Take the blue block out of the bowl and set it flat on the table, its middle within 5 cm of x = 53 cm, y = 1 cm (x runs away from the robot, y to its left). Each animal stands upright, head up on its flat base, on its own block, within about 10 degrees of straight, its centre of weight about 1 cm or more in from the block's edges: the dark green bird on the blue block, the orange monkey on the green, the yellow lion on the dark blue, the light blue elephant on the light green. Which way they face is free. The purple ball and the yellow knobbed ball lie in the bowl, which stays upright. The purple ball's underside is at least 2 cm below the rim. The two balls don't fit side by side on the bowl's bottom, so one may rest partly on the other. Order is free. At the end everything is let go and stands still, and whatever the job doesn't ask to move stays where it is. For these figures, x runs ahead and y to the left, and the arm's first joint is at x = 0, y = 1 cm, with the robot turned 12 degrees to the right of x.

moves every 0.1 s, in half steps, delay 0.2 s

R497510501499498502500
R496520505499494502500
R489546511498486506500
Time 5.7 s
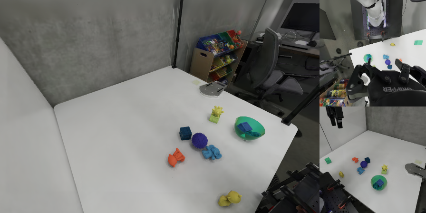C541 R607522317519598493409515461087e663460224

R485566518495480509500
R478598524492470514500
R474622529489464517500
R468646533488458521500
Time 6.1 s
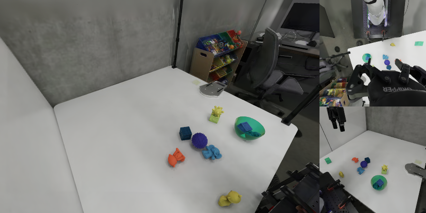C541 R606529318518598494411513455087e662460225

R465660536487452523500
R462670537489450524500
R461672539491448524500
R461672539491448524500
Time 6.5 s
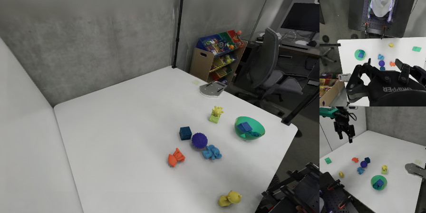C541 R602550324510599492422503437087e661458232

R460670538493448525500
R459670540493448525500
R460672542494448526500
R460674547497448525500
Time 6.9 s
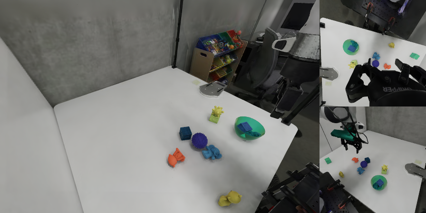C541 R597576329501599490441492419087e654456247

R460676549497448525500
R461678551500448523500
R458678554501448524500
R457668556502450522500
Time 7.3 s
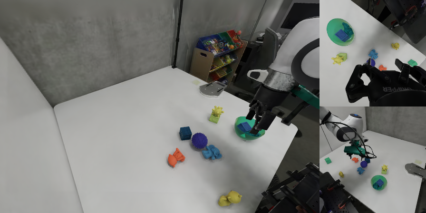C541 R592601334491599487466484407087e643459266

R457662556502454522500
R460638553503460520500
R464618550503466520500
R469586542504476517500
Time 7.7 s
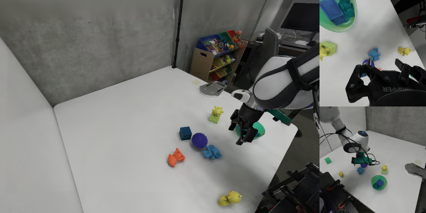C541 R588625339485598484491483402087e632469286

R474560535503484514500
R477532526505490510500
R481514521503494508500
R485502516504496506500
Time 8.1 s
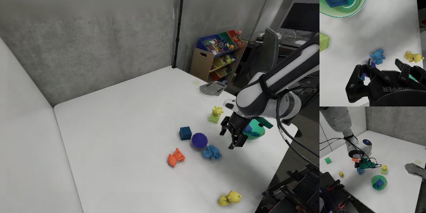C541 R585639343481597482505483402087e629479299

R488498515502498505500
R491498513
R491498512
R495500509
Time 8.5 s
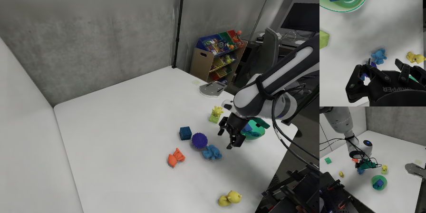C541 R584640344480596482507483402087e628481301

R498502506
R499502504
hold
hold
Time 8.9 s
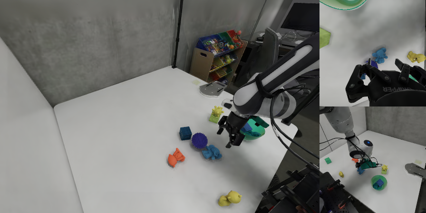C541 R583639345479596483507484402087e629481301

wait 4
R500502500
R500504500
R498512499
R496520499
R494532500500498500500
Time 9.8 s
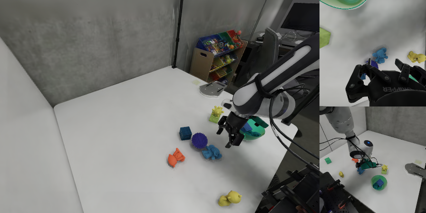C541 R583640345478596483507484402087e629482302

R490542498
R488552498
R486558497
R487562495
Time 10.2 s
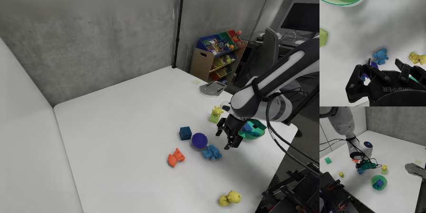C541 R582644345479596483508484402087e628484304

R485562494
R487558495
R486552497
R487542499
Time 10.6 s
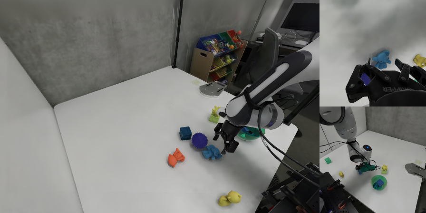C541 R581652343479596483508484402087e626490308

R491534501
R493522502
R495514502
R497508503
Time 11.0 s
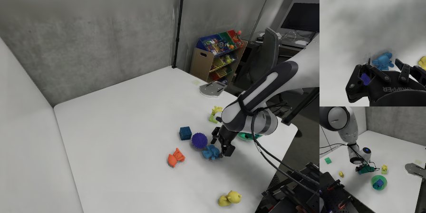C541 R579658342479596483508484402087e624496311

R497504503
hold
hold
hold
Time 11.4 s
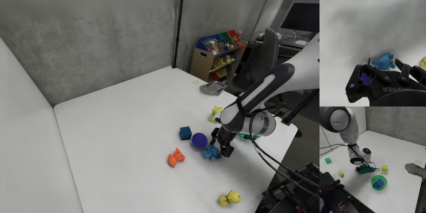C541 R579660342479596483508484402087e624497312

hold
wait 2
R500500500502498501460
R500500500502498501460
R501500498500500500460
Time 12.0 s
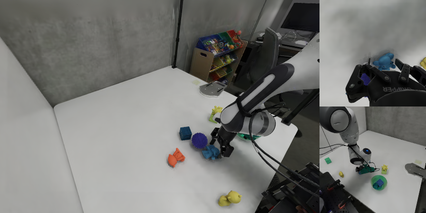C541 R579660343479596483508484402086e624497312

R503498499500500500460
R503500499500500500460
R503500499500500500460
R503500499500500500460
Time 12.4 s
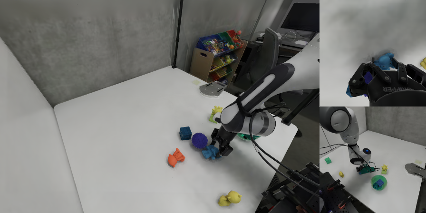C541 R578660343478596483508485402067e624497313

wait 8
R503494499
R503488499
R503468499
R503448499
R500424494502500494490
R498402489504498491490
R494392476506498479490
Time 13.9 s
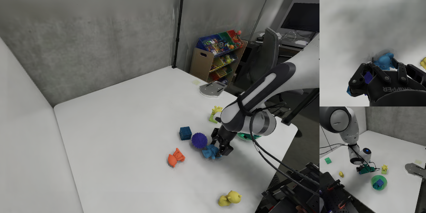C541 R578658343478596484509485401067e624496312

R492388465508498469490
R486400452514498454490
R481414443519498445490
R478436436525498435490
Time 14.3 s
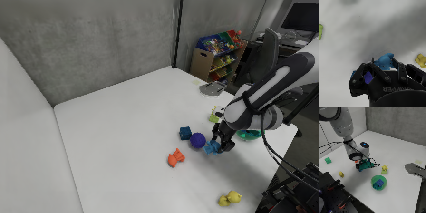C541 R578648343486598488509490401067e619488302

R476454435527498429490
R480468441531498424490
R479476453534498423490
R479482471539498421490
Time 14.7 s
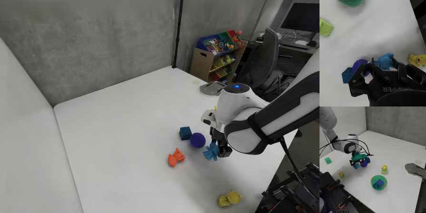C541 R573641333517599499513497401067e603483280

R477486481542498420490
R473488487542498418490
R468486490544498418490
R464490495545496423490
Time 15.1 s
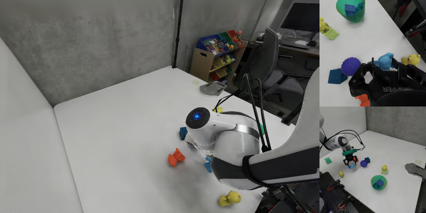C541 R571639321552585512517503402067e590491262

R462492498543494427490
R463500501539496438490
R463506501535496447490
R466508506532498461490
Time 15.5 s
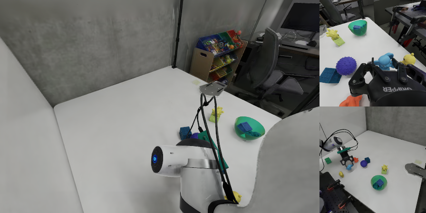C541 R568640315578558524523509403067e579509253

R469506509529498470490
R472500513525498480490
R473498513521498489490
R475500514519498496490
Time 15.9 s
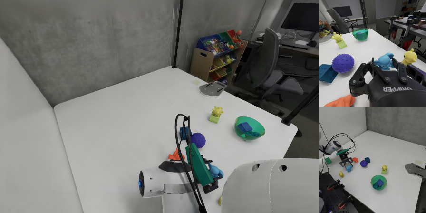C541 R567644313587540529527511404067e574527250

R477502515517498500490
R479502515516498502490
R479502515516498502490
R479502515516498502490
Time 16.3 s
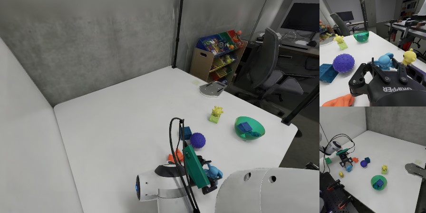C541 R566644313589536530527511404067e574531250

R479502515516498502490
R479502515516498502490
R479502515516498504490
R481502516516500504490
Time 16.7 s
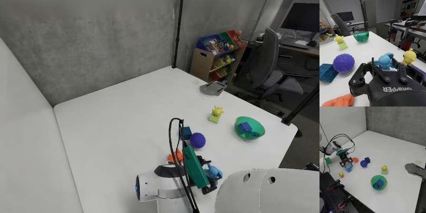C541 R566644313589535530528511405067e574531250

R481502516516500504490
R481502516516500504490
R481502516516498504490
R481502516516498504490
R481502516516498504490
R481502516516498504490
R485500511516500504490
R486500508516500504490
R490498505516500504490
R494498500516500504490
R496498499514500503490
R497496497514500503490
R497496497514500503490
R497496497514500503490
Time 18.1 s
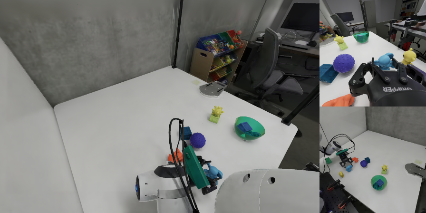C541 R566644313589535530527512405067e574532250

R497496497514500503490
R497496497514500503490
R497496497512500502490
R497496497512500502490
R497496497512500502490
R497496497512500502490
R497496497512500502490
R497496497512500502490
R497496497512500502490
R497496497512500502490
R497496497512500502490
R497498497512500502521
R496498499512500502521
R491496496512500502521
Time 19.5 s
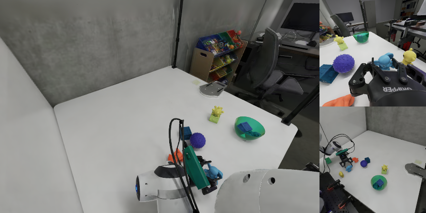C541 R566644313589535530527512405067e574532250

R484488496514500503515
R467472496512498502506
R455460495512498502500
R446438496512500502500
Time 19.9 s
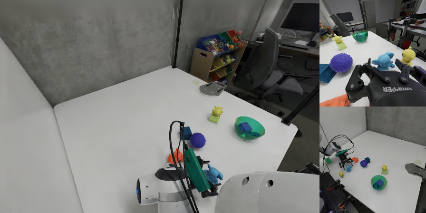C541 R567646311589535530527513405087e574532250

R445416494513500501500
R459396501517502506500
R474384507518504514500
R508378524523510524500
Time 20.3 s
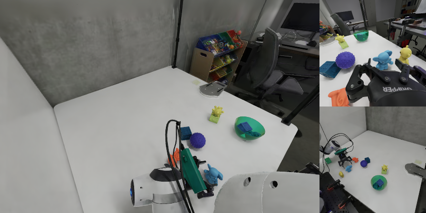C541 R561643311587537531527514405087e574531250

R540378541526514533500
R577394562529520548500
R608410571531524559500
R630424574530530567488
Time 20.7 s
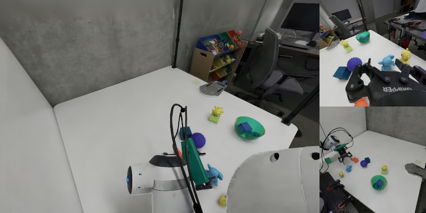C541 R559633315584546530521524405087e576518250

R642434570528534571488
R647442563523540573491
R644448560521542574500
R638452560516546575500
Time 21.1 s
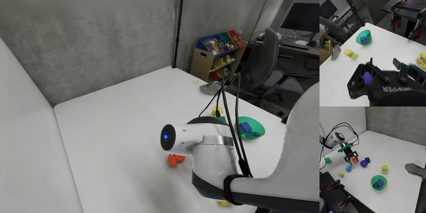C541 R575626332570566529498542409075e586495254

R633454562512548575500
R626456562507552576500
R620456566505552575500
R616458566500556573500
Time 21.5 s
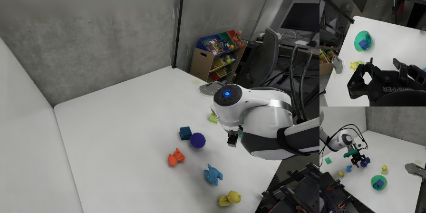C541 R596623346548585523464543417075e602478263

R609458568496554571500
R568462546497536552500
R559464546495532547500
R529472526495522535500
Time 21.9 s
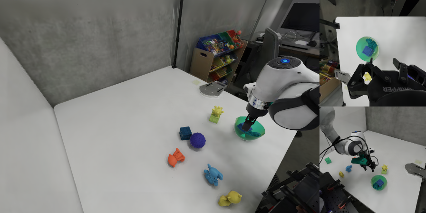C541 R616620358521597515431525433075e620470277

R541476539492528542500
R553488552492530542500
R565500566489532545500
R560514562489528539500
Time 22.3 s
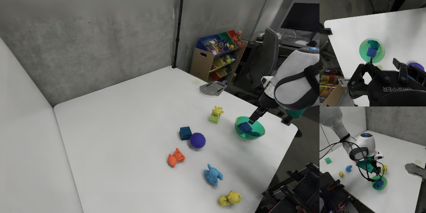C541 R625618364503599510417508445075e633467284

R544532553488522532500
R515548538490512522500
R494558526492506514500
R483552517495500509500
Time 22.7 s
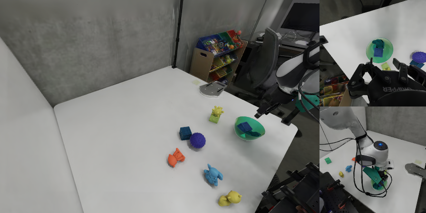C541 R637620371487599508409491459075e641469291

R480542514495498507500
R485522516
R489506517
R494498517
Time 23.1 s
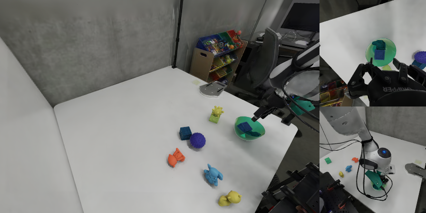C541 R636628372483598505409487460075e642474298

R494494515
R493494512
R493494512
R494496510
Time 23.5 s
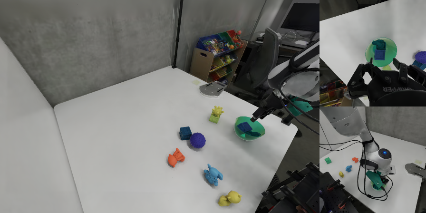C541 R636629372483598505409486460075e642475299

R494498504
hold
hold
hold
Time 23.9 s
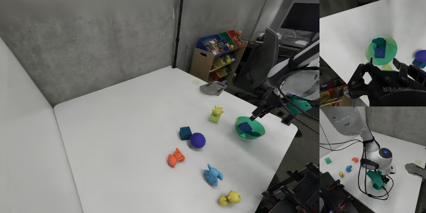C541 R635629374482598506409486460075e642475300

hold
hold
hold
R502502501
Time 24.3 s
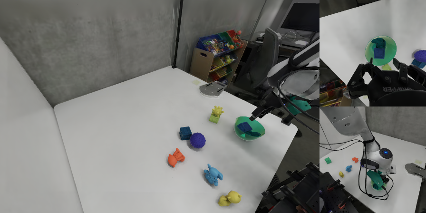C541 R635629374482598505410485460075e642475300

R502504501
R501512503498502499500
R499518504
R498532506496504499500
R495542507496504499500
R493552506
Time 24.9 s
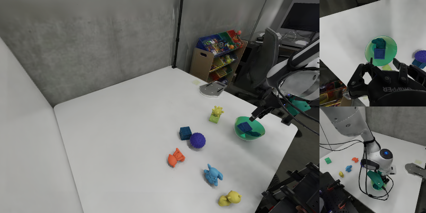C541 R635630374482598504410485460075e642476301

R493558508
R494560510
R496560511
R499556515
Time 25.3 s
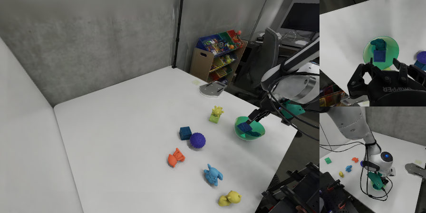C541 R633637373481598501409483462075e641481305

R499552513504502495500
R501542513504502495500
R501534513506502496500
R504522512506502496500
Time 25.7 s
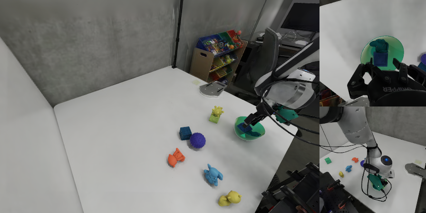C541 R632645373480598500409482462075e640486310

R506514511506502496500
R506508511506500496500
R507504509506500496500
R507502509506500496500
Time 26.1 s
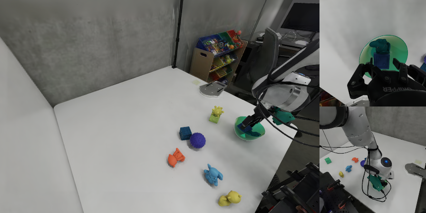C541 R631648374480598500409482463075e641489312

R508502507507502494500
R508502507505502493500
R505502504
hold
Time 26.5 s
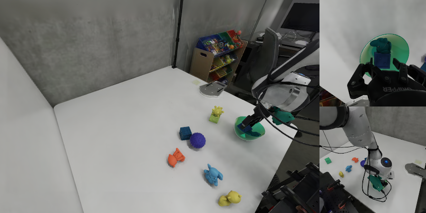C541 R632648375480598502409482463075e641489313

hold
R499500497501500498460
R499498497501500498460
R500498496500500500460
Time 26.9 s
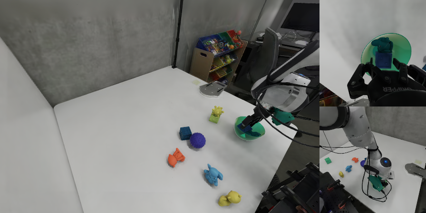C541 R632649375482598503409484462074e641490313

R501498496498500499460
R502498494498502499460
R502498494498502499460
R502498494498500499460
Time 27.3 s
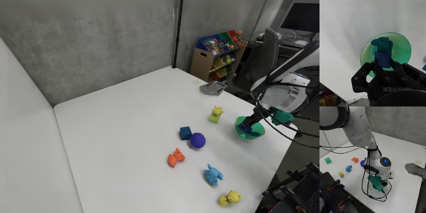C541 R632649376482598503409485462048e640490313

R501498496500500500460
R501498496
R503498497
R503498497
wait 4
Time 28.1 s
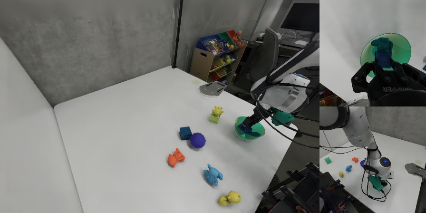C541 R632649375482598503408485463048e640490313

hold
hold
hold
hold
R499496502
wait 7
R497494501
R497488501
R497468501
R498448499
R498416495
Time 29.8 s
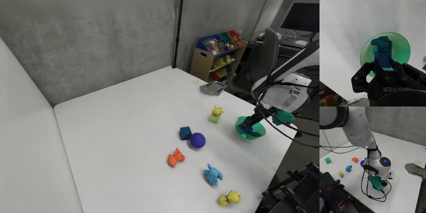C541 R633648375482598504408485463048e641488312

R499390491
R494362487494502500490
R490344481494502500490
R475354471494500498490
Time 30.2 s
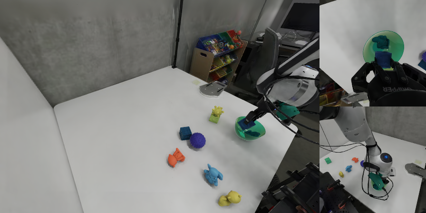C541 R633637377483598505409486461048e641482306

R462372460493496495490
R440418445492490493490
R426456437492486488490
R406506427491478484490
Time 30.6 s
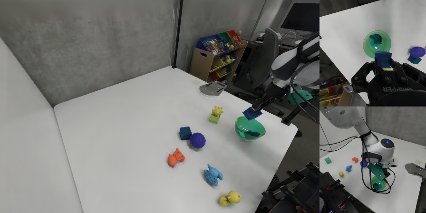C541 R630616376484599504410487458048e641470293

R391544422490474481490
R380572422491470479490
R374590426492468477490
R371602433492466476490
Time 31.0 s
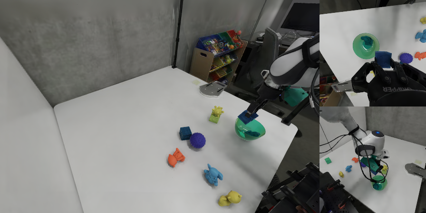C541 R615615365490599499416491446048e637467286

R369610439492466476490
R374612449494468476490
R378612460493470478490
R396610471495476481490
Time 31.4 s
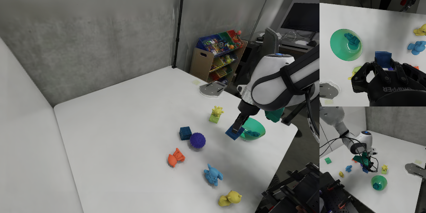C541 R596626350501600493428495430048e626472287

R410606478494480483490
R435594490495486485490
R452584497496490488490
R472568506497496490490
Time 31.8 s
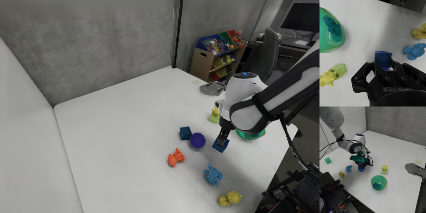C541 R580639342509599491440498420048e613481290

R483556511497500492490
R491540513498502493490
R493530512500504494490
R494524510500504496490
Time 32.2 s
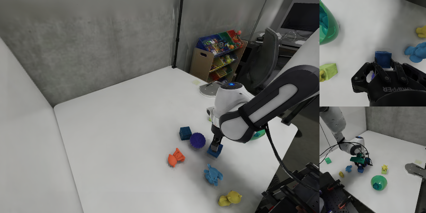C541 R577647341512599490443498418048e608488293

R495520509500504496490
R495518509500504496490
R495518509500504496490
R495518509500504496490
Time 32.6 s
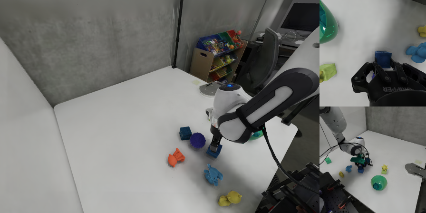C541 R576649342512599490443498418048e607489293

R495518507500504496490
R496516505
R499512504
R499506502
hold
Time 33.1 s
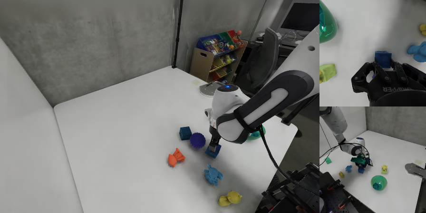C541 R576650342513599490442499419048e606491294

R500496500
R503496499
R503496497
R503498497
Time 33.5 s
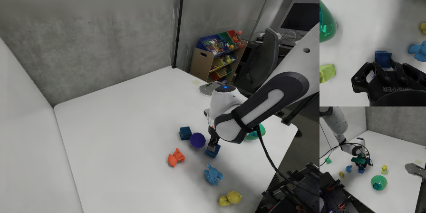C541 R575651343513599489442499419048e605492295

R503498499
R503498499
R504498500
R504498500
R503498499
R503498497
R501498496
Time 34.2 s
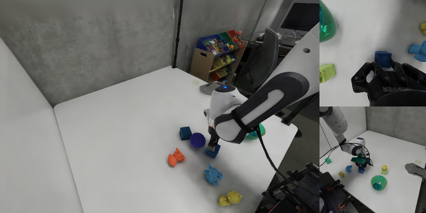C541 R576651343514598489442499419048e605492294

R501498496
hold
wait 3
R500498500500500500518
R500498500500500500518
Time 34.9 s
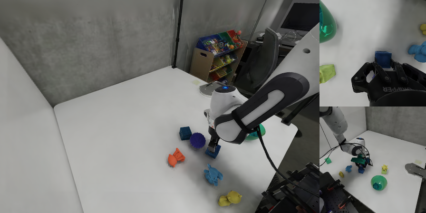C541 R576651342514598489442499419048e605492294

R499490502500500500518
R497484501500500500512
R497466503
R495450502
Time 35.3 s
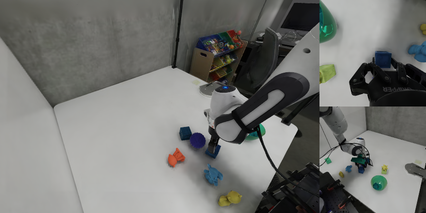C541 R576651343514598489442500419064e605491294

R504432506
R516420508499502502500
R541416516498506506500
R564420523497508507500
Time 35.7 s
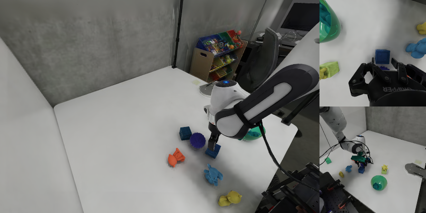C541 R575645344514599490442500419066e607488292

R597434531495510513500
R620448540494510517500
R645468547492512521500
R653482553493514523500
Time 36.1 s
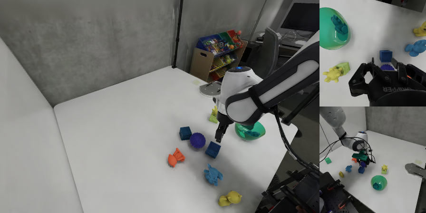C541 R584634349511599490437499422066e616480291

R654492555493516525500
R650498560494516528500
R636500559496514526500
R624498556496512526500
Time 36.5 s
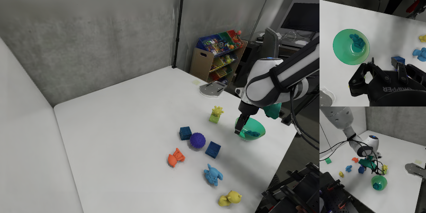C541 R610631357502599485430490429066e629476296

R598498546495510524500
R575498544494508521500
R547500540495504518500
R525504535499502515500
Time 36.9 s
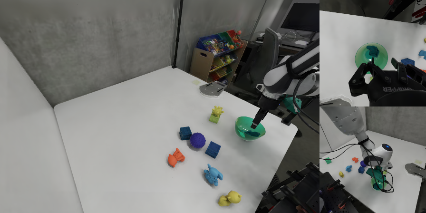C541 R632631364491598483426482436066e641476300

R504510527500500511500
R492514521500498511500
R485516518499498508500
R485516516499496508500
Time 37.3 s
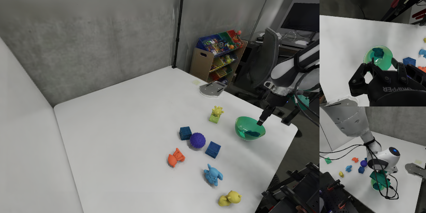C541 R639629367487598482424479438066e646476301

R489514517499498508500
R491514518500498506500
R494512517500498506500
R498510512
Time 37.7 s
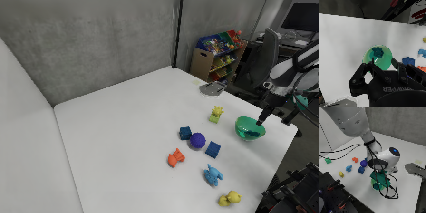C541 R638630367486597482425478438066e646477302

R498506506
hold
hold
R499496497
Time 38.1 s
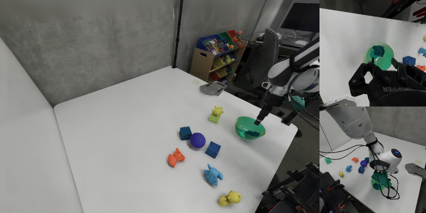C541 R638631369484597481426476437066e646479304

R499496497
R501496498
R501496498
R501496498
R501496498
R501496498
R501496498
R499498497
R499500497501502496500
R497508497500504494500
R493514495499504491500
R491528495498506489500
R494542493497506486500
R499558491498506484500
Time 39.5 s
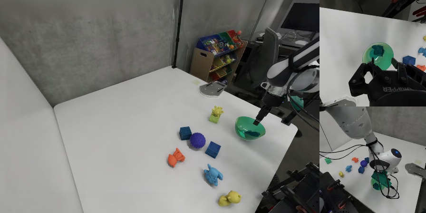C541 R636632369484597481426475438066e646479305

R504570495499504485500
R507576498503504486500
R507578503504502489500
R507572505504502491500
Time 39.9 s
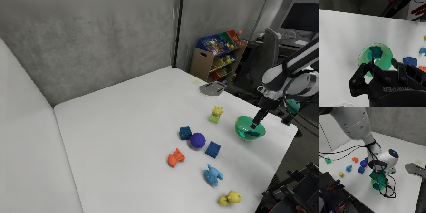C541 R634637366486597479424476440066e643481306

R502566507503502493500
R498556510504502495500
R498548512504502495500
R498540512506504496500
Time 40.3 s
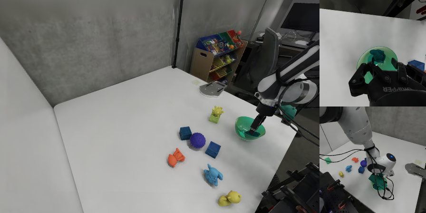C541 R635644364489597478423478440066e642486310

R499532513506504496500
R499526513506504496500
R499522515505504498500
R499520515505504498500
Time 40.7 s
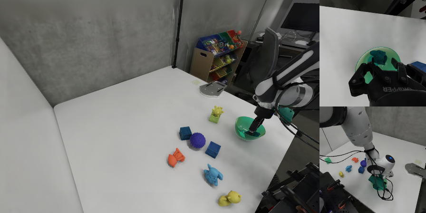C541 R635648364490597478423478440066e641488312

R499518515505504498500
R499520513503504497500
R501518509
R500514506
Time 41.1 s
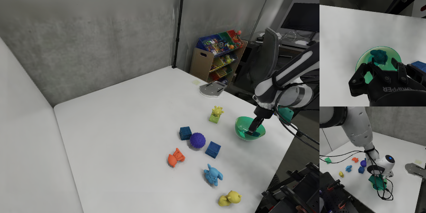C541 R634648364490597479423479440066e641488312

R500508504
R501502503501500498460
R501496503500500500460
R500494500500500500460
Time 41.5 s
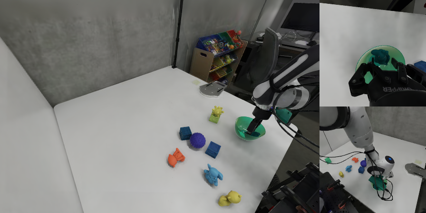C541 R634651365490598480422480441064e641490314

R501496498500500500460
R501496496500498500460
R501496496500498500460
R501496496500498500460
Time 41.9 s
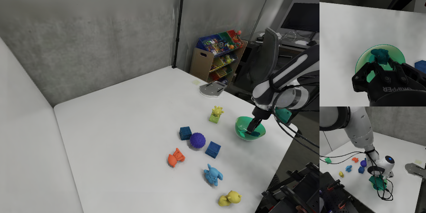C541 R634651366490598480422480441044e641490314

R501496496500498500460
R501496496
R501496496
R501496496
R501496496
R501496496
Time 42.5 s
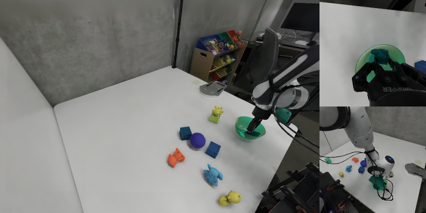C541 R634651366490598480422480441043e641490314

R501496496
R501496496
R501496496
hold
hold
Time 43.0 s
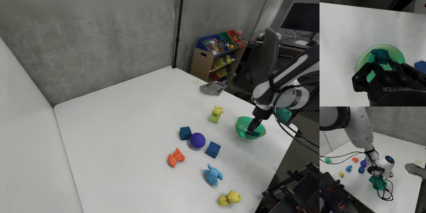C541 R634651365491598480422480440043e641490314

hold
hold
hold
hold
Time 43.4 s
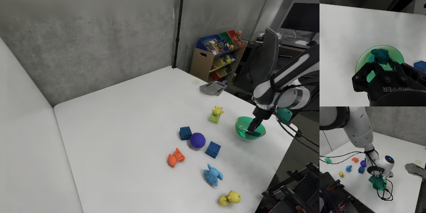C541 R634650365491598480422480440043e641489313

R501496503
R501490503
R499472502
R500454500
R501424498
R502398494
R502370490496504500490
R501348485494506498490
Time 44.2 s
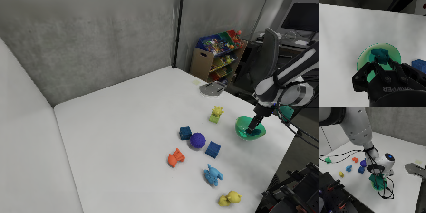C541 R634644367490598482423481439043e642486310

R487350478490514498490
R474360473487520499490
R450396464478534500490
R432428459471544502490
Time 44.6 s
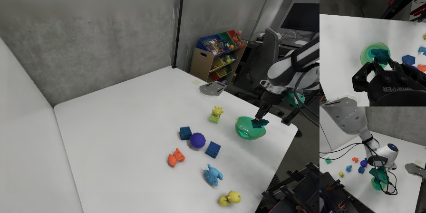C541 R634625367489598482422480440043e644475300

R408474454461560500490
R385508454454572502490
R363540456445582498490
R347564458437588497490
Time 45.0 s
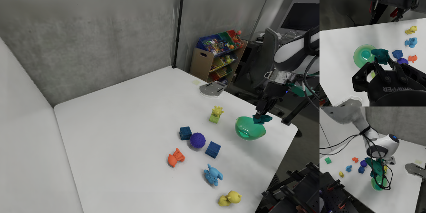C541 R625613361483595473412473462043e644470293

R341580462428588492490
R338590465423586488490
R348592471425578484490
R357592477427570483490
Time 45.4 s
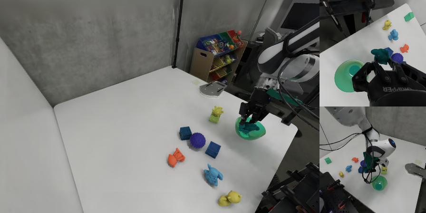C541 R604619352468585458405470510043e639476299

R376586482437556484490
R394582487443546487490
R419572494455534489490
R436562499464526493490
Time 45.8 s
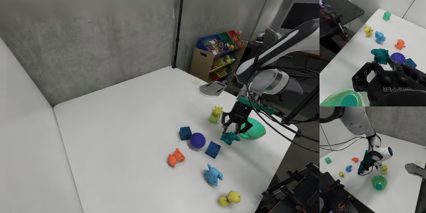C541 R586631345458572445413486548043e633488310

R455550506476518495490
R467538507484512498490
R474526507488508498490
R476518506490506498490
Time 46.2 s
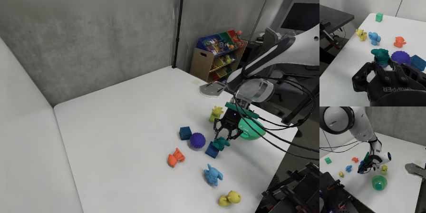C541 R579639344454566441419496559043e630498316

R478512507490506498490
R479510505489504500490
R480508503489504500490
R480510501489504500490
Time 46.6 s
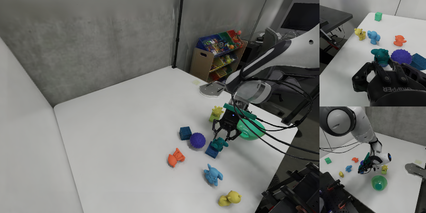C541 R579641345454566441420497559043e630500317

R480510501490504498490
R485510501492504499490
R489510500
R496506500
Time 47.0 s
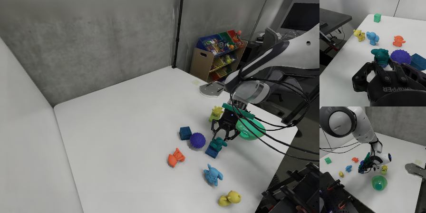C541 R577641345453564439420499561043e630502317

hold
R504498501
R504496501
R504496501
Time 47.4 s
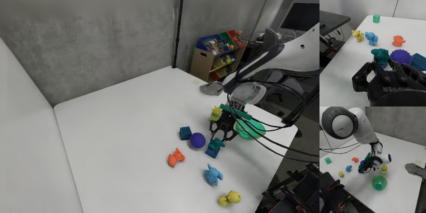C541 R576643345452563438421500561043e629504318

R504496500
R503496499
R503496499
R501496498
R501496498
R501496498
R501498498502500501524
R501498498502500501524
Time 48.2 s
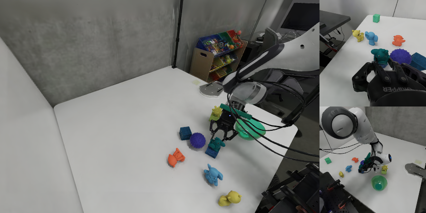C541 R576643345452563438421500561043e628504318

R504494501502500501524
R509488505502500501517
R517478517503500499509
R525470529505498498500
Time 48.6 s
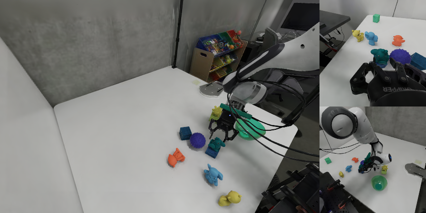C541 R576642346452563439421500561061e629503318

R536460550511496494500
R544454570520494488500
R552448599534490479500
R555448620545488472500
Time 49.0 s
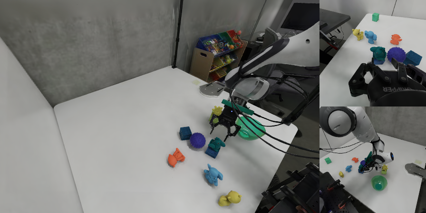C541 R579638351453566442421498562067e629501317

R556454644559486463500
R554458656569484456500
R550466654570482452520
R546470648568480451520
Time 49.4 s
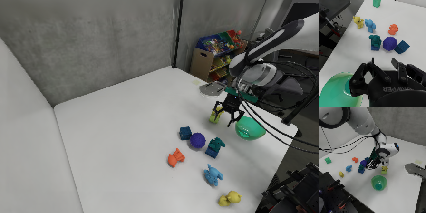C541 R588630370465583457418495557067e629494312

R541478627557482458518
R537486611549484463509
R530494584537488471500
R525500568528490478500
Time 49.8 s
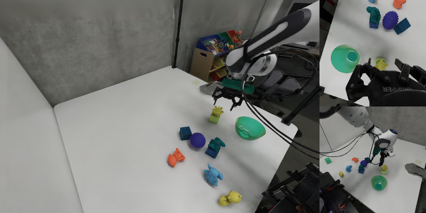C541 R594623391488598485412497548087e623489306

R517508545518494486500
R510514530510496491500
R507518520507496494500
R506520517507496494500
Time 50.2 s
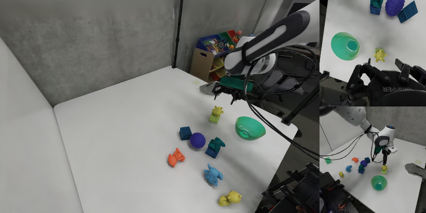C541 R597620399497600497411499545087e620489304

R504520517507496494500
R505520515504496495500
R502518511504498495500
R498512510
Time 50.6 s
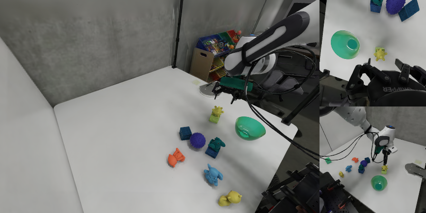C541 R598621400499600498410500544087e620489304

R496506509
R496500505
R497498503
hold
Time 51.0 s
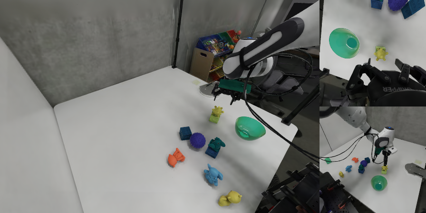C541 R598623401501600500410501544087e619491305

hold
hold
hold
hold
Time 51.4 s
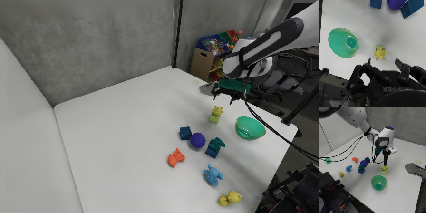C541 R598623401501600500410501544087e619491305

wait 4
R501504496
R501510496
R501526496497498501500
R501538498
R498554499
R496564505
R495568509
R492568510
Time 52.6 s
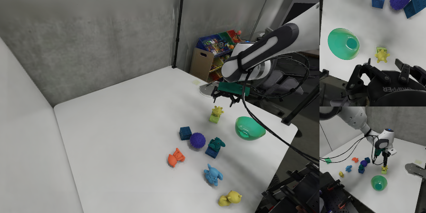C541 R599628400502600498410502544087e618493306

R491560512502498505500
R489554513502498505500
R489542513502498505500
R489532513502498505500
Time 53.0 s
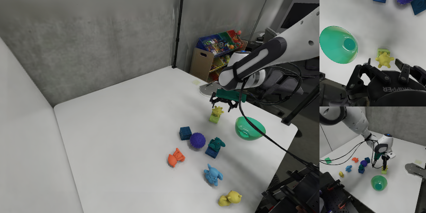C541 R599637399503600498410503543087e617499309

R489522513502498507500
R489516511502498507500
R492512510502498507500
R492508510502498507500
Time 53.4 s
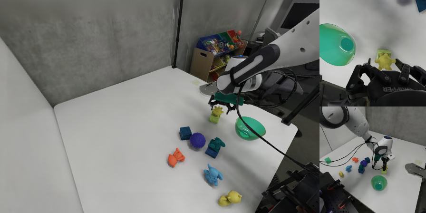C541 R599642400503600499410504543087e616502311

R490504509502498507500
R490504509502498507500
R491504507502498507500
R489504506502498507500
R493504506502498505500
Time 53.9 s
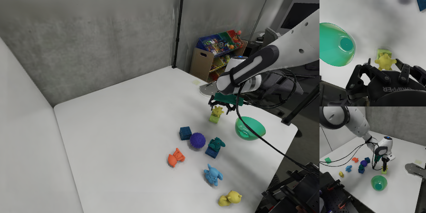C541 R599643400503600499410503543087e617503311

R496502505
R497502503501498503460
R497500501500498500460
R498500499500500500460
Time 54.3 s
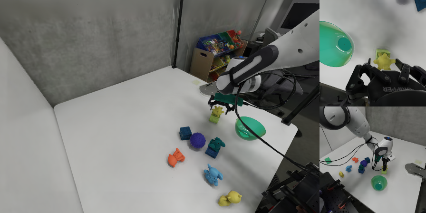C541 R598643401500600499410501543086e617503312

R500500500500500500460
R501500498500500500460
R501500498500500500460
R501500498500500500460
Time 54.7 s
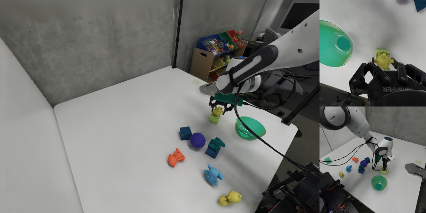C541 R598643401500600500409500542064e617503312

R501500498500500500460
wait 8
R501494498
R501488498
R504472495
R507456494
R520436482500492500490
R536420469498488499490
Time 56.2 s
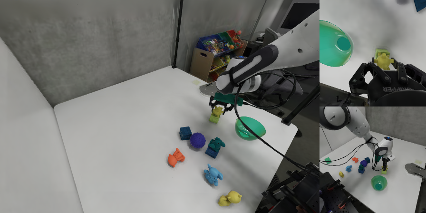C541 R598643401500600500409500542064e617502312

R561408446499478497490
R581402428499472497490
R603408405499464497490
R618414389499458497490
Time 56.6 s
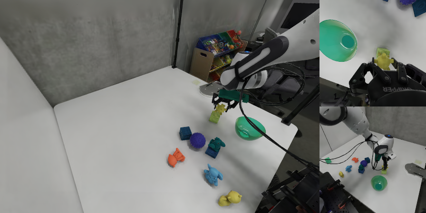C541 R601635399499600500407499536064e620496309

R626428379499454497490
R625440375498452499490
R609462383498456499490
R594482395500460500490
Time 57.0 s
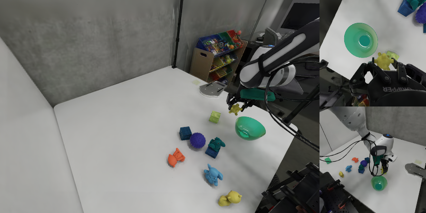C541 R617627388500600500401500516064e628483303

R569512415500468500490
R552534432500474500490
R530560456500484500490
R516580474500490500490
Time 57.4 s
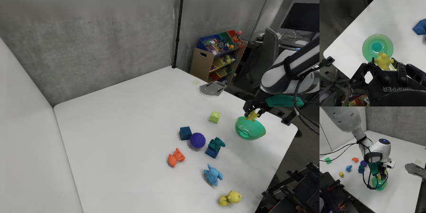C541 R632627375500600499400500497064e636476298

R506592490
R503598497
R500588504
R499574513
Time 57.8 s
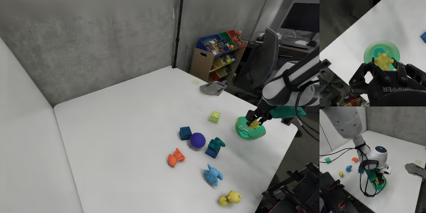C541 R635637369500600499400500492064e637480303

R500552517
R500536517
R498522516
R499512515
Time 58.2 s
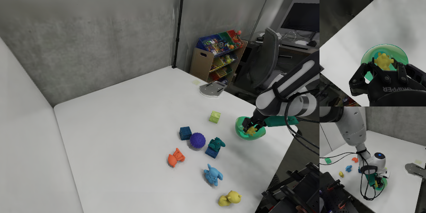C541 R635648368500600499400500491064e636487310

R499506513
R500502511
R500500511
R501500509
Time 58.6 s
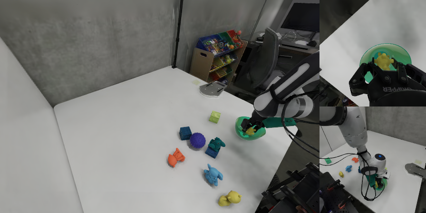C541 R635651369500600499400500491064e636489311

R499500508
R500502504
hold
hold
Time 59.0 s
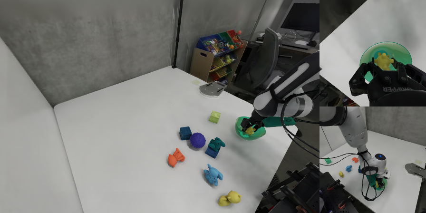C541 R635650370500600499400500491064e636489312

hold
hold
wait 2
R498500499500500500516
R498500499500500500516
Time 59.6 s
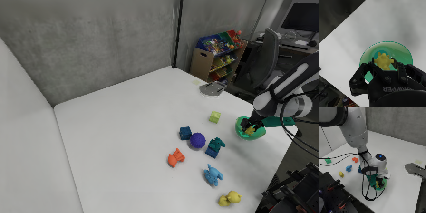C541 R635651370500600499400500491064e637489312

R500492500500500500516
R500484500500500500510
R500466500
R501448498
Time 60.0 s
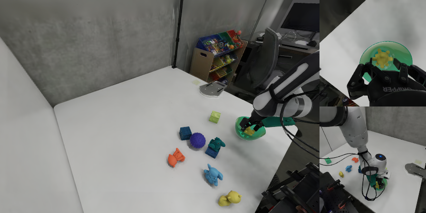C541 R635651370500600499400500491079e637489312

R500418494
R499392485499498497500
R487378467498488493500
R473374449500480489500
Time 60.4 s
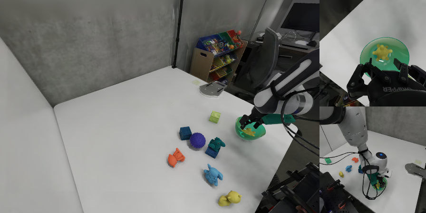C541 R634646373499600501400499491079e637486309

R448388424501466481500
R432404405502456477500
R407434385501442468508
R393458371501434464508
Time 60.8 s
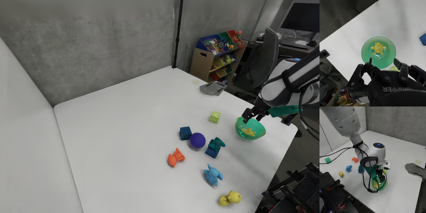C541 R629631371504600504403505477079e634477298

R383478365499426457506
R381488364498422454500
R384492372495422451500
R387492381494422448500
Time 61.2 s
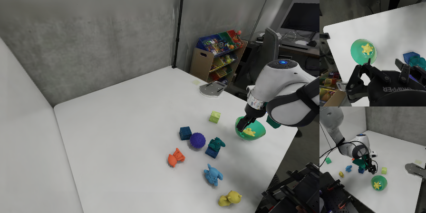C541 R610626355519598509421521443087e623471284

R391492394491422445500
R385492402490422443500
R381498409485422439500
R377502412481422437500
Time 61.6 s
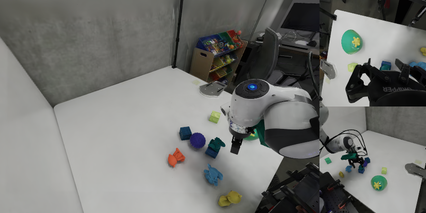C541 R590626334536592516459531414087e613472272

R377508418478424436500
R376514422476428435500
R386528435476438439500
R396542443478448445500
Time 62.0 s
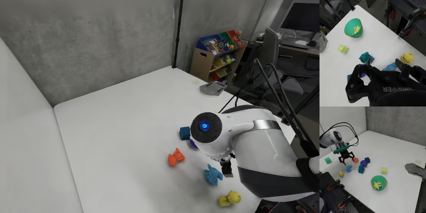C541 R571626316553581524505525403087e601479266

R417556459482460452500
R432564470485470460500
R456566487492482471500
R470562499499490480500
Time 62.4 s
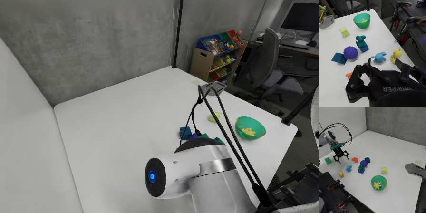C541 R556632304564570531537507407087e588493263

R482546508502496488500
R489530511505498491500
R492510510507500494500
R495496509506500496500
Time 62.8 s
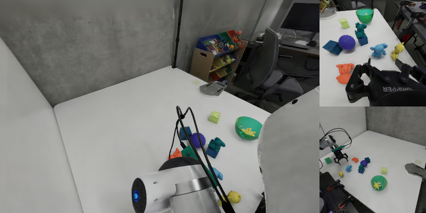C541 R552642302568566532543499410087e581505263

R497488507506500496500
R497484507506500496500
R500484506506500496500
R502484507506500496500
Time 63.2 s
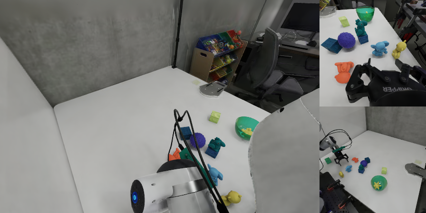C541 R551645303568566532543499410087e580508263

R500488504506500496500
R500492504
R499496504
hold
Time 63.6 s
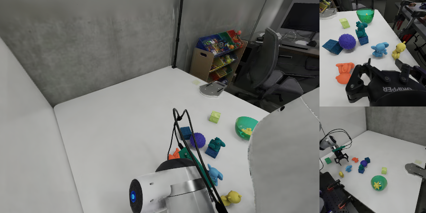C541 R551643303569565532543499410087e580508263

R500500504
R500502506
R502500507
R500500504
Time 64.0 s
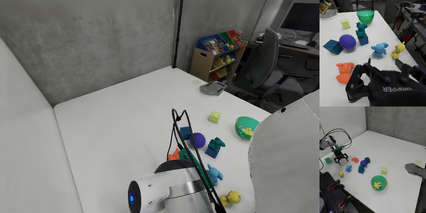C541 R551643303570564533543499410087e580508262

hold
hold
hold
hold
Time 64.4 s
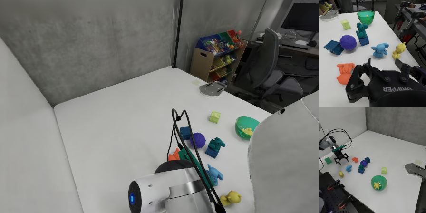C541 R551643303570563533543500410087e580508262

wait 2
R506504502
R509508505
R518516509
R527526513499498502500
R539536515
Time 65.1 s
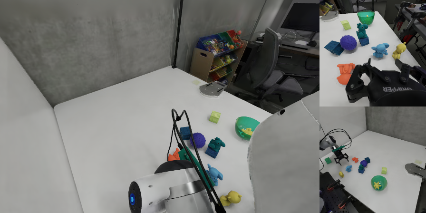C541 R552643304570563534543500410087e580509262

R545544517498498506500
R549548519498498506500
R547548518497498507500
R543544517495500507500
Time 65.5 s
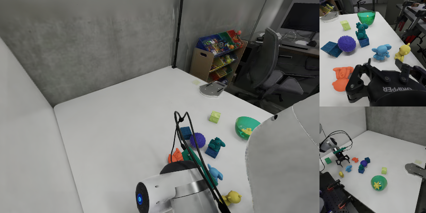C541 R556647306570562536544501410087e580510263

R538538513495500507500
R531530510496500505500
R523526507496500505500
R516520502496500505500
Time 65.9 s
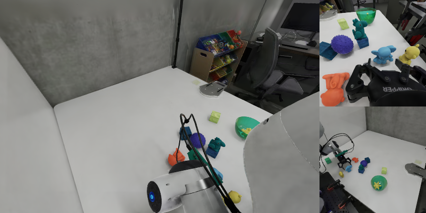C541 R562652309570562536545501411087e579511264

R511518500495502507500
R508514497495502507500
R505512498495502507500
R506510496495500507500
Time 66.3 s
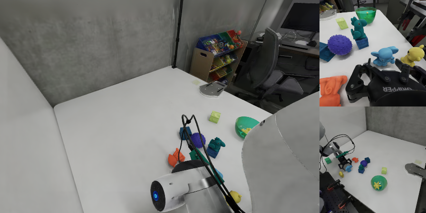C541 R564654310570562536545501411087e579512265

R506510496495500507500
R506510496496500505500
R506506496
R503500497
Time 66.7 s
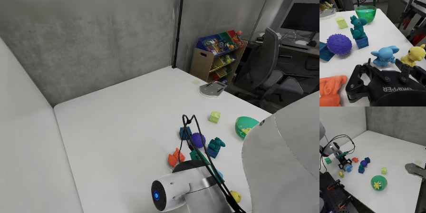C541 R564655310569563536545501411087e579512265

R501498496
R500494496499502502460
R498494495499502502460
R498494495499500502460
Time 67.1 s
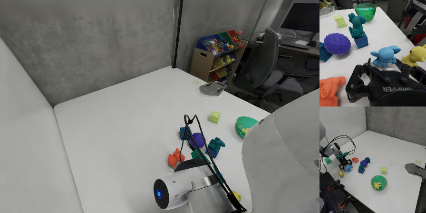C541 R565656311569564535545501411086e580512266

R499494497500500500460
R503498499500500500460
R502500501500500500460
R502500501500500500460
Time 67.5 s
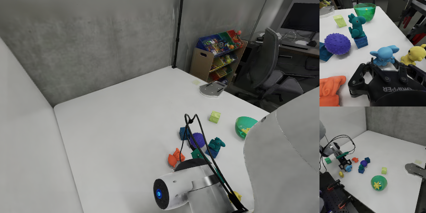C541 R565655310568564535545501411070e580511266

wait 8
R500494500
R500488500
R500468500
R500450500
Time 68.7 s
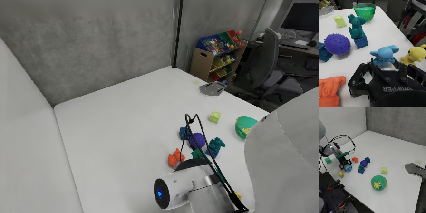C541 R565655310568564535545501411070e580510266

R502420501
R504394500
R508364501
R511342500498500495490
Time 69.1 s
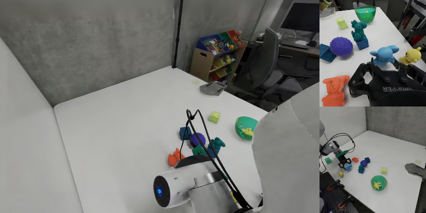C541 R564649310567565535545503411070e582505266

R519342512496498494490
R525348525496498494490
R537378549494498493490
R544406569494498493490
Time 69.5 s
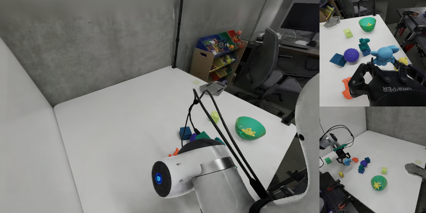C541 R563629312567565536544504410070e590492265

R554444598495500492490
R560472622495500492490
R564498640495500492490
R561516652496498494490
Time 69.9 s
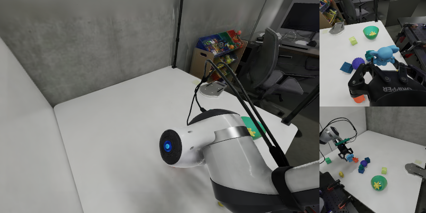C541 R569615323567565536544504410070e598483268

R557528659495496496490
R551536661495496496490
R546540664495496496490
R540540668496496494490
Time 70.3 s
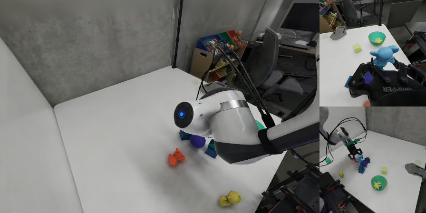C541 R580615345568565535543503410070e601483276

R539540671496496494490
R538540675498496495490
R535546672498496495490
R532550667498494495490
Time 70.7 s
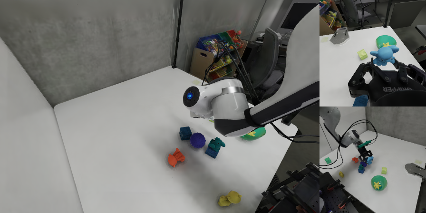C541 R590619368568565534543502410070e601489286

R525560647498494495490
R518570631498494493490
R509576604498494493490
R501580586498494493490
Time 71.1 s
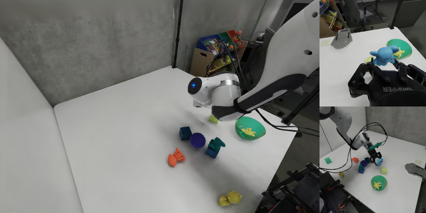C541 R598624390568565533542502409070e602498297

R491578561498494493490
R485574546500494496490
R481562531500494496490
R482548525500494496490
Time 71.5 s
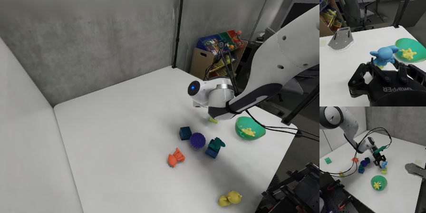C541 R601634399569564533542501409070e602509303

R483534521499494497490
R486524520
R486516518
R488514519
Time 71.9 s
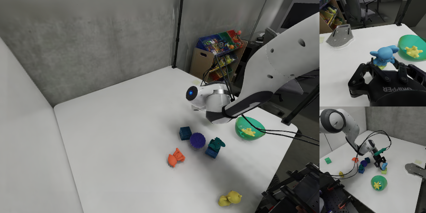C541 R601640400569564534543501410070e601514305

R489512517
R489514517
R492512514
R494510510
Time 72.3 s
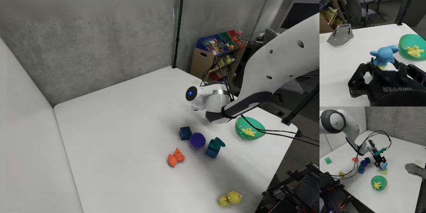C541 R600640401569564534544501410070e600515305

R497506507
R497500501
R499496497
R500494496
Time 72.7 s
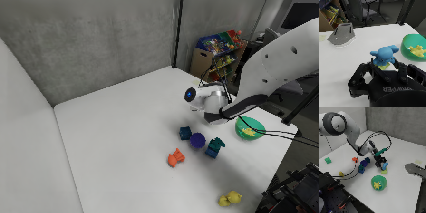C541 R599642403569564535545500411070e600518306

R500494496
R500496494
R500496494
R502496494
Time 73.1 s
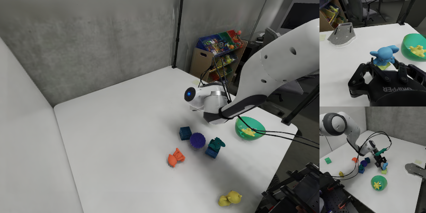C541 R599642403569564535545500411070e600519306

R504496495
R504496495
R504498495
R504498495
R504498495
R504498495
R501496496
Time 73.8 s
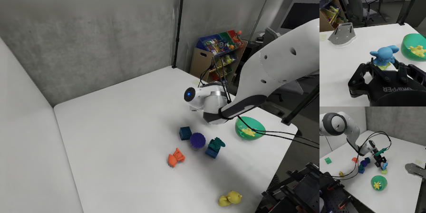C541 R599642403569564535545500411070e600519305

R501496496
R501496498
R501496498
R501496498500502500517
R501498498500502500517
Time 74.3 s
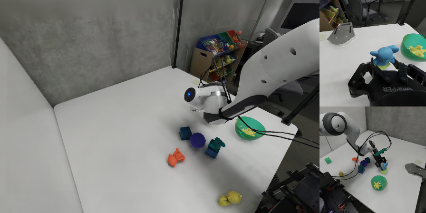C541 R599642403569564535545500411070e600518305

R495494496500502500517
R491492495500500500512
R479484488499502502500
R469478480
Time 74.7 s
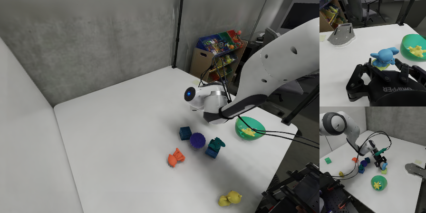C541 R599641403569563535545500411085e600518305

R452474462502506511500
R441472447503510520500
R428472425503520536500
R420472412505528549500
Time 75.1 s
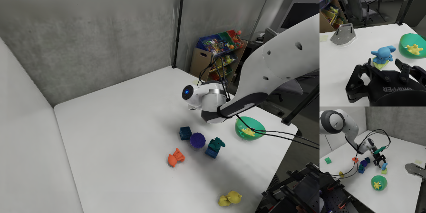C541 R594638400568565534544501410087e599515303

R412480395505538564500
R410488384504546574500
R411494376500556579500
R412496372496562582500
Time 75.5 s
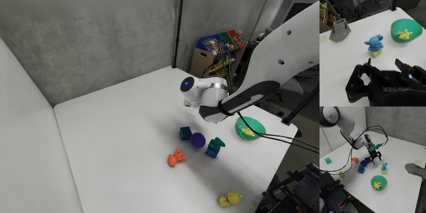C541 R581635387556578526528512405087e601504300

R419496381492562576500
R425494388490560571500
R437494407488552560500
R446494423489546550500
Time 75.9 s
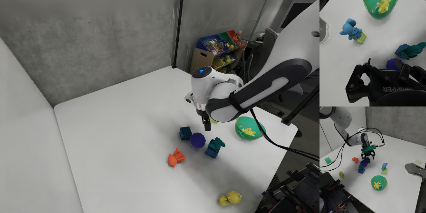C541 R567635368528595511494513401087e608492298

R460494448493536536500
R470494467494528528500
R480494486497518518500
R487496499499510513500
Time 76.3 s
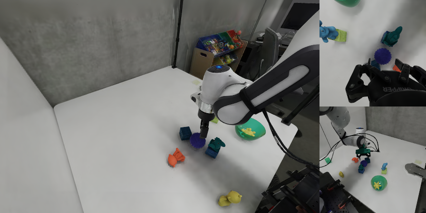C541 R560634355507600500471502404087e614487298

R490496509503506508500
R489496511503506508500
R489496511504504506500
R489498511504504506500
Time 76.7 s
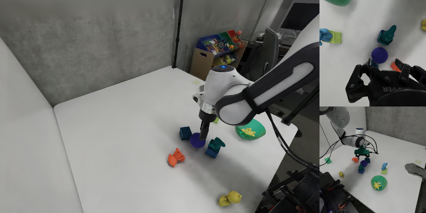C541 R559634353503600498467499406087e616485298

R494498510502504505500
R497500507
R500500504
hold
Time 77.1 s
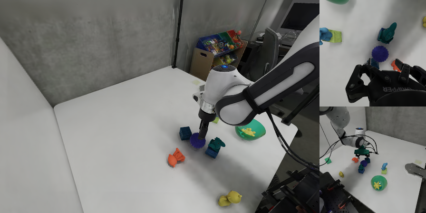C541 R558634354500600500465500406087e616485298

hold
hold
hold
hold
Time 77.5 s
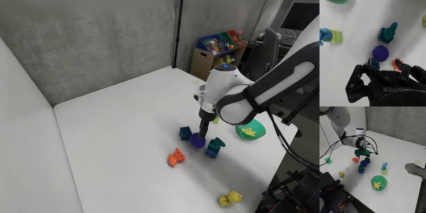C541 R558634354500600500465500406087e617485299

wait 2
R499508502
R499512502
R499528502
R499542502
R499560504
R498574506
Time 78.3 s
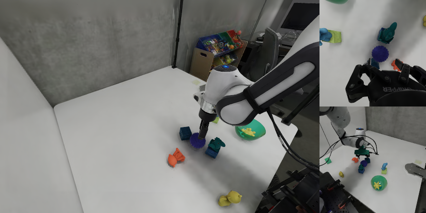C541 R558634354500600499465499406087e617486299

R497580507
R497580514
R495572519
R492566521
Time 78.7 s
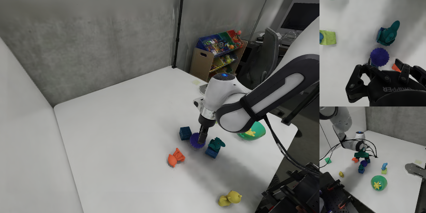C541 R558642352499600499464498407087e615490301

R492556521
R490548520
R492540514
R492534514
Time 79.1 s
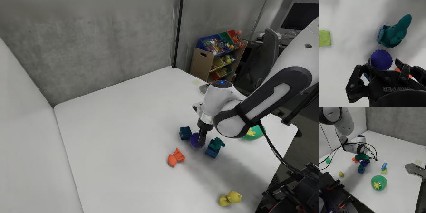C541 R559649353499600499464498407087e613495304

R494526517
R494520515
R493520512
R493518512
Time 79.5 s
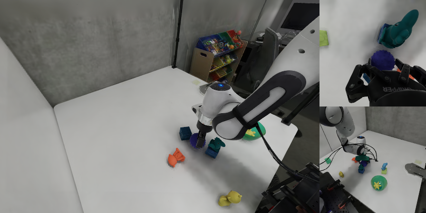C541 R558652353499600498464498407087e612497305

R494516510
R497514507
R500508506
R500502504
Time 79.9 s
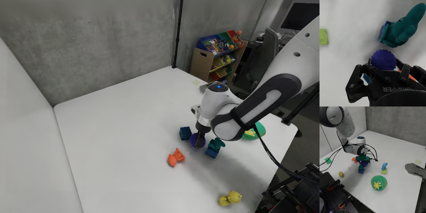C541 R558653354500600500465499406087e611499305

R501496503500500500460
R502494501500500500460
R503494499500500500460
R505500498498500499460
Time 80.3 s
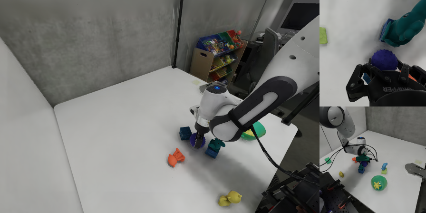C541 R557654355500600500465500406080e610500305

R505500498498500499460
R505500498498500499460
R505500498
R505500498
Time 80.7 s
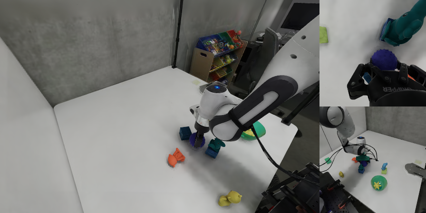C541 R557654355500600500465500406077e610500305

R505500498
R505500498
R505500498
R505500498
R505500498
R503500497
R503500497
R503500497
R501500496
R501500496
hold
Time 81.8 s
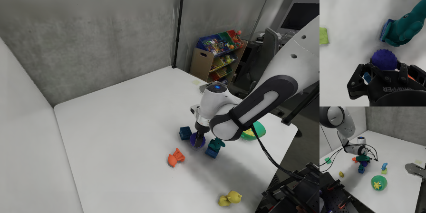C541 R557654355500600500465500406077e611500306

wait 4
R499492497
R499486497
R499466497
R499446497
R496408499
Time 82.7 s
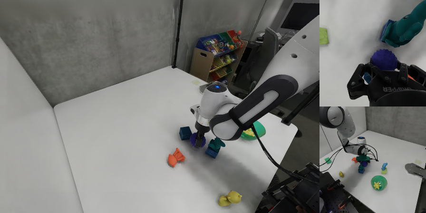C541 R558654355500600499465499406077e611499305

R496376500
R497344501
R503324499
R519328501503508503490
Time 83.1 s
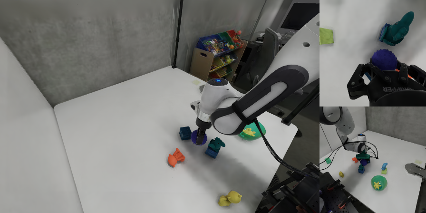C541 R558645355501600498465499406077e614494303

R535338503503516503490
R564370507501526503490
R583398513500536504490
R609436523500548504490
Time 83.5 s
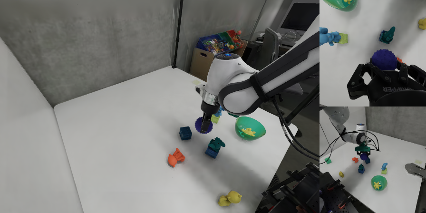C541 R561623357502600499462500407077e622480296

R630462531503558503490
R646484539503566503490
R650494545505572504490
R650498551506574507490
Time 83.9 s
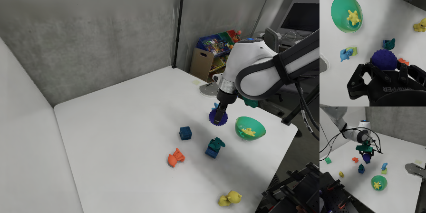C541 R579615361503600498444500417077e630473292

R646500554509574505490
R643502557510574506490
R639502558511574504490
R622514556511568504490
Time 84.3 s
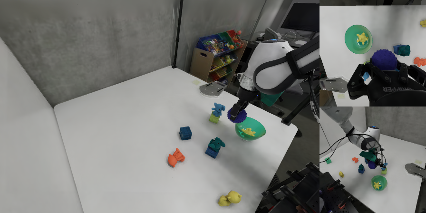C541 R605618368503600495419500441077e637471293

R606526554511560504490
R579548550511550504490
R559568546511542504490
R534582541509530504490
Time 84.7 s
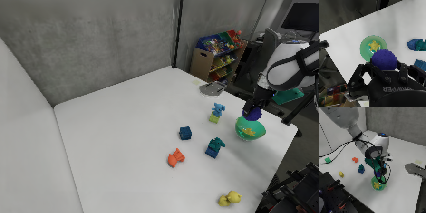C541 R627621373502600496405500468077e642472296

R515588538510522502490
R499582540510516502490
R491572541510512502490
R486554542510510502490
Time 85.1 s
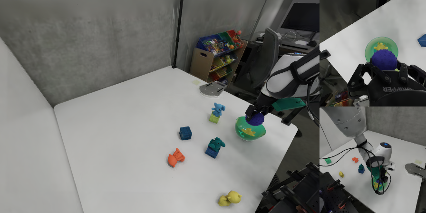C541 R635632373501600495402500479077e643478303

R486538542510510502490
R485522539510510502490
R485520533509508504490
R487518529509508504490
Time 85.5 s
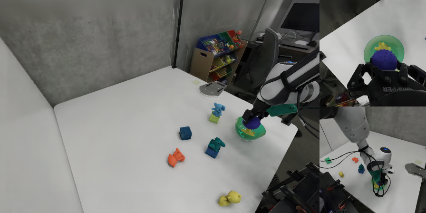C541 R635639375501600496402500480077e642483308

R487516529509508504490
R487516527510508502490
R487514527510508502490
R487514527510508502490
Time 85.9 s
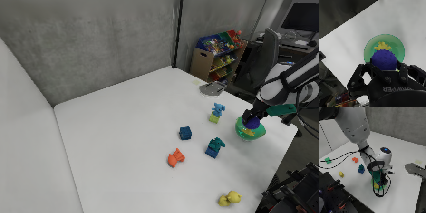C541 R635640375501600496402500480077e642483308

R489512524508506501490
R491510518504504501490
R494504510
R496498505
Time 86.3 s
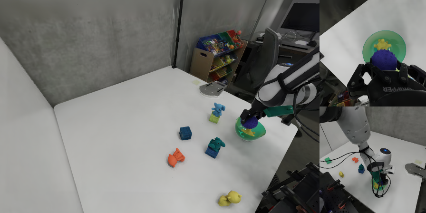C541 R634642378500600499401500483077e642485309

R499494502
R502488501
R503488499
R503488499
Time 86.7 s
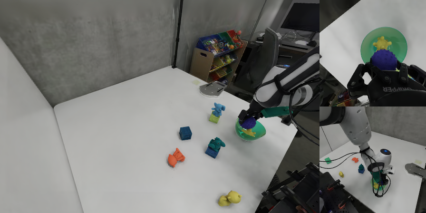C541 R633643379499600500401499484077e641487311

R503488499
R503488499
R503488497
R503490497
R505494493
R505496491
R504500491
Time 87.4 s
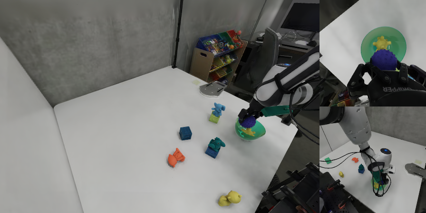C541 R633642380499600500401499484077e641486310

R504500491
R502500494
R501500496
hold
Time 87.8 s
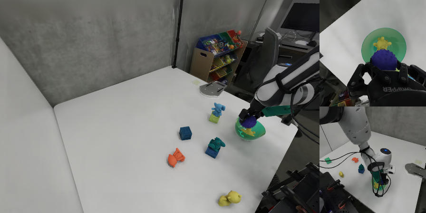C541 R633642379499600500401499484077e641486310

hold
hold
hold
R500502500500500500514
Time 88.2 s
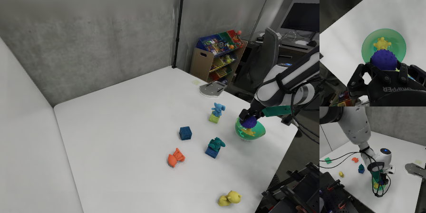C541 R633642378499600500401499484077e641485310

R500502500500500500510
R499494502500500500510
R499488502500500500506
R499470502
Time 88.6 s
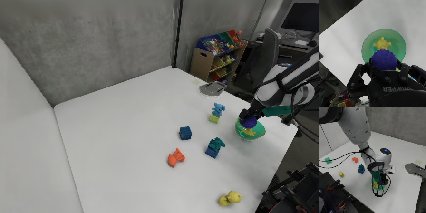C541 R633642378500600500401499484084e641485310

R500456500
R499432497
R498412493
R491402479501492498500
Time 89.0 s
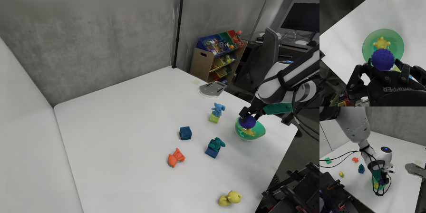C541 R633638379499600499401499484087e642483307

R483400466501486496500
R469414441501476496500
R459430422502468494500
R445458397500456494474
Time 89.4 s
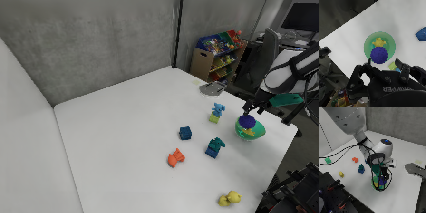C541 R631625377500600499402500480087e642475299

R435480380500448494474
R423500365498440493477
R414512362501434492487
R407520363502432494500
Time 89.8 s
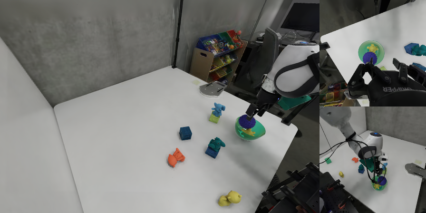C541 R622618362503600498409502460070e641468288

R404522365503430497500
R404522366503430497500
R405522369501430498500
R402520370501432498500
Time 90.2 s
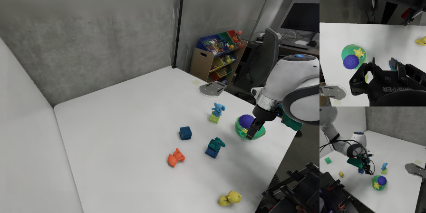C541 R609622340510600497428505431061e637465281

R400520371499432497500
R398522371498434499500
R394522369496434499500
R400524376496440500500
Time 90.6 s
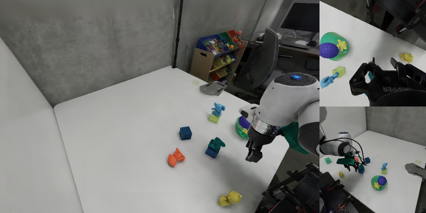C541 R596625318515599499458505409061e632464276

R405528384494444498500
R419528404494452498500
R430528421493460497500
R441524447494470498500
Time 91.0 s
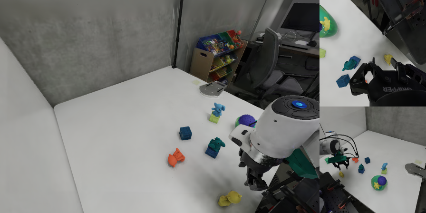C541 R583627299516599501489503401061e626465272

R451522466494476498500
R462518483496484500500
R470516495497490501500
R475512499497494501500
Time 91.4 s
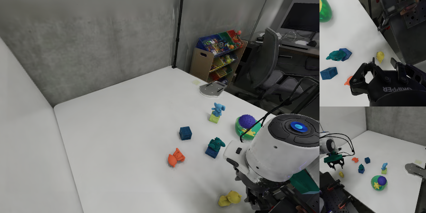C541 R577629289518598502503501400061e622466271

R476512501
R476510501
R477510500
R480510501
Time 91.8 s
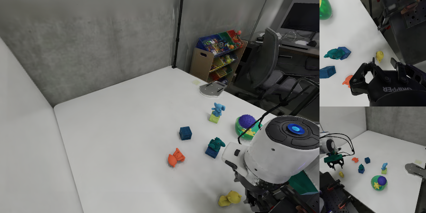C541 R577629289519598501505500400061e622467271

R487508499
R495506502
hold
hold
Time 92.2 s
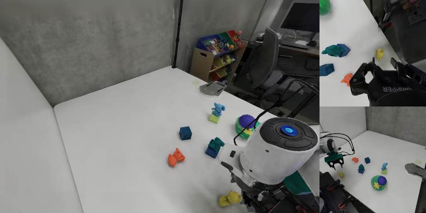C541 R574631288518598501507500400061e620468273

hold
hold
hold
hold
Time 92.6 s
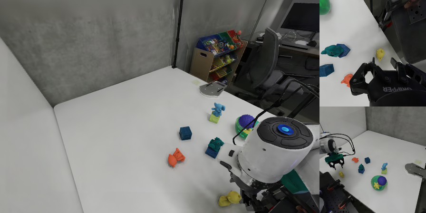C541 R574631289518598501507499400061e620468274

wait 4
R503502499
R504508500
R506522500
R509536499
R513556501501506503500
R510570497501506503500
R507578494499506504500
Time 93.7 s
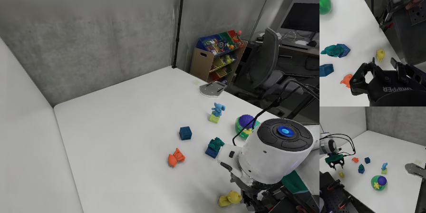C541 R575632289519598501509500400061e619469275

R505580493499506504500
R499574497499506504500
R496568500
R493558502
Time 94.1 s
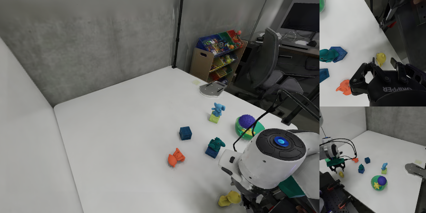C541 R578641289519598501508499400061e613474278

R491548501
R489538500
R489528500
R491522501
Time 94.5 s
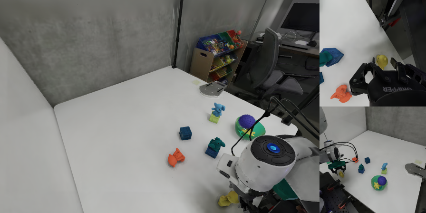C541 R579647289519598500507499400061e608479281

R490516503
R490514503
R491514501
R491514501
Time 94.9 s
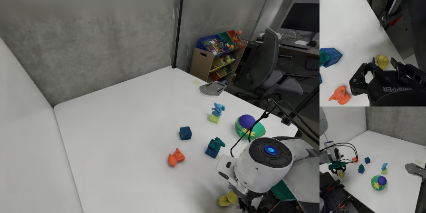C541 R579649289519598500507499400061e607480281

R494514500
R496510500
R497506501
R499502502502500501460
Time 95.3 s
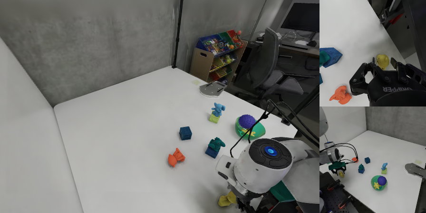C541 R578650289518598500506499400061e606481281

R500498500500500500460
R500498500500500500460
R501496498500500500460
R501496498500500500460
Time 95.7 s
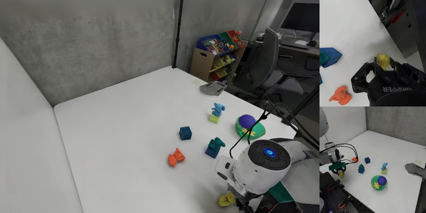C541 R578651289517598501505500400045e605482281

R501496498500500500465
R501496498500500500465
R501496498500500500465
hold
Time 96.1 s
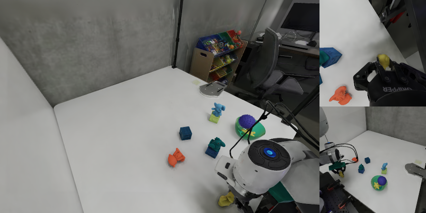C541 R578651289517599501505500400034e605482281

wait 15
R501496503
R501490503
R500474504
R499460508
R494444526501506498490
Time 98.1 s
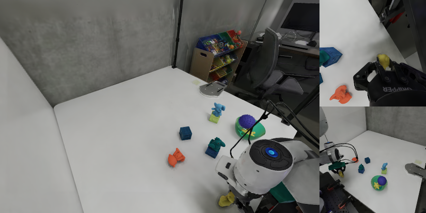C541 R577650289517599501506500400034e606481280

R492434542501508498490
R484428569499514497490
R477426588498518499490
R465434613498524499490
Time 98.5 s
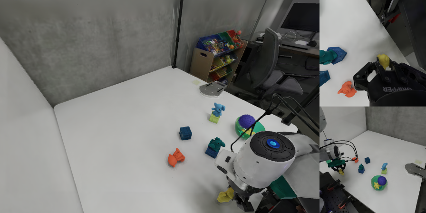C541 R575643292516599501501501400034e611476280

R453446632498526499490
R444458646496530499490
R435470651496532500490
R430478655494534500490
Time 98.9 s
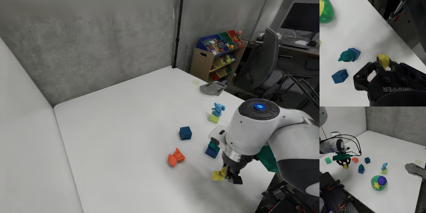C541 R571632308516599500486502401034e619472281

R426490654494536500490
R423498655492536499490
R423502657492536499490
R428514654492536499490
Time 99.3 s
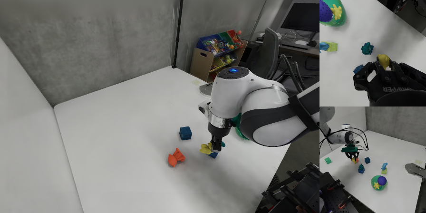C541 R562624331515599498467503406034e620474286

R430522649492536499490
R439540631493532497490
R445556614493528497490
R455572588493522497490
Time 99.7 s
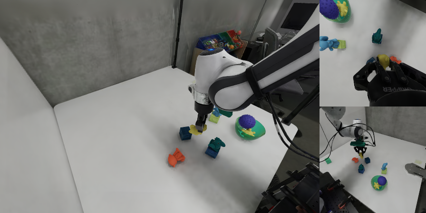C541 R553620352513599495451502413034e617482295

R464582570494518498490
R475584548494512498490
R483584532494508498490
R490572520494504498490
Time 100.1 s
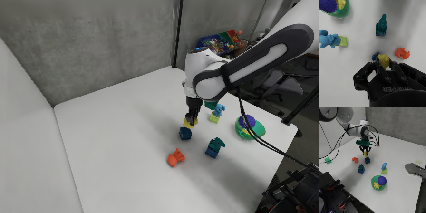C541 R548625364513599492442501418034e613492302

R492560514
R495546513
R495536513
R496530511
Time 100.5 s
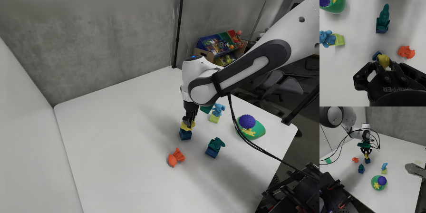C541 R547632365513599491441500419034e610499305

R498526510
R498526510
R498526510
R499526508
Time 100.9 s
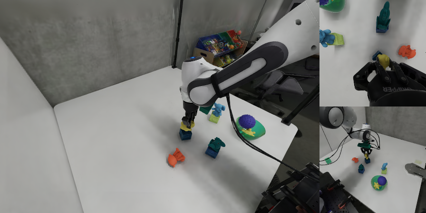C541 R546633366513599491441500420034e610500305

R499524508
R500518504
R499510504
hold
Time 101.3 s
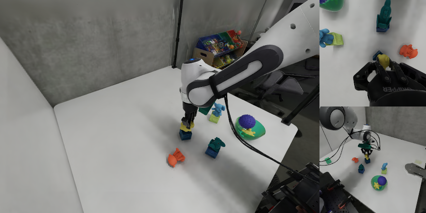C541 R546636367513599490440500420034e609502306

R498496499
R501494498
R503496499
R505496498
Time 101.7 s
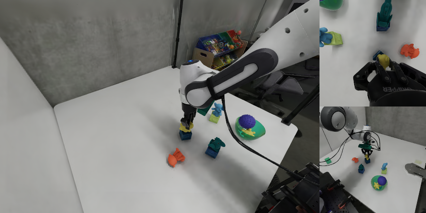C541 R546637367514599490440500420034e608504306

R505496498
R503496497
R503496497
R503496497
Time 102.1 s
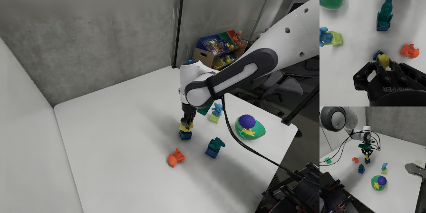C541 R546637367514599490440500420034e608504306

R503496497
R503498497500500500521
R503500497500500500521
R503492499500500500521
R501484498500500500515
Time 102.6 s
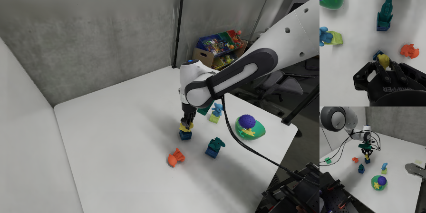C541 R546637367514599490440500420037e608504306

R500466500500500500506
R497450501
R494426498
R493410497501498498500
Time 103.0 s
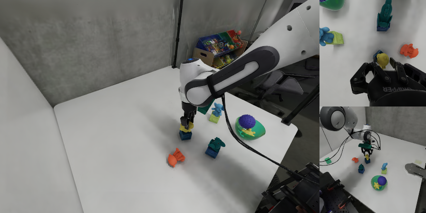C541 R546635368514599490440500420055e609502306

R483410483503486497500
R475418469505476493500
R465450446509460487500
R460478431512446481500
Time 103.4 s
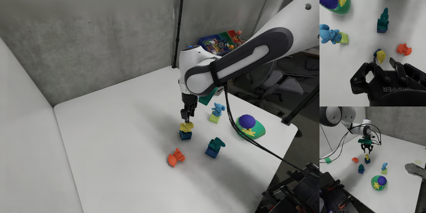C541 R544622368515598491443501418055e610497303

R446522411513428471523
R438556399514414465523
R428584391510406457519
R421604393508402452511
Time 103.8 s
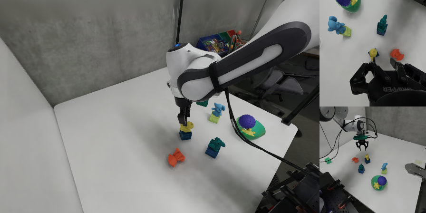C541 R537618357526597501468509406062e605495296

R419608404502408449500
R415606420500414451500
R421594444498430454500
R428582459496442460500
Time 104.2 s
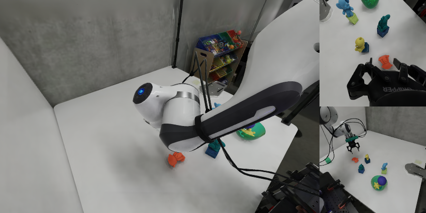C541 R528629337544588520520512403077e592503286

R443566482496460471500
R452552497497472480500
R465536512500484489500
R473526520502490494500
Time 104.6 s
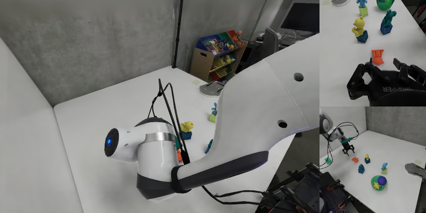C541 R521639326554578532549501413077e581519279

R481518523503494499500
R484516520
R485514516
R488516515
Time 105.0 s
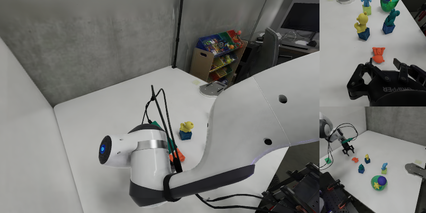C541 R518641326556576533553498415077e579526277

R489516511
R492512505
R494508500
R494500498
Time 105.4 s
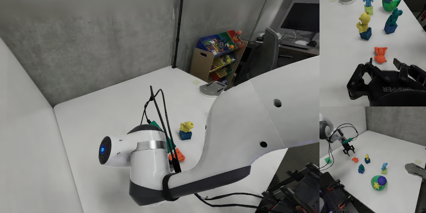C541 R517642328555576535554500416077e579528277

R497496497
R500496496
R501496496
R503498497
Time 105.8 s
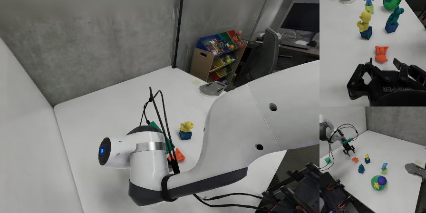C541 R517643328555576535554500416077e579530277

R504498500
R504498500
R504498500
R504498500
R504498500
R507502503
R509506504
R518518509500502500500
R522528515
R529540520
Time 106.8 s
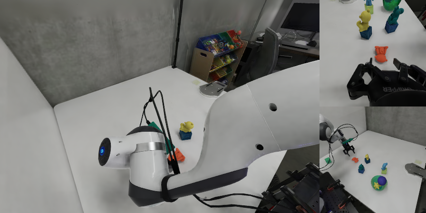C541 R517643328555576535554500416077e579530278

R529550524
R529558526502502505500
R526560527502502505500
R523558524503502508500
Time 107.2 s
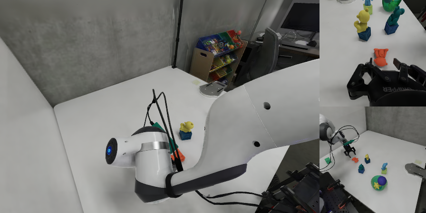C541 R522647330557575534554498416077e580530279

R519552522503502508500
R514544518503502508500
R509536516504502506500
R503528514504502506500
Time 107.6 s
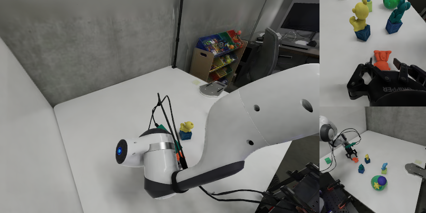C541 R527653333557575534553497416077e581532282

R498524512503502508500
R495520509505502508500
R495518509505500508500
R495516509504500506500
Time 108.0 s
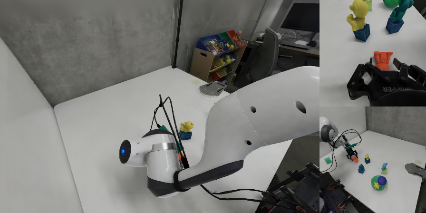C541 R528656334557575533553497415077e581533282

R495514509504502506500
R495512509504502506500
R495512507504502506500
R497510503
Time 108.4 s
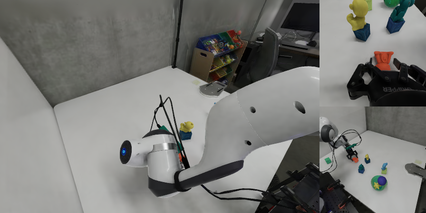C541 R528656334557575534553498415077e581533282

R498506499
R499502497500500500460
R499498497500500500460
R498498499500498500460
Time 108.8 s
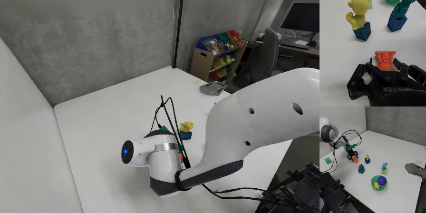C541 R528658335555576534552500415076e581533283

R498498499500500500460
R500498500500500500460
R500498500500500500460
R501498498498500499460
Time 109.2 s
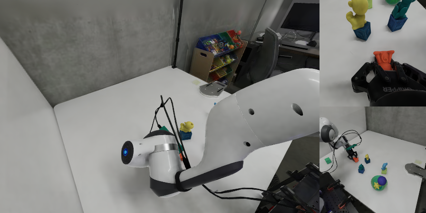C541 R528658335555576535553501415046e581533282

R501498498498500499460
R501498498498500499460
hold
hold
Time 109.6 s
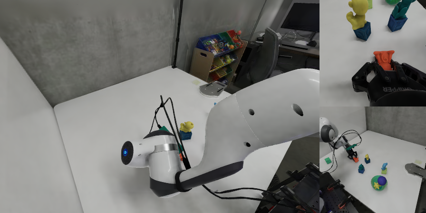C541 R528658335555576535553501415044e581533282

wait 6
R500492500
R501486498
R500470496
R500454494496500500490
R499438476484498502490
R499426459473496503490
R494420433457492507490
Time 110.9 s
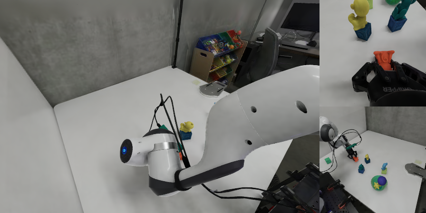C541 R526655335554577534553500415044e581531283

R492418415446488511490
R490426391431484518490
R486436375420480523490
R482448362413478531490
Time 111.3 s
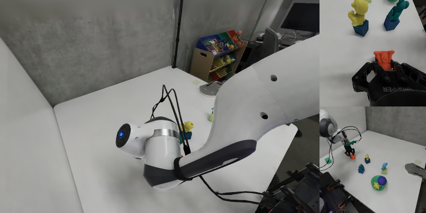C541 R523646325550584519556485419044e584521286

R479458359411476536490
R476462358411476541490
R474464357412476545490
R470464356414476551490
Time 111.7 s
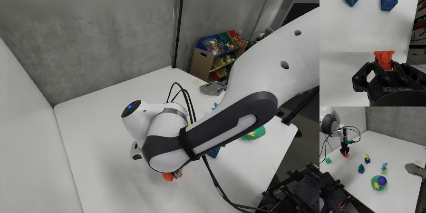C541 R518638304537591483568461438044e592512294

R466466354415478553490
R462470355418482558490
R458472353417484560490
R456478359421488562490
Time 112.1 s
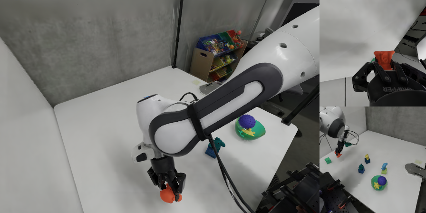C541 R515632282521582446584456466044e601513304

R453482366422492562490
R455496384433496558490
R457508400441500552490
R463524424454502542490
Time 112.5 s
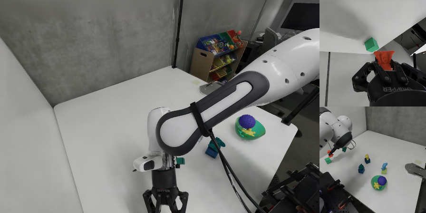C541 R510628261507559419596473488044e606524312

R467532442464504533490
R469540469476504523490
R471544487485504516490e480556484
R472536500492504510490e476532480
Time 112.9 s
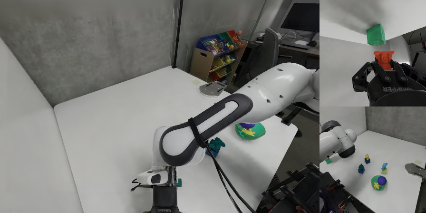C541 R508633248499539408599489494044e608539315

R476532506498502506490
R481524505
R486516503
R490510503e479492483
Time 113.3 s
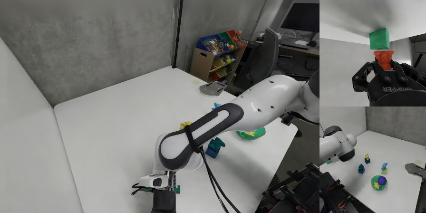C541 R506638247495534406599493492043e607545314

R492508503e480492486
R496510505
R497506507
R498502506
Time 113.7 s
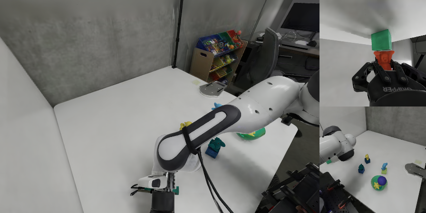C541 R505639247494533406599493491043e606545313

R500498504
R503498503
R505498504
R506500502
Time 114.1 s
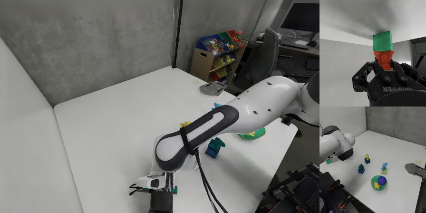C541 R504640247494534406600494492043e604545312

R506500500
R504500500
hold
hold
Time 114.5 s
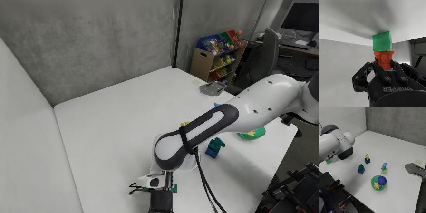C541 R504639248495535407600494493043e604544312

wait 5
R501500498497502501529
R501502498497502501529
R500498504499502502529
R500496511500502500522e496488499
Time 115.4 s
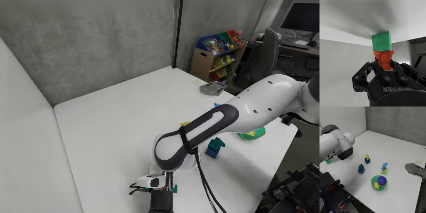C541 R505639248496535406600494493047e604544312

R501490526500502500513e496482499
R503488537500500500505
R504478555
R502470567
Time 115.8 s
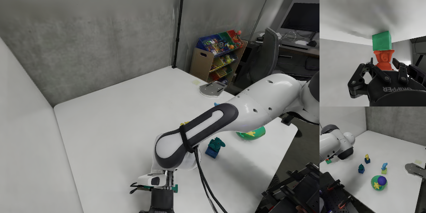C541 R505639249494533406599494492072e604543312

R502452574506498500500
R504440574511500500500
R503418565520500497500
R505400553529498496500e519372501
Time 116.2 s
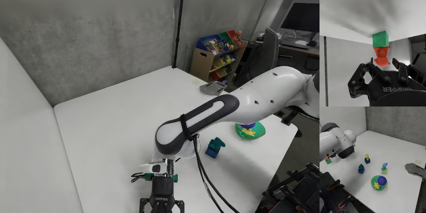C541 R505634258494534406600495492072e606539313

R507384531537498493500
R511380517542500492500
R510394506546502492515
R512410502546504492515
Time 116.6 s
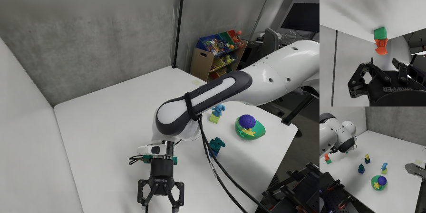C541 R504620266495544410600497493072e608526314

R515438501539504494513
R514458503533506493500
R510484506523506496500
R506498507516506498500
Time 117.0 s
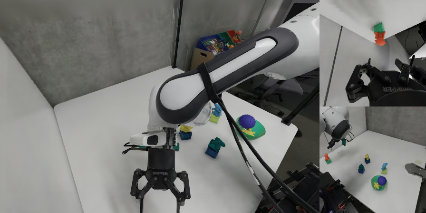C541 R505605266497559419600496494087e610507309

R502506507511506498500
R499510508507506498500
R496510509507506498500
R495508509507506498500
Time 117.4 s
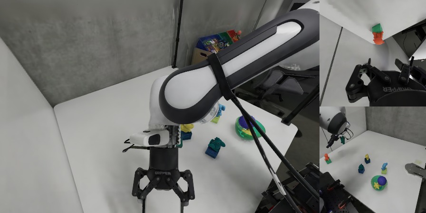C541 R506603266498563423600496494087e612501307

R495506507507504498500
R495502502
R496498499
R497496497
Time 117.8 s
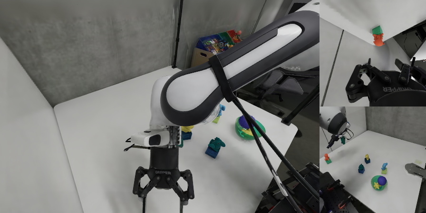C541 R506604267497565424599495491087e612501307

R499496497
hold
hold
hold
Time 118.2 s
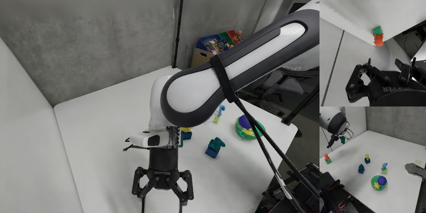C541 R506604267496566425599495491087e612500307

hold
hold
hold
hold
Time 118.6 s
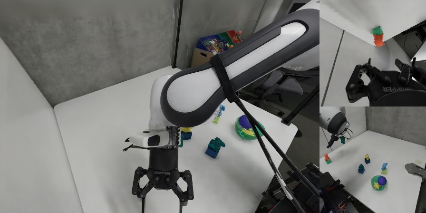C541 R506604267497566425599495491087e612500307

hold
hold
hold
hold
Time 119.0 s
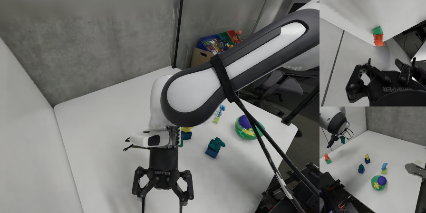C541 R506604267496566425599495491087e612500307

hold
hold
hold
hold
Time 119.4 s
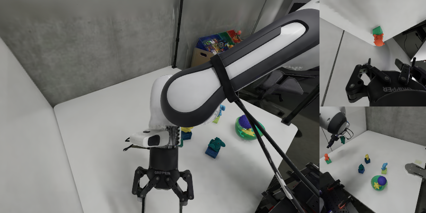C541 R506604267496566425599495491087e612500307

done
